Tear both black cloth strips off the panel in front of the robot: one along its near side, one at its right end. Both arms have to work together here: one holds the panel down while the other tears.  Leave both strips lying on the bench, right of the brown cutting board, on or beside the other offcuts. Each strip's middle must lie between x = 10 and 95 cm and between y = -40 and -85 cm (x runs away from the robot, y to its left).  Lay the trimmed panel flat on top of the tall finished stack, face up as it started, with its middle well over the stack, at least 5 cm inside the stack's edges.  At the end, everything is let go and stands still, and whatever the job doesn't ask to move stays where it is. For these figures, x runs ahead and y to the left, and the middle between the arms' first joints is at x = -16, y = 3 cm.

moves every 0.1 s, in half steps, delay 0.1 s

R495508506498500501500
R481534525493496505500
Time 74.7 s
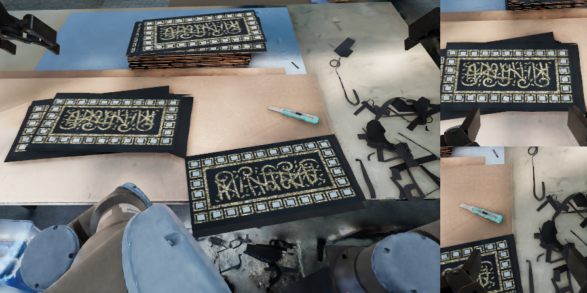C555 R606582369500588548600501497088 L403582373500588547600501497088

R461570552485492510500
R445612575477490519500
R434644587471488525500
R434674590469488529500
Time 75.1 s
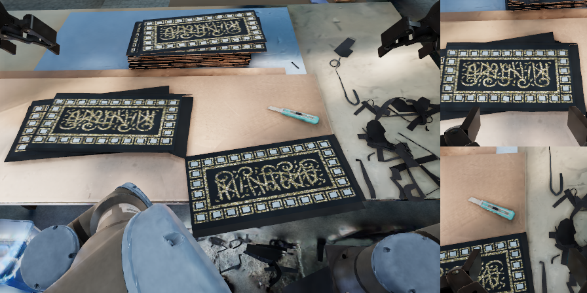C555 R597600381488592537599512502088 L403582373500588547600501497088

R436696584468486535500
R443710569469490539500
R453712552469492543500
R461702532472494544500
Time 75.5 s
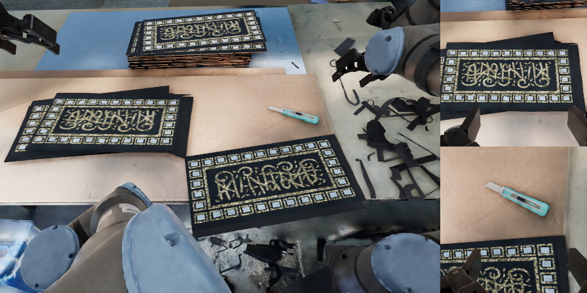C555 R586637395464592516593536505088 L403582373500588547600501497088

R471686515477496543500
R477662499481498540500
R486632490484500533500
R489598488488502525500
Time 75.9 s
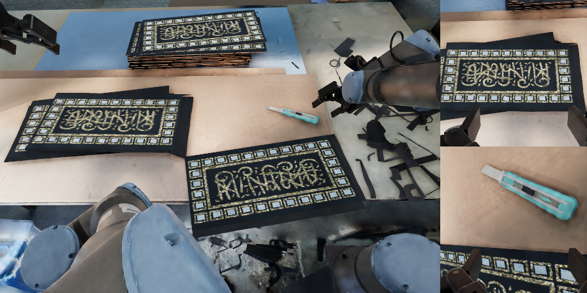C555 R581668396441581504581559500088 L403582373500588547600501497088

R494558492494502516500
R497526495499500508500
R502506499
hold
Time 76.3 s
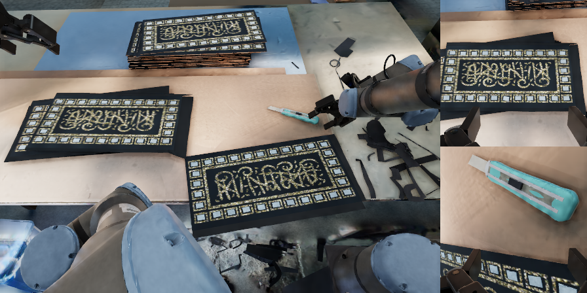C555 R581675394436577502576564498088 L403582373500588547600501497088

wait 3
R498504501
R497508500
R497510500
R497510500
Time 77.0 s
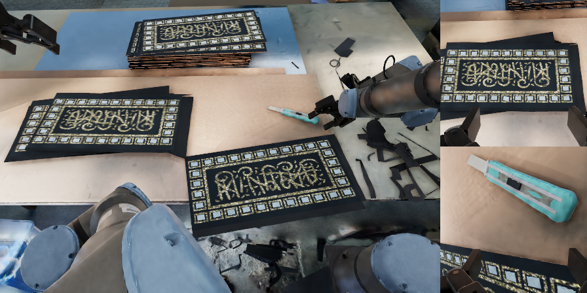C555 R581676395436576502576564498088 L403582373500588547600501497088

R499508498
R499506498
R499506498
R497508500
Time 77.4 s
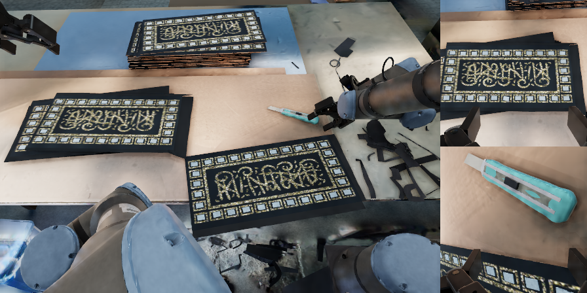C555 R581678395436576502576564498088 L403582373500588547600501497088

R497508500
R497506500
R499506498
R499506498
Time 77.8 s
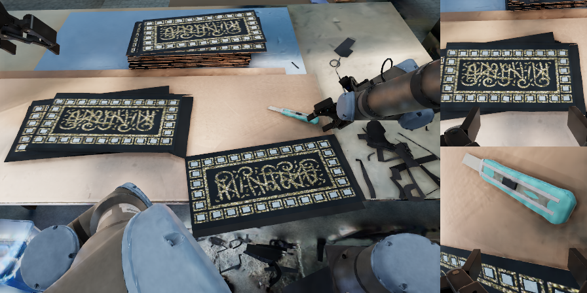C555 R580679395436576502576564498088 L403582373500588547600501497088

R499504498
R498504501
R498506501
R500506500
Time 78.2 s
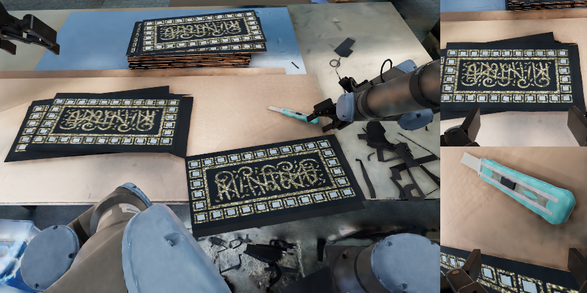C555 R580680395436576502576564498088 L403582373500588547600501497088

R500506500
R499506498
R499506498
hold
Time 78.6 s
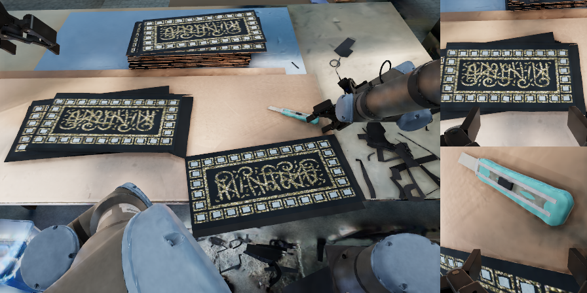C555 R580681395436576502576564498088 L403582373500588547600501497088

hold
hold
hold
hold
R500502500
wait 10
R500500500
R500496500
R503496490
R505496482
R507498475
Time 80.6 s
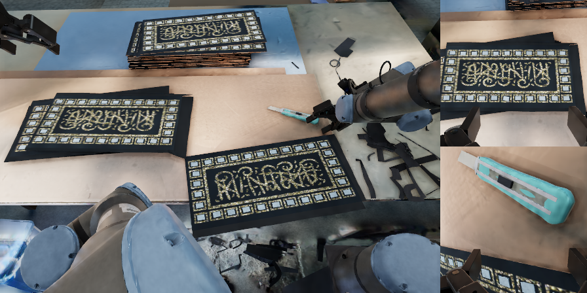C555 R580681393436576502576565498088 L403582373500588547600501497088

R508498477
R508498477
R508498477
R508498477
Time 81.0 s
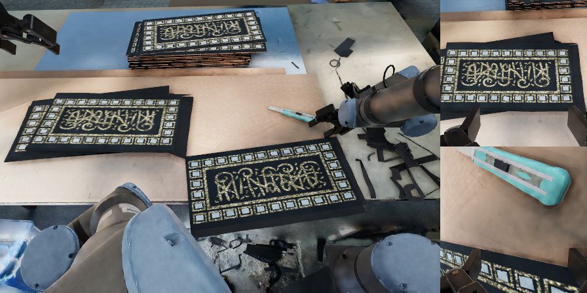C555 R581681389436576502576565498088 L403582373500588547600501497088

R508498477
R508498477
R508498477
R508498477
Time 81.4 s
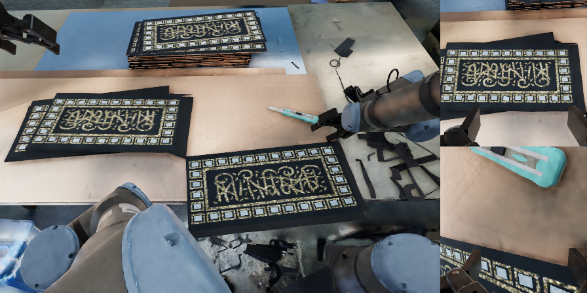C555 R583681384436576502576565498088 L403582373500588547600501497088

R508498477
R507498475
R508498477
R508498477
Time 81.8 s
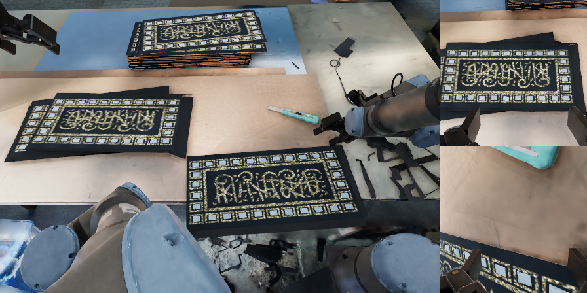C555 R584680380435576502576565498088 L403582373500588547600501497088

R508498477
R506500484
R505500487
R505500487
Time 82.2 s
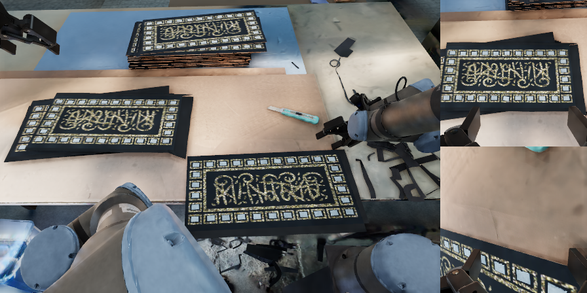C555 R585681376435576502576565498088 L403582373500588547600501497088

R506498484
R504488492
R503480500
R501474504
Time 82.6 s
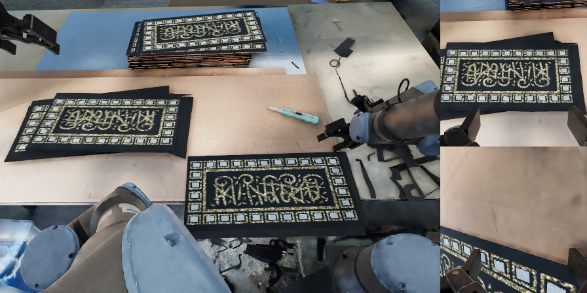C555 R585679374435576502576565498088 L403582373500588547600501497088

R500472507
R499472506
R499472506
R500482503
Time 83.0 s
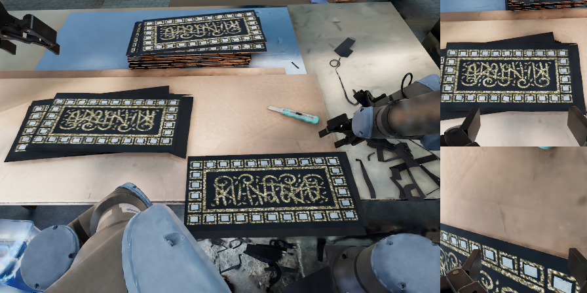C555 R585675375436576502576565498088 L403582373500588547600501497088

R501490502
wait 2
L502504506
L509514523501500494500
L522530548502502489500
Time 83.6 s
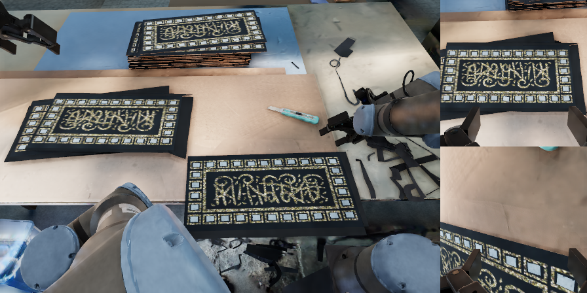C555 R585673375436576502576564498088 L404583374501588548600500497088

L540548575502504482500
L563566593501506480500
L589586603499506474500
L619604604497506471500
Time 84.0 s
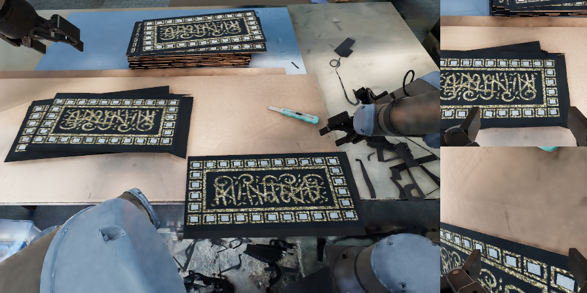C555 R585673375436576502576564498088 L417596393516586548599485494088

L652622599493506466500
L682636582489508466500
L711648557486508466500
L731654524481510467500
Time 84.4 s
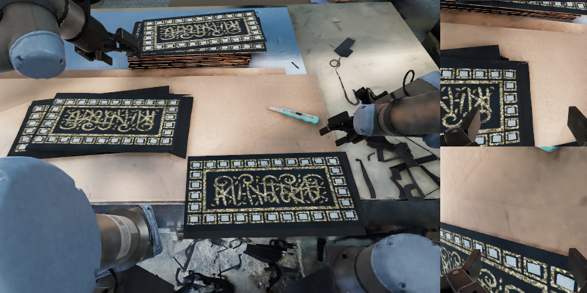C555 R585673375436576502576564498088 L451621406536584540593464491088

L744658486477510467500
L742658448474510470500
L735654414471510472500
L716646386471510476500
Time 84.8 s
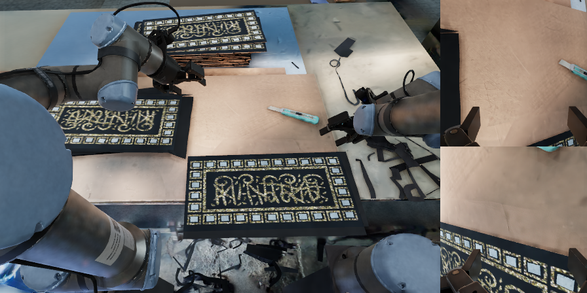C555 R585673375436576502576564498088 L490646399552581526585448492088

L692632366469510480500
L660616356472508485500
L629596361475508488500
L598576378479506490500
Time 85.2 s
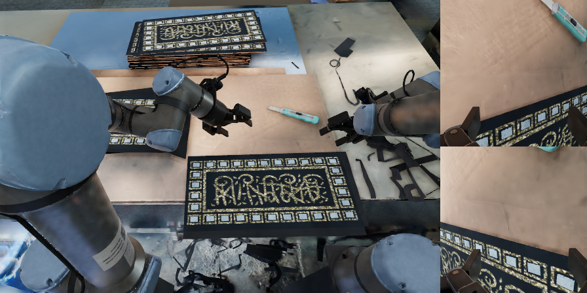C555 R585673375436576502576564498088 L521669374562578509578438498088

L567556404482506495500
L538534439489502498500
L517516471
L503504493
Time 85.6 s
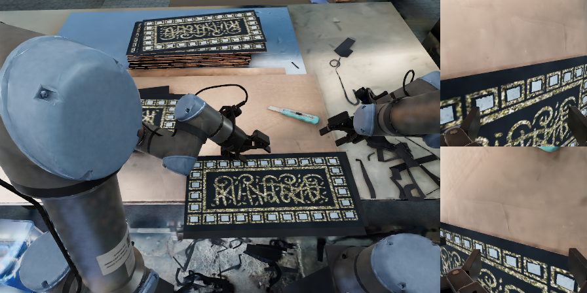C555 R585673375436576502576564498088 L530676361564577501577436501088

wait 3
L500504500
L498506501
L500508503
L500508503
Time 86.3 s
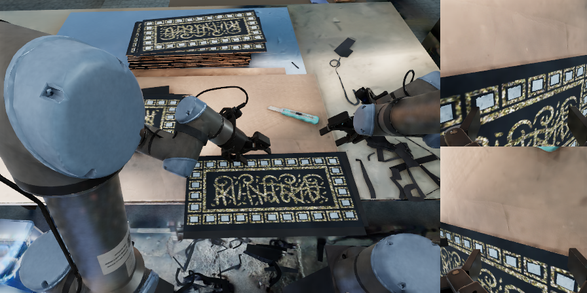C555 R585673375436576502576564498088 L530677361564577501577436501088

L500508503
L500506503
L500506503
L500506500
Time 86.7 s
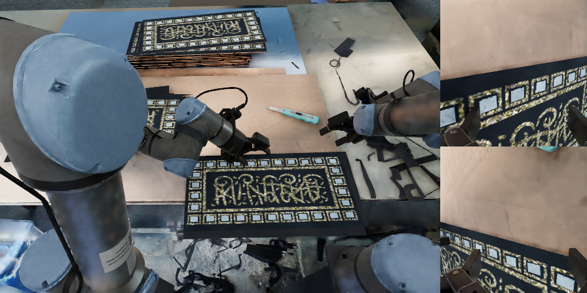C555 R585673375436576502576564498088 L530678361564577501577436502088

hold
L500504500
L500504500
L500506500
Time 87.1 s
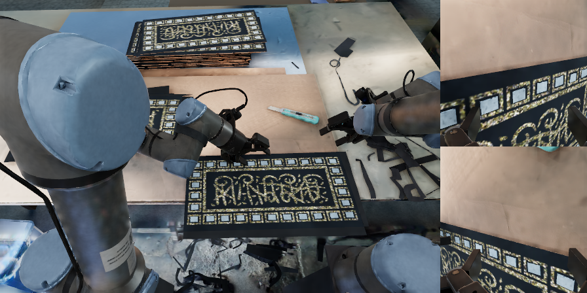C555 R585673375436576502576564498088 L530679361564577501577436501088

L500506500
L500506500
L500506500
L500506500
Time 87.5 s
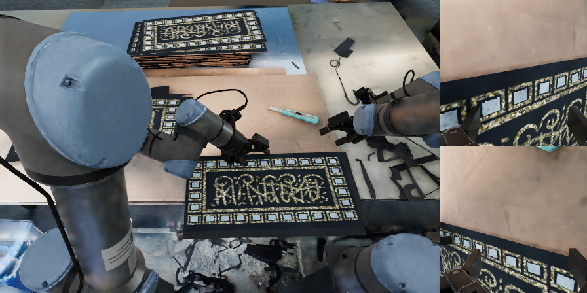C555 R585673375436576502576564498088 L530680361564577501577436501088

L500504500
hold
hold
hold
L500502500
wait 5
R507502493
R525504473500502503500
R548506440499502508500
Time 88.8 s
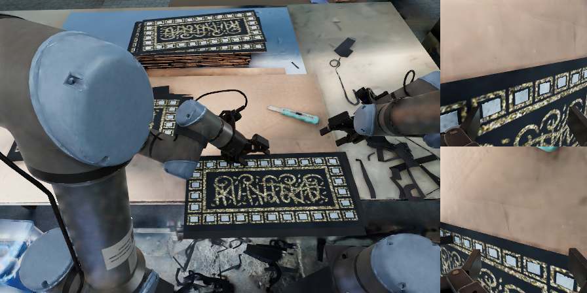C555 R588674372435576502576565498088 L530680361564577501577436501088

R568506409500504514500
R572504384504504519500
R569500369506508523500
R555496362511512526500
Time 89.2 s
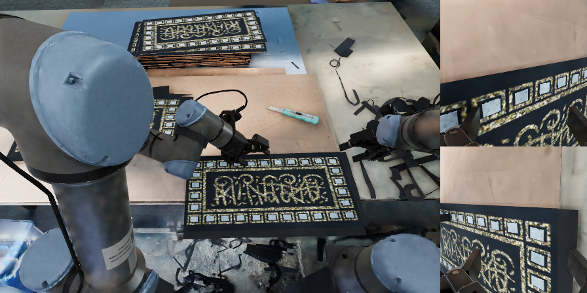C555 R599674355427569505569573497088 L530680361564577501577436501088

R540492365514516527500
R522490375518518526500
R508488392519518521500
R497488412520518518500
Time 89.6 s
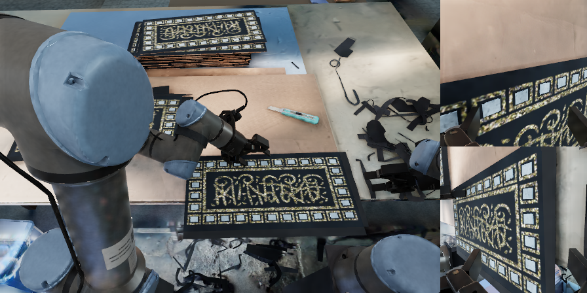C555 R605672329418553522554584499088 L530680361564577501577436501088

R494490436515514514500
R495492462510510510500
R496496483505504504500
R497500495
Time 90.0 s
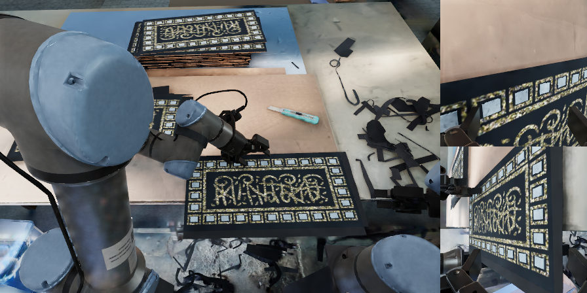C555 R604671323417547530550587501088 L530680361564577501577436501088

hold
hold
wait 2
R498510501
R498518501
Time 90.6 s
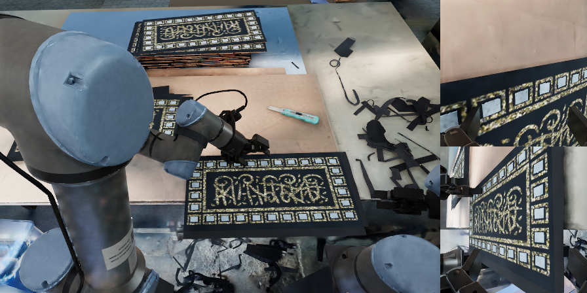C555 R604671323417547530550587501088 L530680361564577501577436501088

R498526501
R498526501
R498528501
R498526501
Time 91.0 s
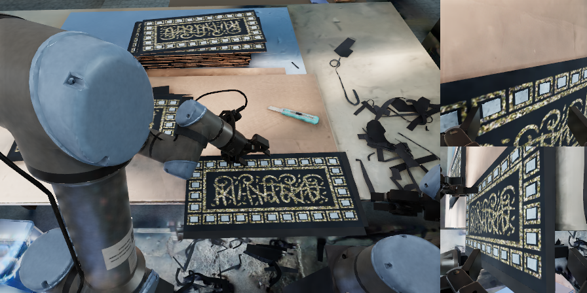C555 R604676323417547530550587501088 L530680361564577501577436501088

R498526501
R497526502
R497526502498500501460
R498526501498500501460
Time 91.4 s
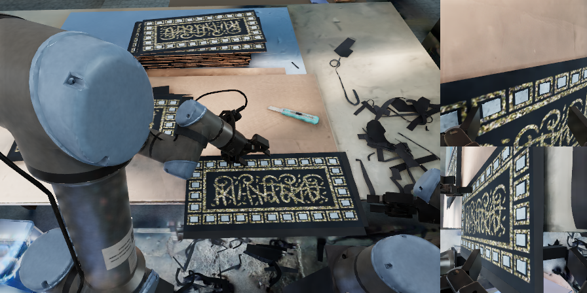C555 R603681323417547530550587501087 L530680361564577501577436501088

R498526501500500500460
R500528503500500500460
R498518501500500500460
R500506500498500501460
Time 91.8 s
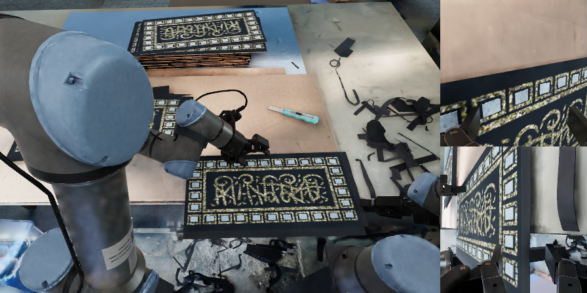C555 R603686323417547529550587501037 L530680361564577501577436501088

R500498500500500500463
R500500500500500500479
R501500502500502500493
R500500500500502500495
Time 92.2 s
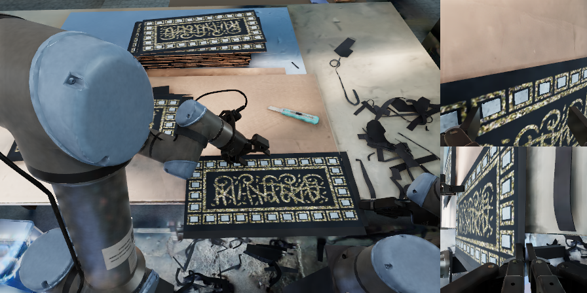C555 R603686323417548529550587501005 L530680361564577501577436501088

R506494501500500500495
R511490502
R516488501
R517490500
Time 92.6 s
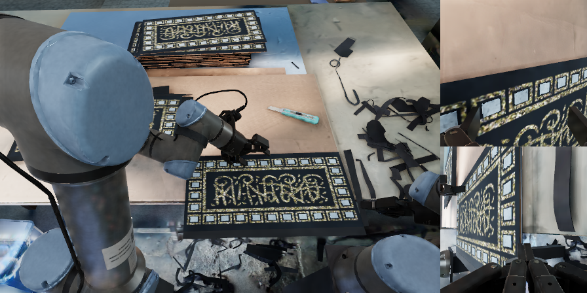C555 R605684323417547529550587501001 L530680361564577501577436501088

R516486501501502487500
R513482505500502476500
R509480506499500467499
R509480506500500468499
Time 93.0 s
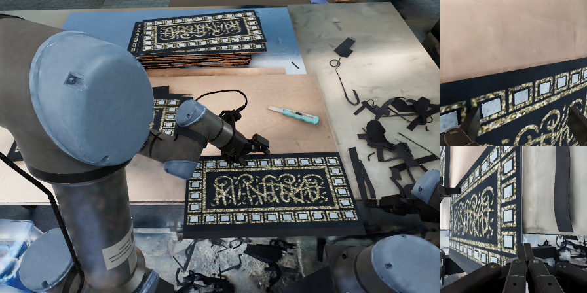C555 R607681324423557530560580501001 L530680361564577501577436501088

R509480506501500467499
R509480506501500467499
R509480506500500466499
R509480506500500468499
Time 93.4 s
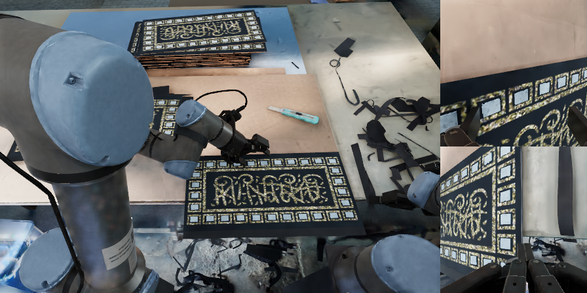C555 R608678325437572530575566502001 L530680361564577501577436501088

R507488503501502480499
R503496500500500493499
hold
hold
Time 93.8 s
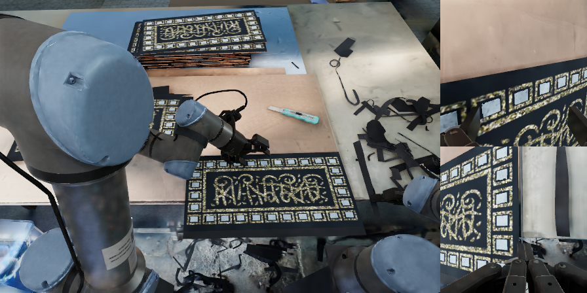C555 R609676325443577530581559502001 L530680361564577501577436501088

hold
hold
R514504527499502496499
R539518580498502487499
R556534632501502480499
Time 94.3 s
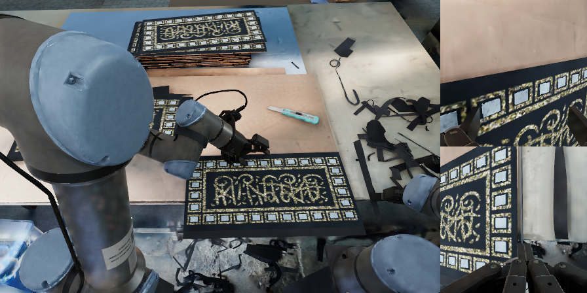C555 R612677331446578530582557501001 L530680361564577501577436501088

R547536623500502483499
R523522567500502490499
R505506518
hold
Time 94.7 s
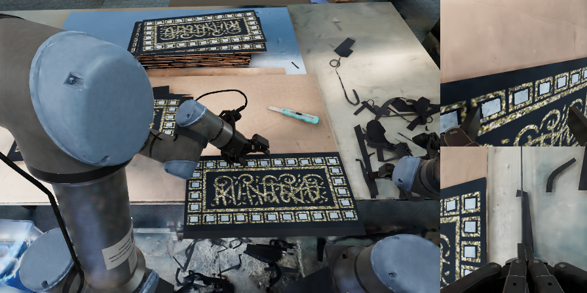C555 R618682346453582531587550500001 L530680361564577501577436501088

hold
hold
R499504498500500500540
R500508500500500500540
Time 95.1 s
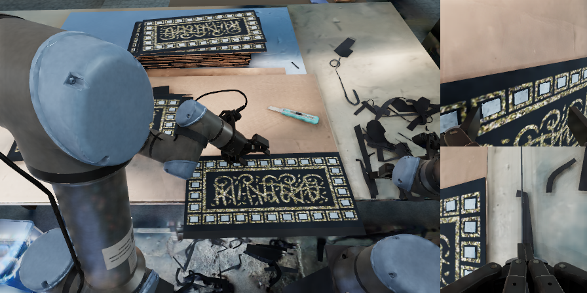C555 R618682346453583531587550500001 L530680361564577501577436501088

R502500499494498487540
R502490499487498475540
R502480499485496464540
R503482498485498464540
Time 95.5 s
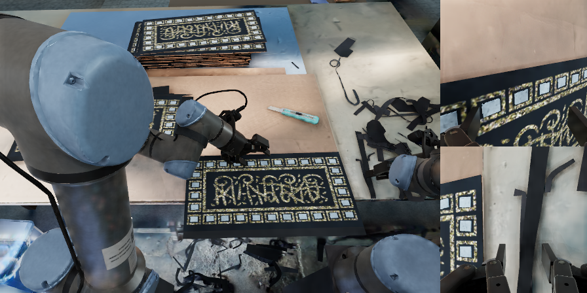C555 R618681346463590525592538498052 L530680361564577501577436501088

R503480498485496464536
R503480498483498465523
R502480499485496464510
R503480500485498464500
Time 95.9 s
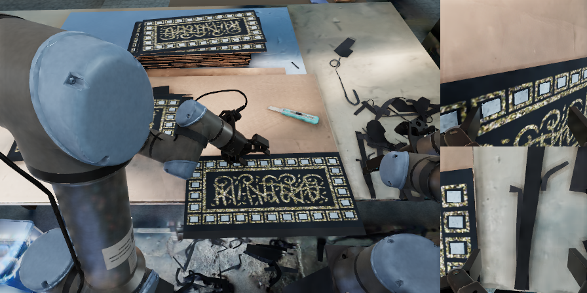C555 R619677345485598515599516497088 L530680361564577501577436501088

R503480500484496463500
R503478500482498464500
R502478499485496464500
R502478499485498464500
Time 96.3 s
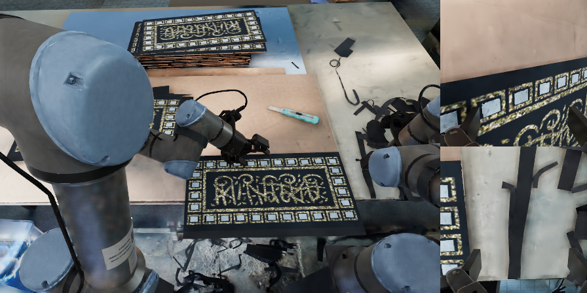C555 R619674345508600504600492499088 L530680361564577501577436501088

R503486500491498477500
R501492502496500491500
hold
hold
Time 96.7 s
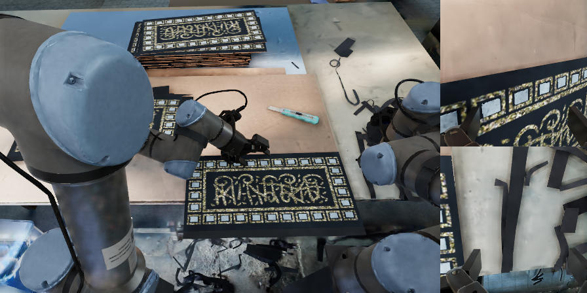C555 R619672345517598500598483500088 L530680361564577501577436501088

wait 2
R497500500
R488502501499496498500
R476504504496492498500
R463506504495488496500
R453508503495486496500
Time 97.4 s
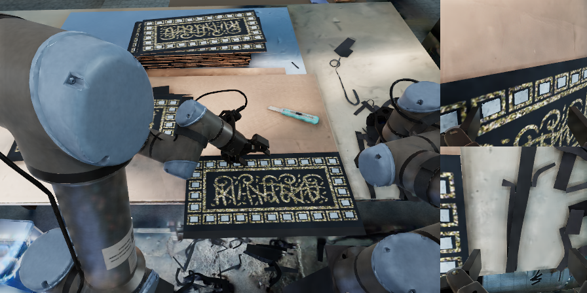C555 R614672346519598499598481506088 L530680361564577501577436501088

R442508504495482493500
R434510500493478493500
R424510497493474490500
R418510494492472489500
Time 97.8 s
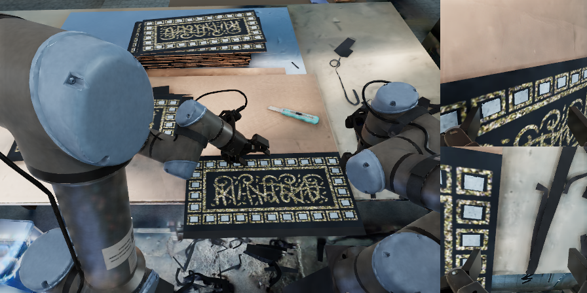C555 R604674346523597498596478518088 L530680361564577501577436501088

R413510490494470487500
R411508484495468486500
R409508478497464485500
R410508473497462482500
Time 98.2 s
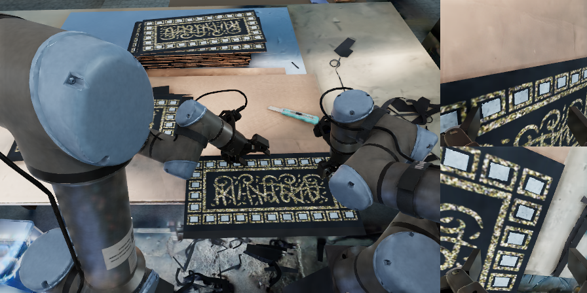C555 R587675344531595501588471538088 L530680361564577501577436501088

R411506467499462481500
R412504461502460482500
R413502459505458482500
R416502454507458483500
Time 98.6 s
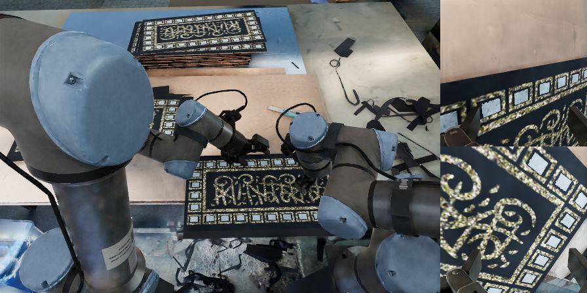C555 R571676337540591511571462559088 L530680361564577501577436501088

R424502451510458483500
R429500447511458485500
R433498447511458485500
R438496446514458485500
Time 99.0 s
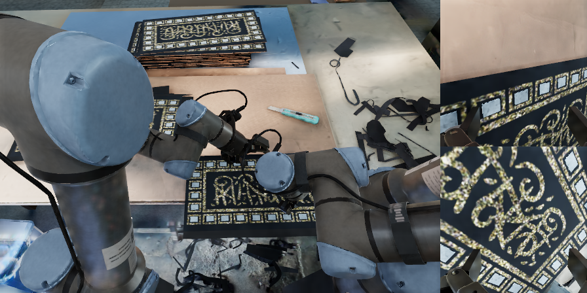C555 R557676328544585528549451572088 L530680361564577501577436501088

R442494445516458489500
R445492446516458491500
R452494446515460494500
R456492448515462494500
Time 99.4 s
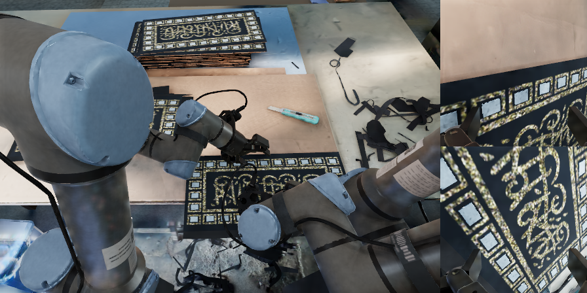C555 R547674318539579547526441577088 L530680361564577501577436501088

R463492450517466496500
R466492455515468497500
R470492457514470500500
R474494462512474499500
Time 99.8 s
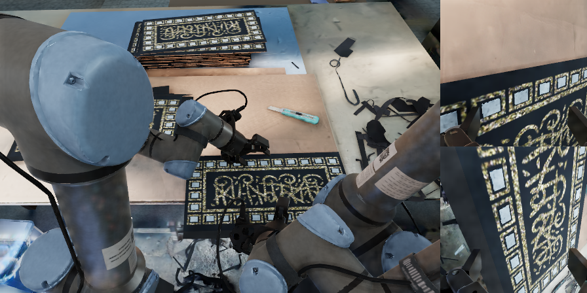C555 R540673309529573562508434574088 L530680361564577501577436501088

R480494468510478500500
R484496474507482500500
R489496481506486501500
R495498489503492500500
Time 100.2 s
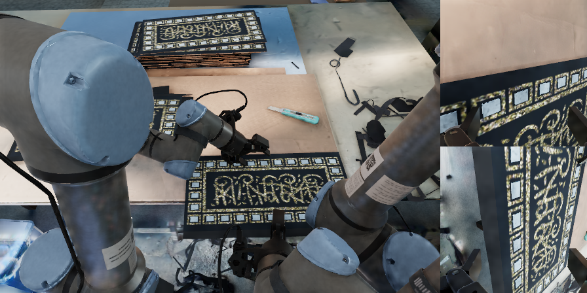C555 R537672303521570569499430571088 L530680361564577501577436501088

hold
hold
hold
hold
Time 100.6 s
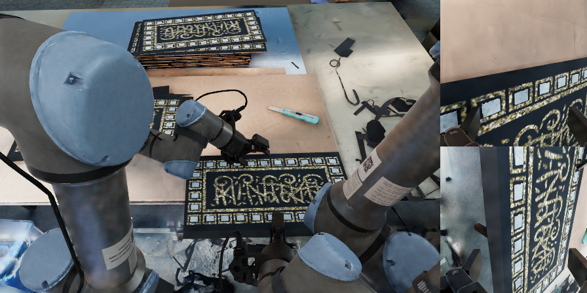C555 R536672303519570569498430571088 L530680361564577501577436501088

hold
R500510503508500501500
R500518503514500500500
R500526503520500501500
R498526501517500500500
R497526502518500502500
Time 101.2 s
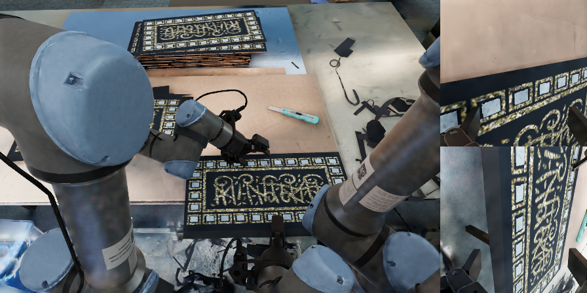C555 R536676303519562576499423563088 L530680361564577501577436501088

R497526502517500500500
R500524503519500499500
R500526503517500500500
R498526501517500500460
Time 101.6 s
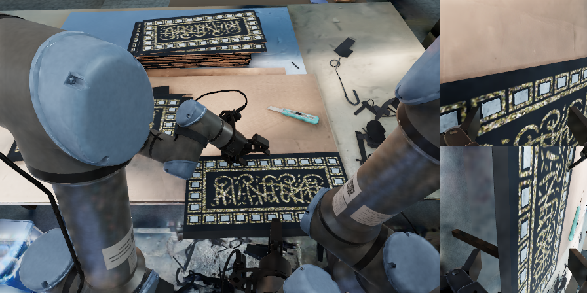C555 R536680304519553583499416554088 L530680361564577501577436501088

R496526501518500502460
R498524501519500499460
R498524501518500502460
R497516500510500500460
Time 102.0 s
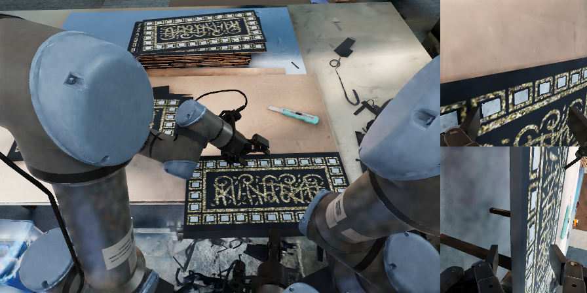C555 R536685304519543588499410544047 L530680361564577501577436501088

R497508500504500502460
R499502498500500500465
R499502498500500500480
R500500500500500500492
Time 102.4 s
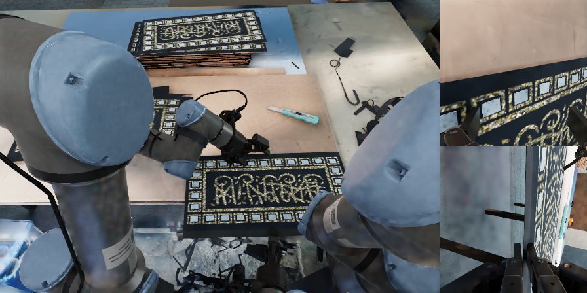C555 R536686304519541589499409542002 L530680361564577501577436501088

L501506502
R500494497483500500500 L501506502
R499488496467500499500 L501504502
R500500500500500500498
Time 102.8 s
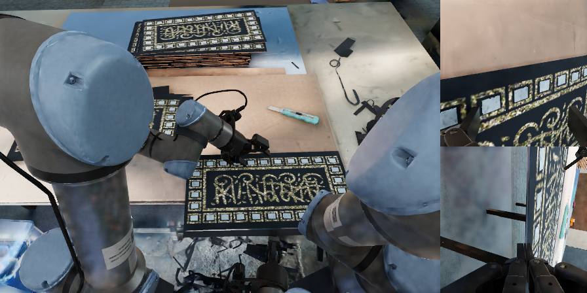C555 R536685304519543588499410544002 L530679361564577501577436501088

R500500500 L502506503
R501506502522500500498
L501506502
L501506502
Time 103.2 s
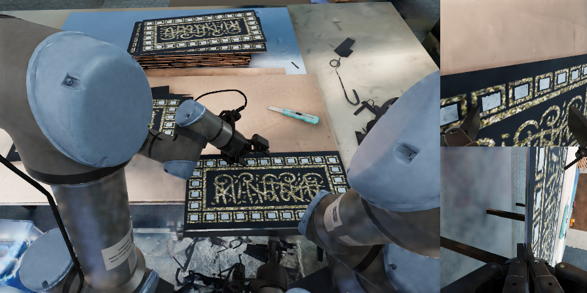C555 R536685304519543588499410544002 L530680361564577501577436501088

L500504503
L498504501
L502504503
hold
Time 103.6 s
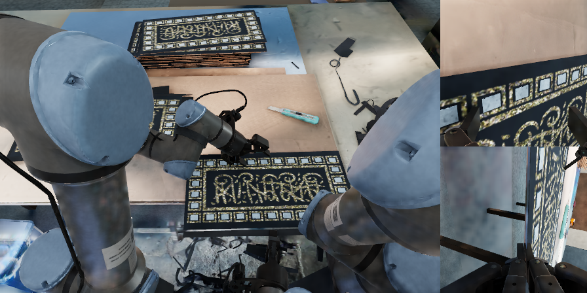C555 R536685304519543588499410544002 L530680361564577501577436501088

L502504503
hold
hold
R499494498486500500498
R499490496471500501498
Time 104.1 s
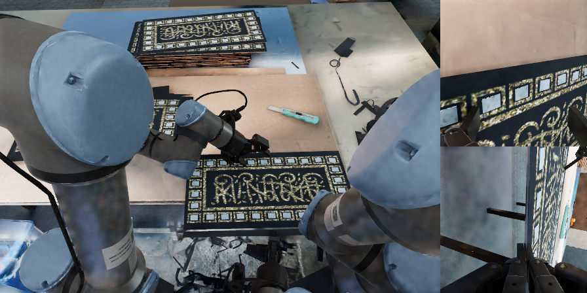C555 R536685304519544587499411546002 L530680361564577501577436501088

R499486496460500499498
R501486494460498499498
R502486506461500500498
R500488514464502501498
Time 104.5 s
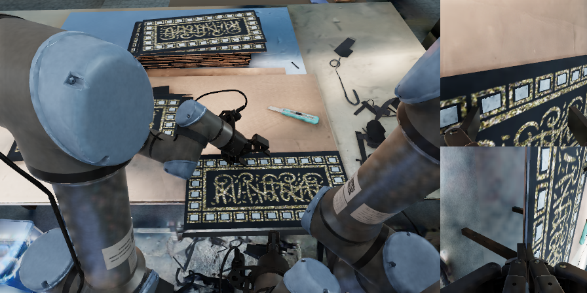C555 R536682304519567571499428569002 L530680361564577501577436501088

R500488522466504500498
R500488522466502500498
R502486520466502500498
R502486520466502500498
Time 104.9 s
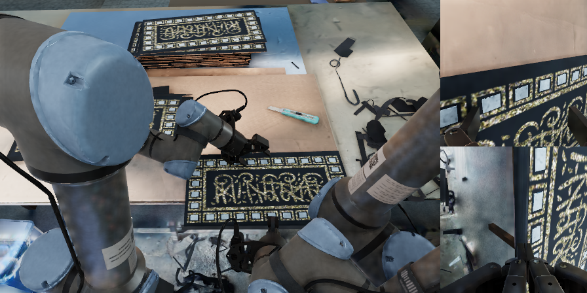C555 R536680307520580557500442582002 L530680361564577501577436501088

R501486519466504500498
R499486520467504501498
R499486520467504501498
R499486520466502500498
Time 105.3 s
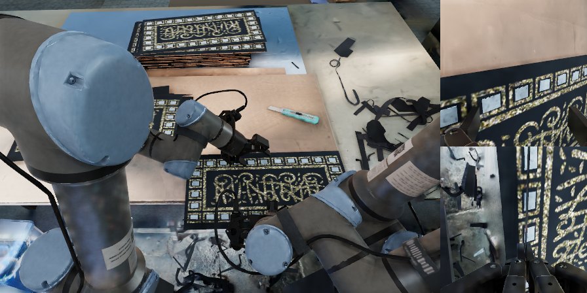C555 R536677311521590538502461592002 L530680361564577501577436501088

R499492513478502500498
R499496506490500500498
hold
hold
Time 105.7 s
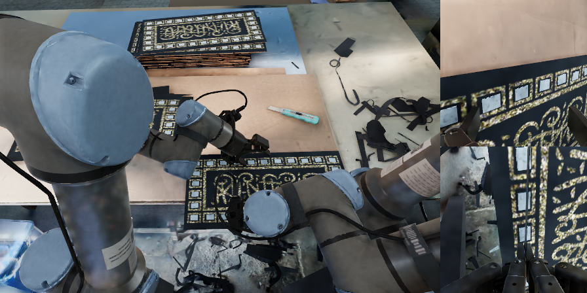C555 R536676312521594528503471596002 L530680361564577501577436501088

hold
hold
L500492500
L500480500
L498472501499504516464
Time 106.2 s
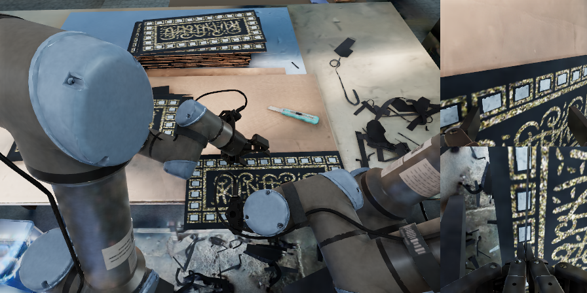C555 R536676312522594528502471596002 L530679361564577501577436502088

L498472501499506530464
L498472501500510542466
L498472501498508543483
L498470501498508543500
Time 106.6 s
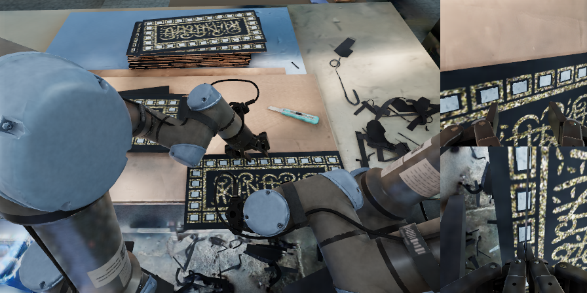C555 R536676312522594528502471596002 L529674361545589497589455498052

L498470501498508543500
L500480500498506526500
L501490502500502510500
hold
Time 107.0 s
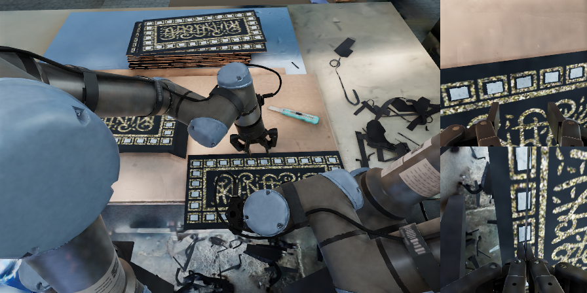C555 R536676312522594528502471596002 L529671361528596495596472495052

hold
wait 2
L492496503501500502500
L470488513502500510500
L438476526503500522500
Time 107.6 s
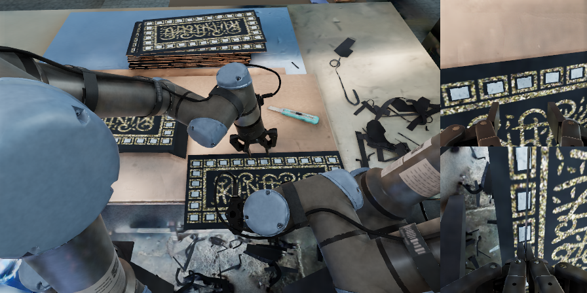C555 R536676312522594528502471596002 L527670362526596495596474495052

L406458537502502535500
L378440539501504540500
L357420536500506546500
L343404530498508550500
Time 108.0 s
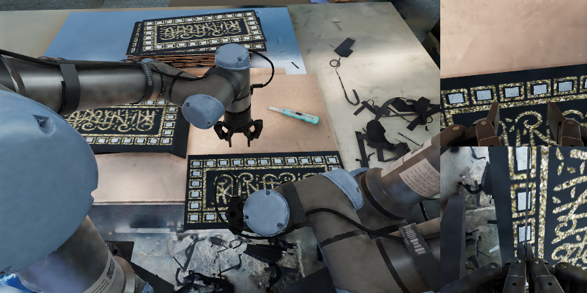C555 R536676312522594528502471596002 L507661368502600496600498493052

L336390520498510553500
L338384509496512549500
L351384499495512545500
L373392496492510537500
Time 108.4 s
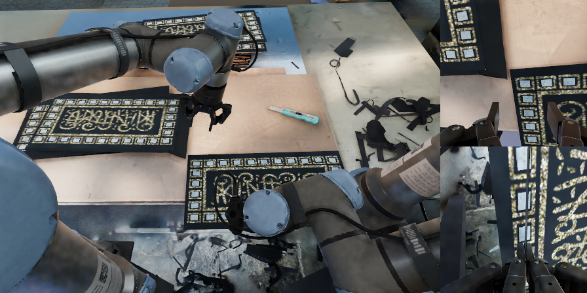C555 R536676312522594528502471596002 L477641370469595494595529486052

L402412493493508529500
L438442495495506518500
L473474497499502508500
L496492501
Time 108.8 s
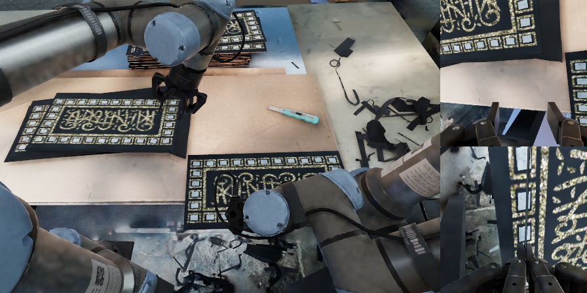C555 R536676312522594528502471596002 L464629369456590493589542481052

L501498502
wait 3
R500500503500502500498
R498496514501508502498
R495490528503516500498
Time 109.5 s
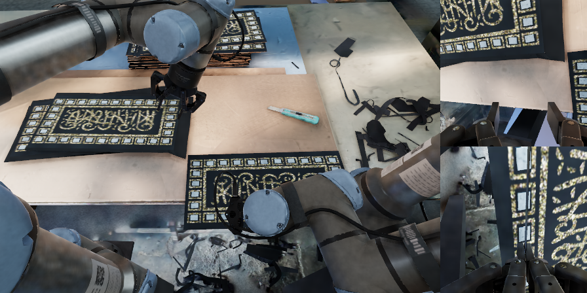C555 R535676314522593528505470595002 L464629369456590493589542482052

R492484547504524499498
R493482563504530499498
R497480583504536499498
R503480598506542498498
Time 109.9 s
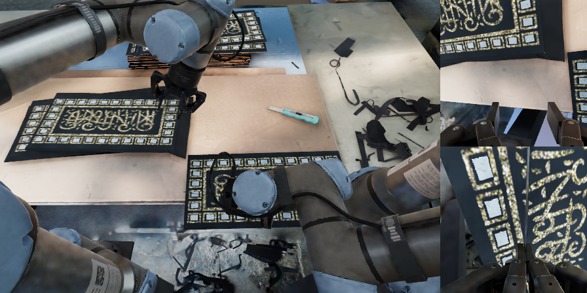C555 R534673323527593526521468592002 L464629369456590493589542482052

R511480617508548497498
R524484632508552497498
R540486645507556495498
R560490656507558495498
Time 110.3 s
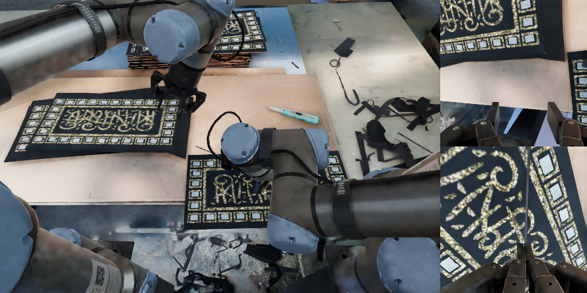C555 R538670347536591520548463580002 L464629370456590493589542482052

R584496661505558494498
R607502664505558494498
R628508659505558494498
R652514650505558494498
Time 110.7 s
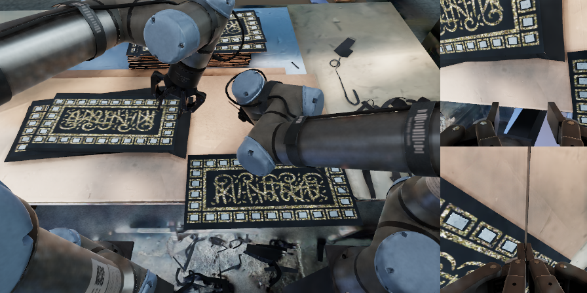C555 R556669377545589508572459555002 L464629370456590492589542482052

R668518636504558492498
R679522619504554492498
R684524599503550493498
R682526578501546494498
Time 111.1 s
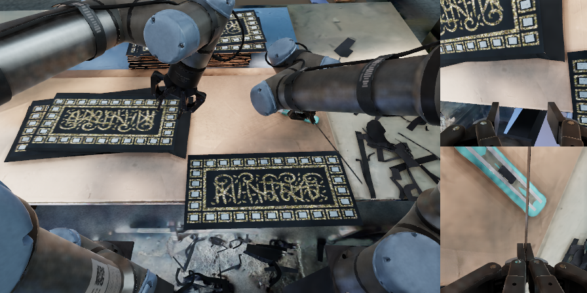C555 R587673400549587494585454526002 L464629370456590492589542482052

R672526561501542494498
R655526540501536494498
R630522526501528494498
R597516517500520497498
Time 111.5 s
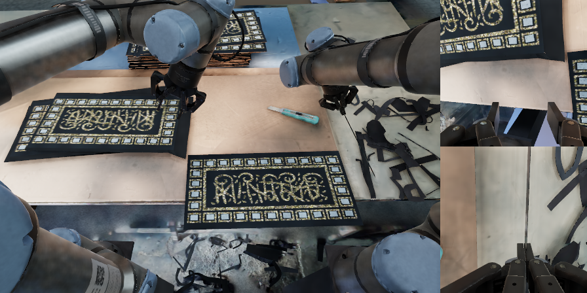C555 R619678409549585482587450504002 L464629370456590492589542482052

R560510509499512498498
R526506502
R507502500
hold
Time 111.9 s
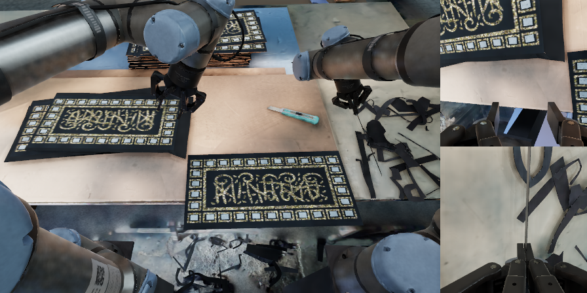C555 R624679410549585479587450501002 L464629370456590492589542482052

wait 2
R502510499
R500518500
R500526500500500500540
R500526500500500500540
R500508497505500514540
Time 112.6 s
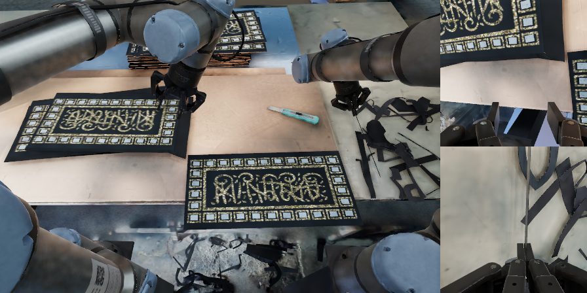C555 R624682410549585479587450501015 L464629370456590492589542482052

R500490500508500526540
R502476499511498536533
R501474502511498536520
R500474500511498536507
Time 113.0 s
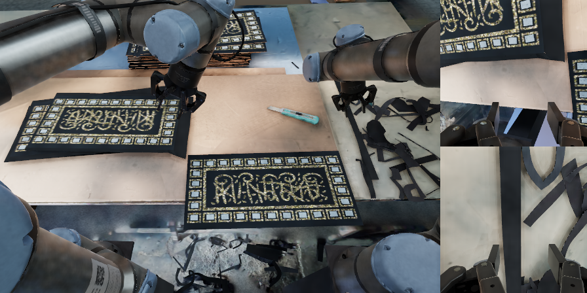C555 R624680410532593485595467499060 L464629370456590492589542482052

R500474500512498535500
R500474500512498535500
R500474500511498536500
R500474503511498536500
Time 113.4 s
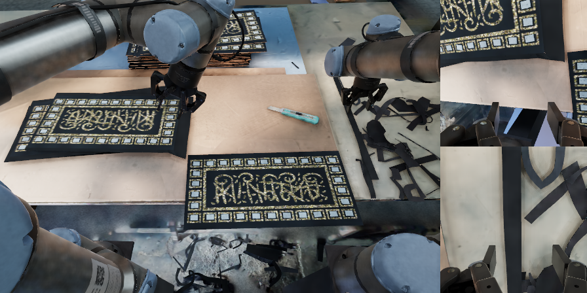C555 R624675410510599492599490499060 L464629370456590492589542482052

R500472503511498536500
R501470502512498535500
R501472502511498536500
R500482503509498523500
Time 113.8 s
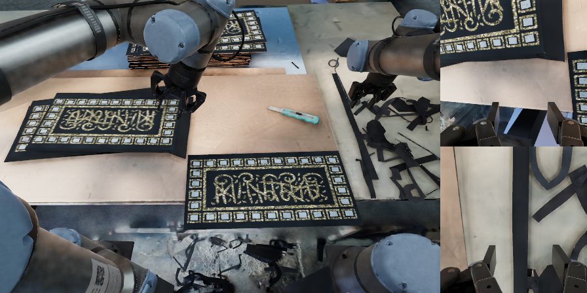C555 R624671410487599498599513500060 L464629370456590492589542482052

R500492503504500509500
hold
hold
hold
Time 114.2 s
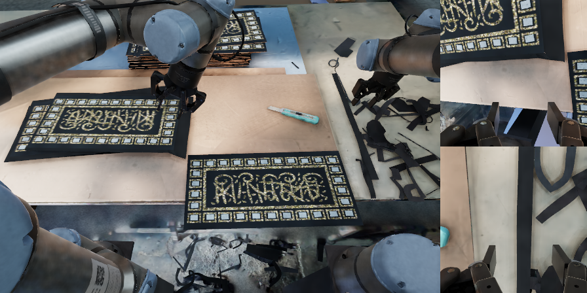C555 R624670410483599500599517500060 L464629370456590492589542482052

hold
L499502496500502503500
L498506490499504508500
L495514482497508517500
L492524474497512527500
L490528465498518536500
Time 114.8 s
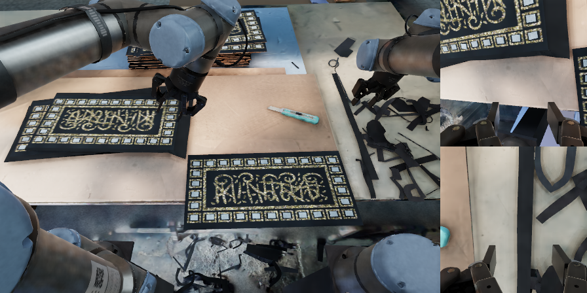C555 R624670410483599500599517500060 L463631367448585493584549477052

L491528462499524544500
L494524463501530550500
L498520470503538554500
L508516473507546556500
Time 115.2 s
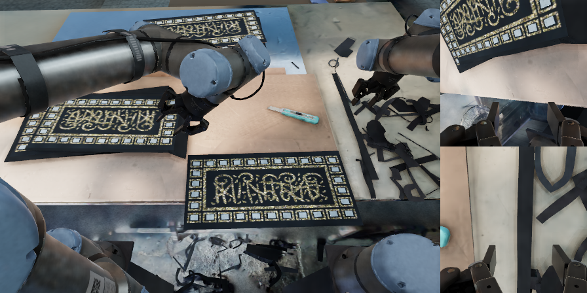C555 R624670410483599500599517500060 L462635361425565506560572465052

L521512481513554557500
L540508484517562556500
L561506486519572555500
L585510485519580552500
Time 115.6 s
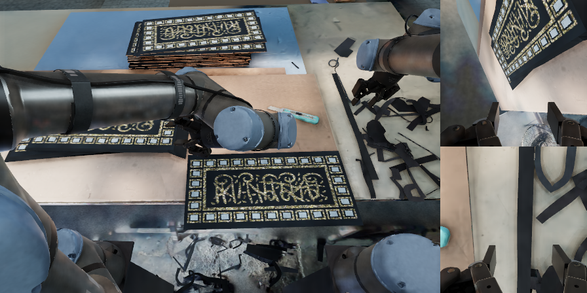C555 R624670410483599500599517500060 L468637358416533542514590458052

L607516479520586547500
L627526465519590541500
L641538447515592536500
L649552427512594531500
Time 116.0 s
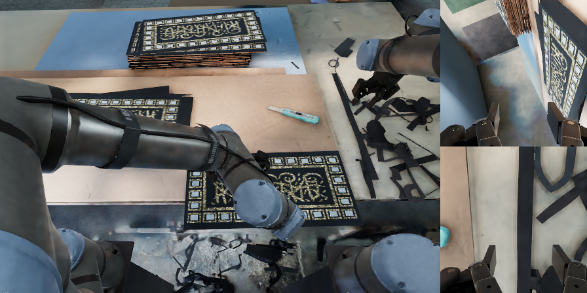C555 R624670410483599500599517500060 L490641352448505585469592475052

L649566406507594527500
L639576385502592523500
L626586370496588522500
L605590361492582520500
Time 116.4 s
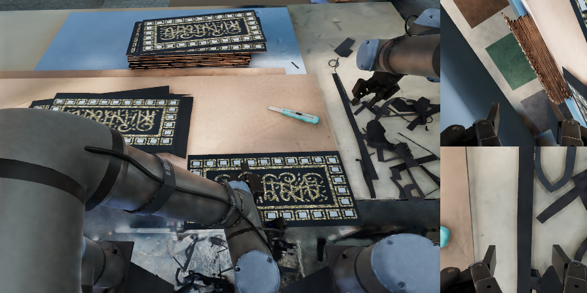C555 R624670410483599500599517500060 L516654333504499600447585503052

L582592359491574519500
L560586366490564517500
L542578378489554515500
L527566398489542512500
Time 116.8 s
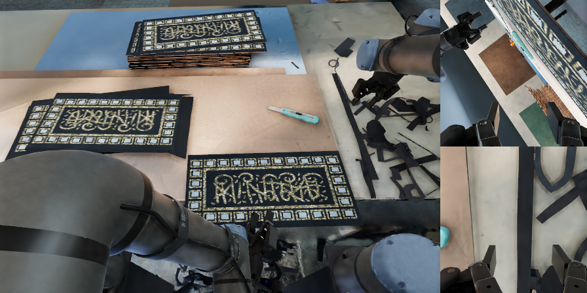C555 R624670410483599500599517500060 L529670308545508589443580521052

L514550422491530509500
L504530453495518506500
L501514480498508504500
L499504496
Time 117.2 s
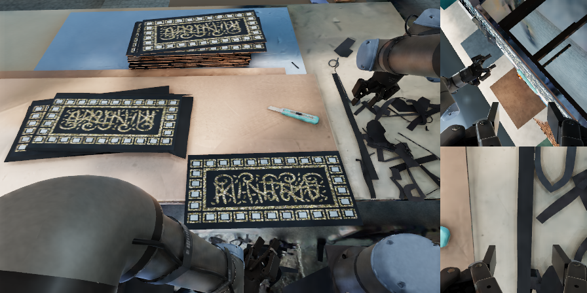C555 R624670410483599500599517500060 L531677298557514581443578526052

hold
hold
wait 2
L503506505492500486500
L508512511485498471500
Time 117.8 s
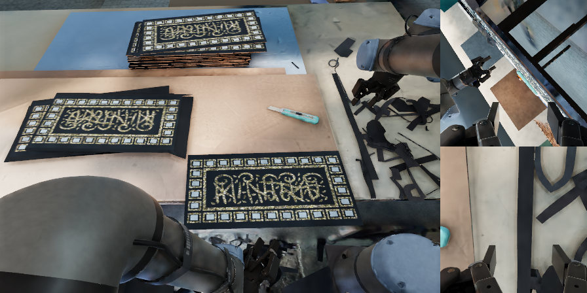C555 R624670410483599500599517500060 L531677297557514581444579526052

L510518518479496463500
L511518519480496465500
L511518519480496465500
L511520516480496465500
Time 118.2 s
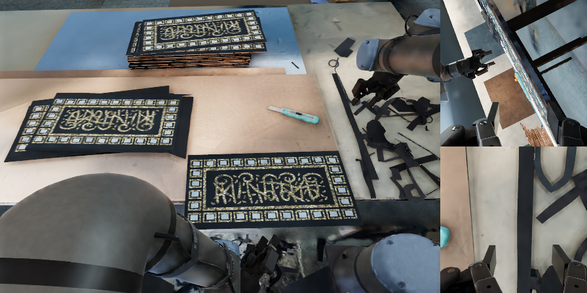C555 R624670410483599500599517500060 L534680301558510581464592514052

L511520516478496464500
L511518516478496464500
L513516518479496463500
L513518518480494465500
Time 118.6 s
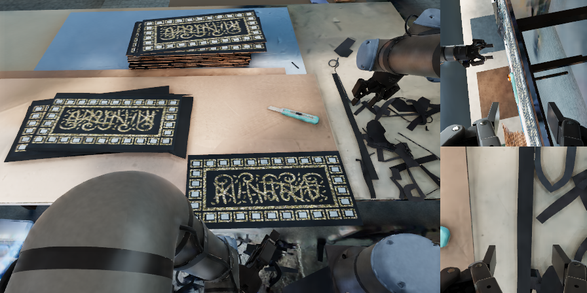C555 R624670410483599500599517500060 L536683304558508581486599500052

L513514518488496476500
L513508518496498488500
L511504519505500497500
L512506521
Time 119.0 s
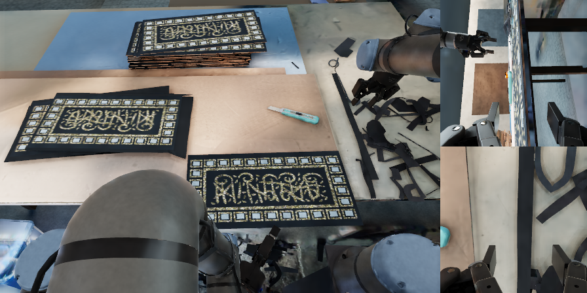C555 R624670410483599500599517500060 L538685307557505582497600495052

L511506519504500499500
L513504518
L513504518503500498500
L514504520503500498500
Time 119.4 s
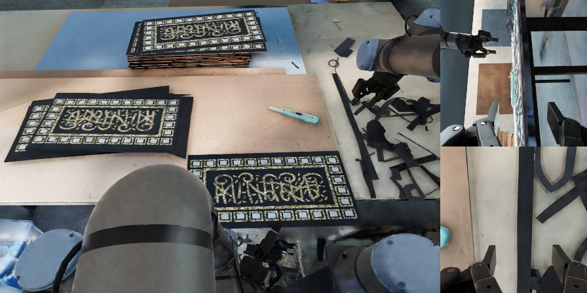C555 R624670410483599500599517500060 L540685310557503582498600497052

L514506520505500497460
L514504520505500497460
L508504511503500498460
L503502505500500500467
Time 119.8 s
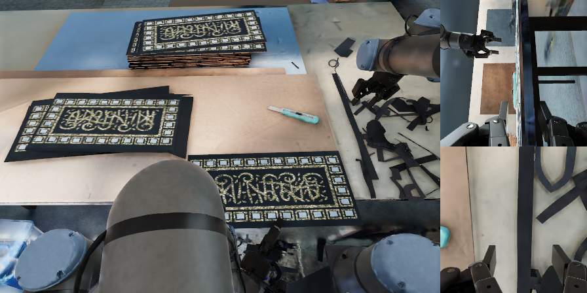C555 R624670410483599500599517500060 L543686314557500582500600500018

L500500500500500500482
L500500500500500500492
L500488500500500500495
L498482501501500502495
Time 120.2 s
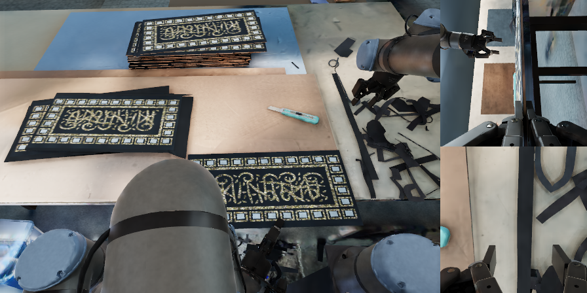C555 R624670410483599500599517500060 L543686314557500582500600500006

L500472500501500502495
L500472500
L500470500
L500470500501500502495
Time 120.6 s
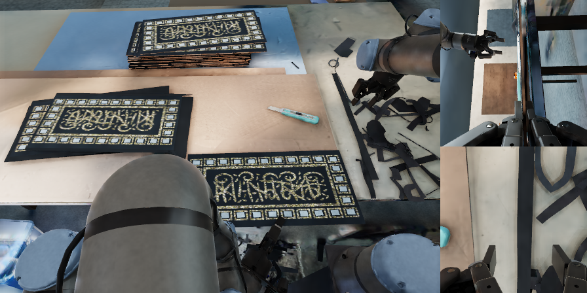C555 R624670410483599500599517500060 L543681314557500582499600501006

L500470500
L500470500502500503495
L500482500
L500490500
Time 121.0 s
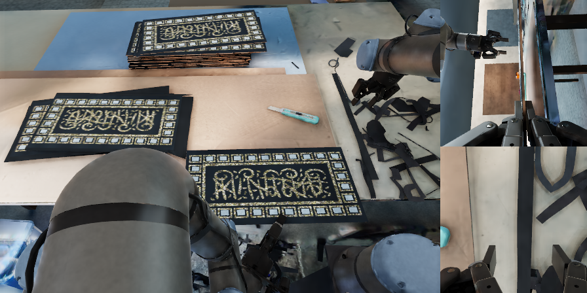C555 R624670410483599500599517500060 L543676314557500582497600502006

hold
hold
L505492514
L517474549
L531446600
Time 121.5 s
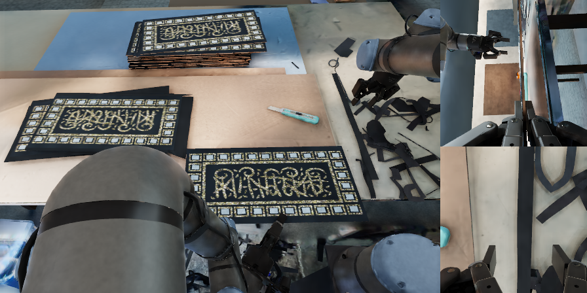C555 R624670410483599500599517500060 L543675316557500582497600502006

L537420647498500501495
L526402680497500502495
L504394695
L482392691497498502495
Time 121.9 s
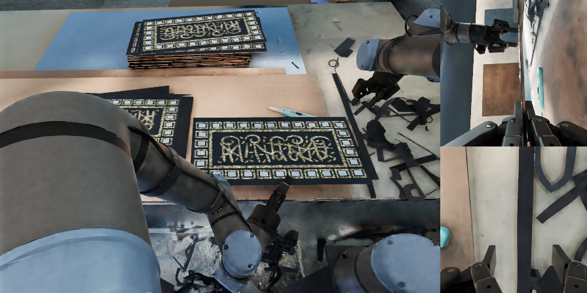C555 R624670410483599500599517500060 L548659347557503582495600500006

L464402669
L460418631496498501495
L467446582
L485472535
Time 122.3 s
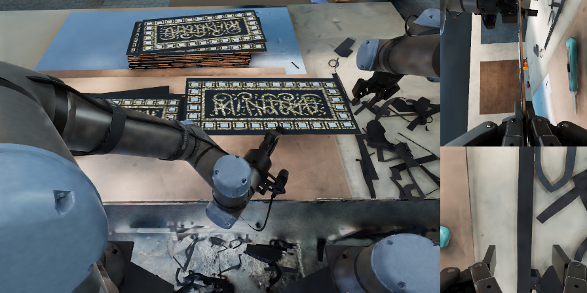C555 R624670410483599500599517500060 L542644372556505582494600497006

L497492510
hold
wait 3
L500498514
L500498556
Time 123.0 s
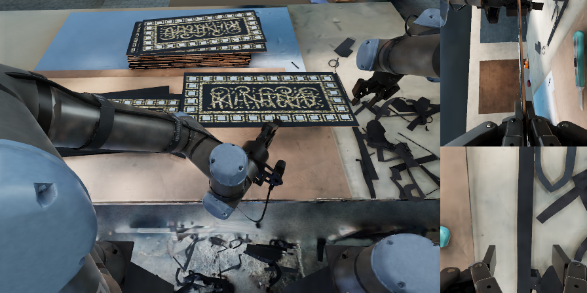C555 R624670410483599500599517500060 L541643374556505582495600497006

L494498617498500501495
L480500677496500501495
L453500723493498500495
L420502751492498499495
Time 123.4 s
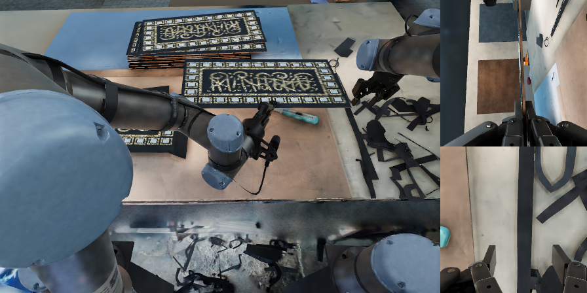C555 R624670410483599500599517500060 L538643402556507582495600495006

L380502762492498499495
L341502755490498497495
L314500733490498497495
L302500699492498496495
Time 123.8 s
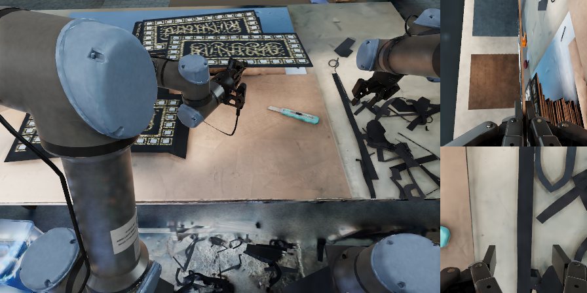C555 R624670410483599500599517500060 L512643449555511583496599490006

L312500656494498495495
L344500612497498495495
L397500565
L455502527
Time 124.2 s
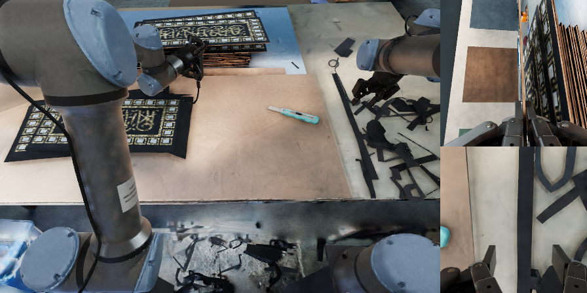C555 R624670410483599500599517500060 L482643472555511583499599487006

L489502505
hold
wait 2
L500510500
L500520500
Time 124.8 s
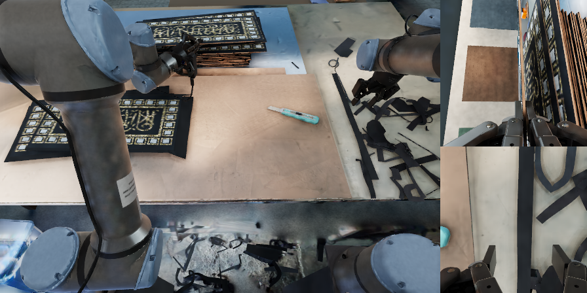C555 R624670410483599500599517500060 L481643473555511583499599487006

L500522500498500501540
L500520497494500502540
L500516497492500503540
L500516500495500503540
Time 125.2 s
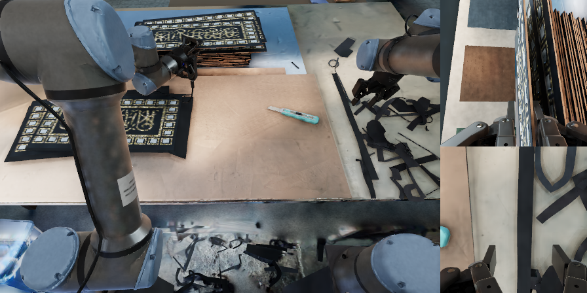C555 R624670410483599500599517500060 L481647473555514583498599484032

L500516500495500503540
L500516500495500503540
L500516500495500503527
L500516500495500503515
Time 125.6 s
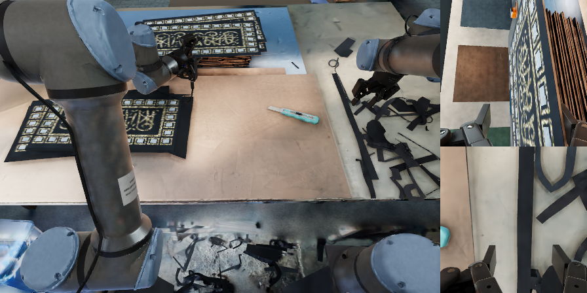C555 R624670410483599500599517500060 L481649473554517582496598482082

L500510500
L500506500
L499502491
L496502483
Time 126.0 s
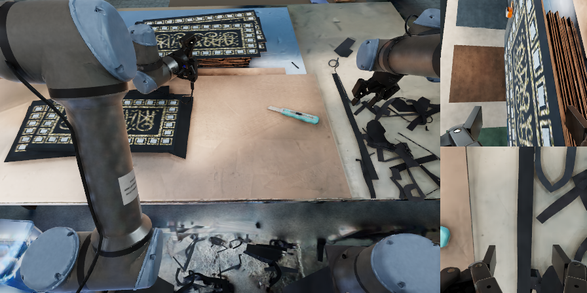C555 R624670410483599500599517500060 L481651473554519582495598480084

L494500477
L492498479
L492498479
L491498477
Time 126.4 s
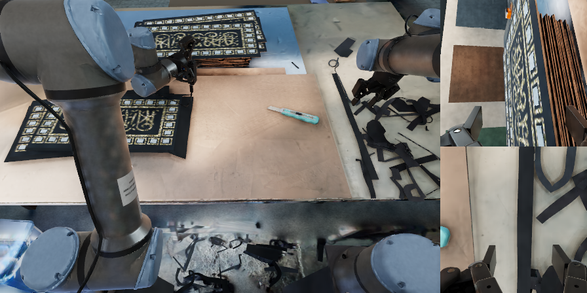C555 R624670410483599500599517500060 L480651469554519582495598480084

L492498479
L493498480
L495498486
L494492487
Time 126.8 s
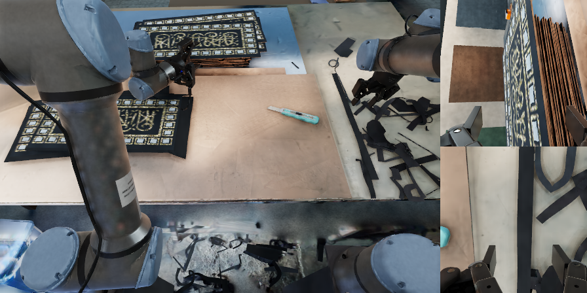C555 R624670410483599500599517500060 L479651466554519582495598480084

L494484485
L492478481
L493478480
L492480481
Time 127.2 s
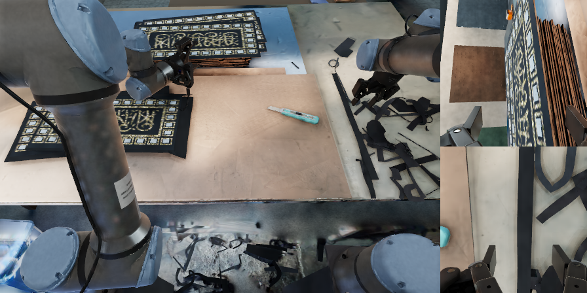C555 R624670410483599500599517500060 L478648463554519582495598480084

L493480480
L495488486
L498494494
hold
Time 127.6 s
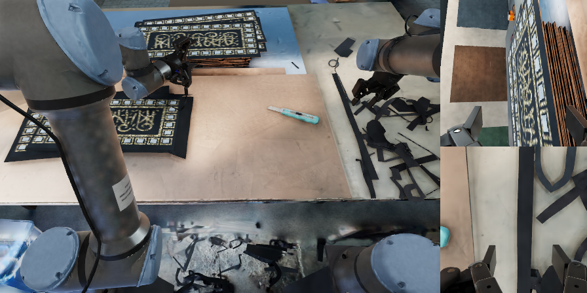C555 R624670410483599500599517500060 L477645461554519582495598480084

hold
hold
hold
hold
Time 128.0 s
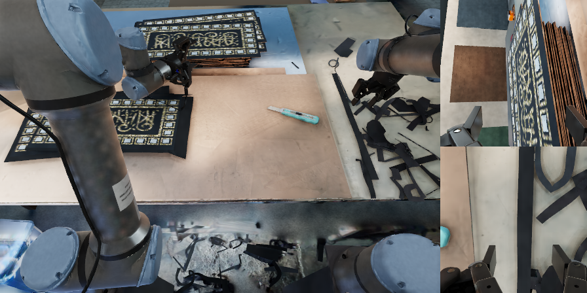C555 R624670410483599500599517500060 L477645461554519582495598480084

hold
hold
hold
hold
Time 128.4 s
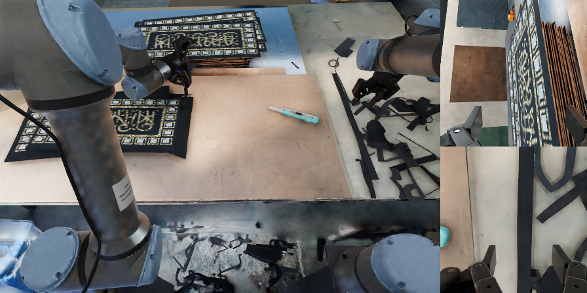C555 R624670410483599500599517500060 L477645461554519582495598480084

hold
hold
hold
hold
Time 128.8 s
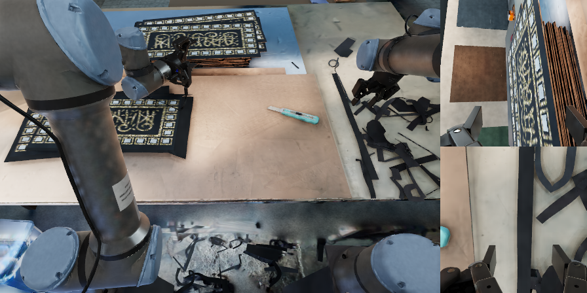C555 R624670410483599500599517500060 L477645461554519582495598480084

done
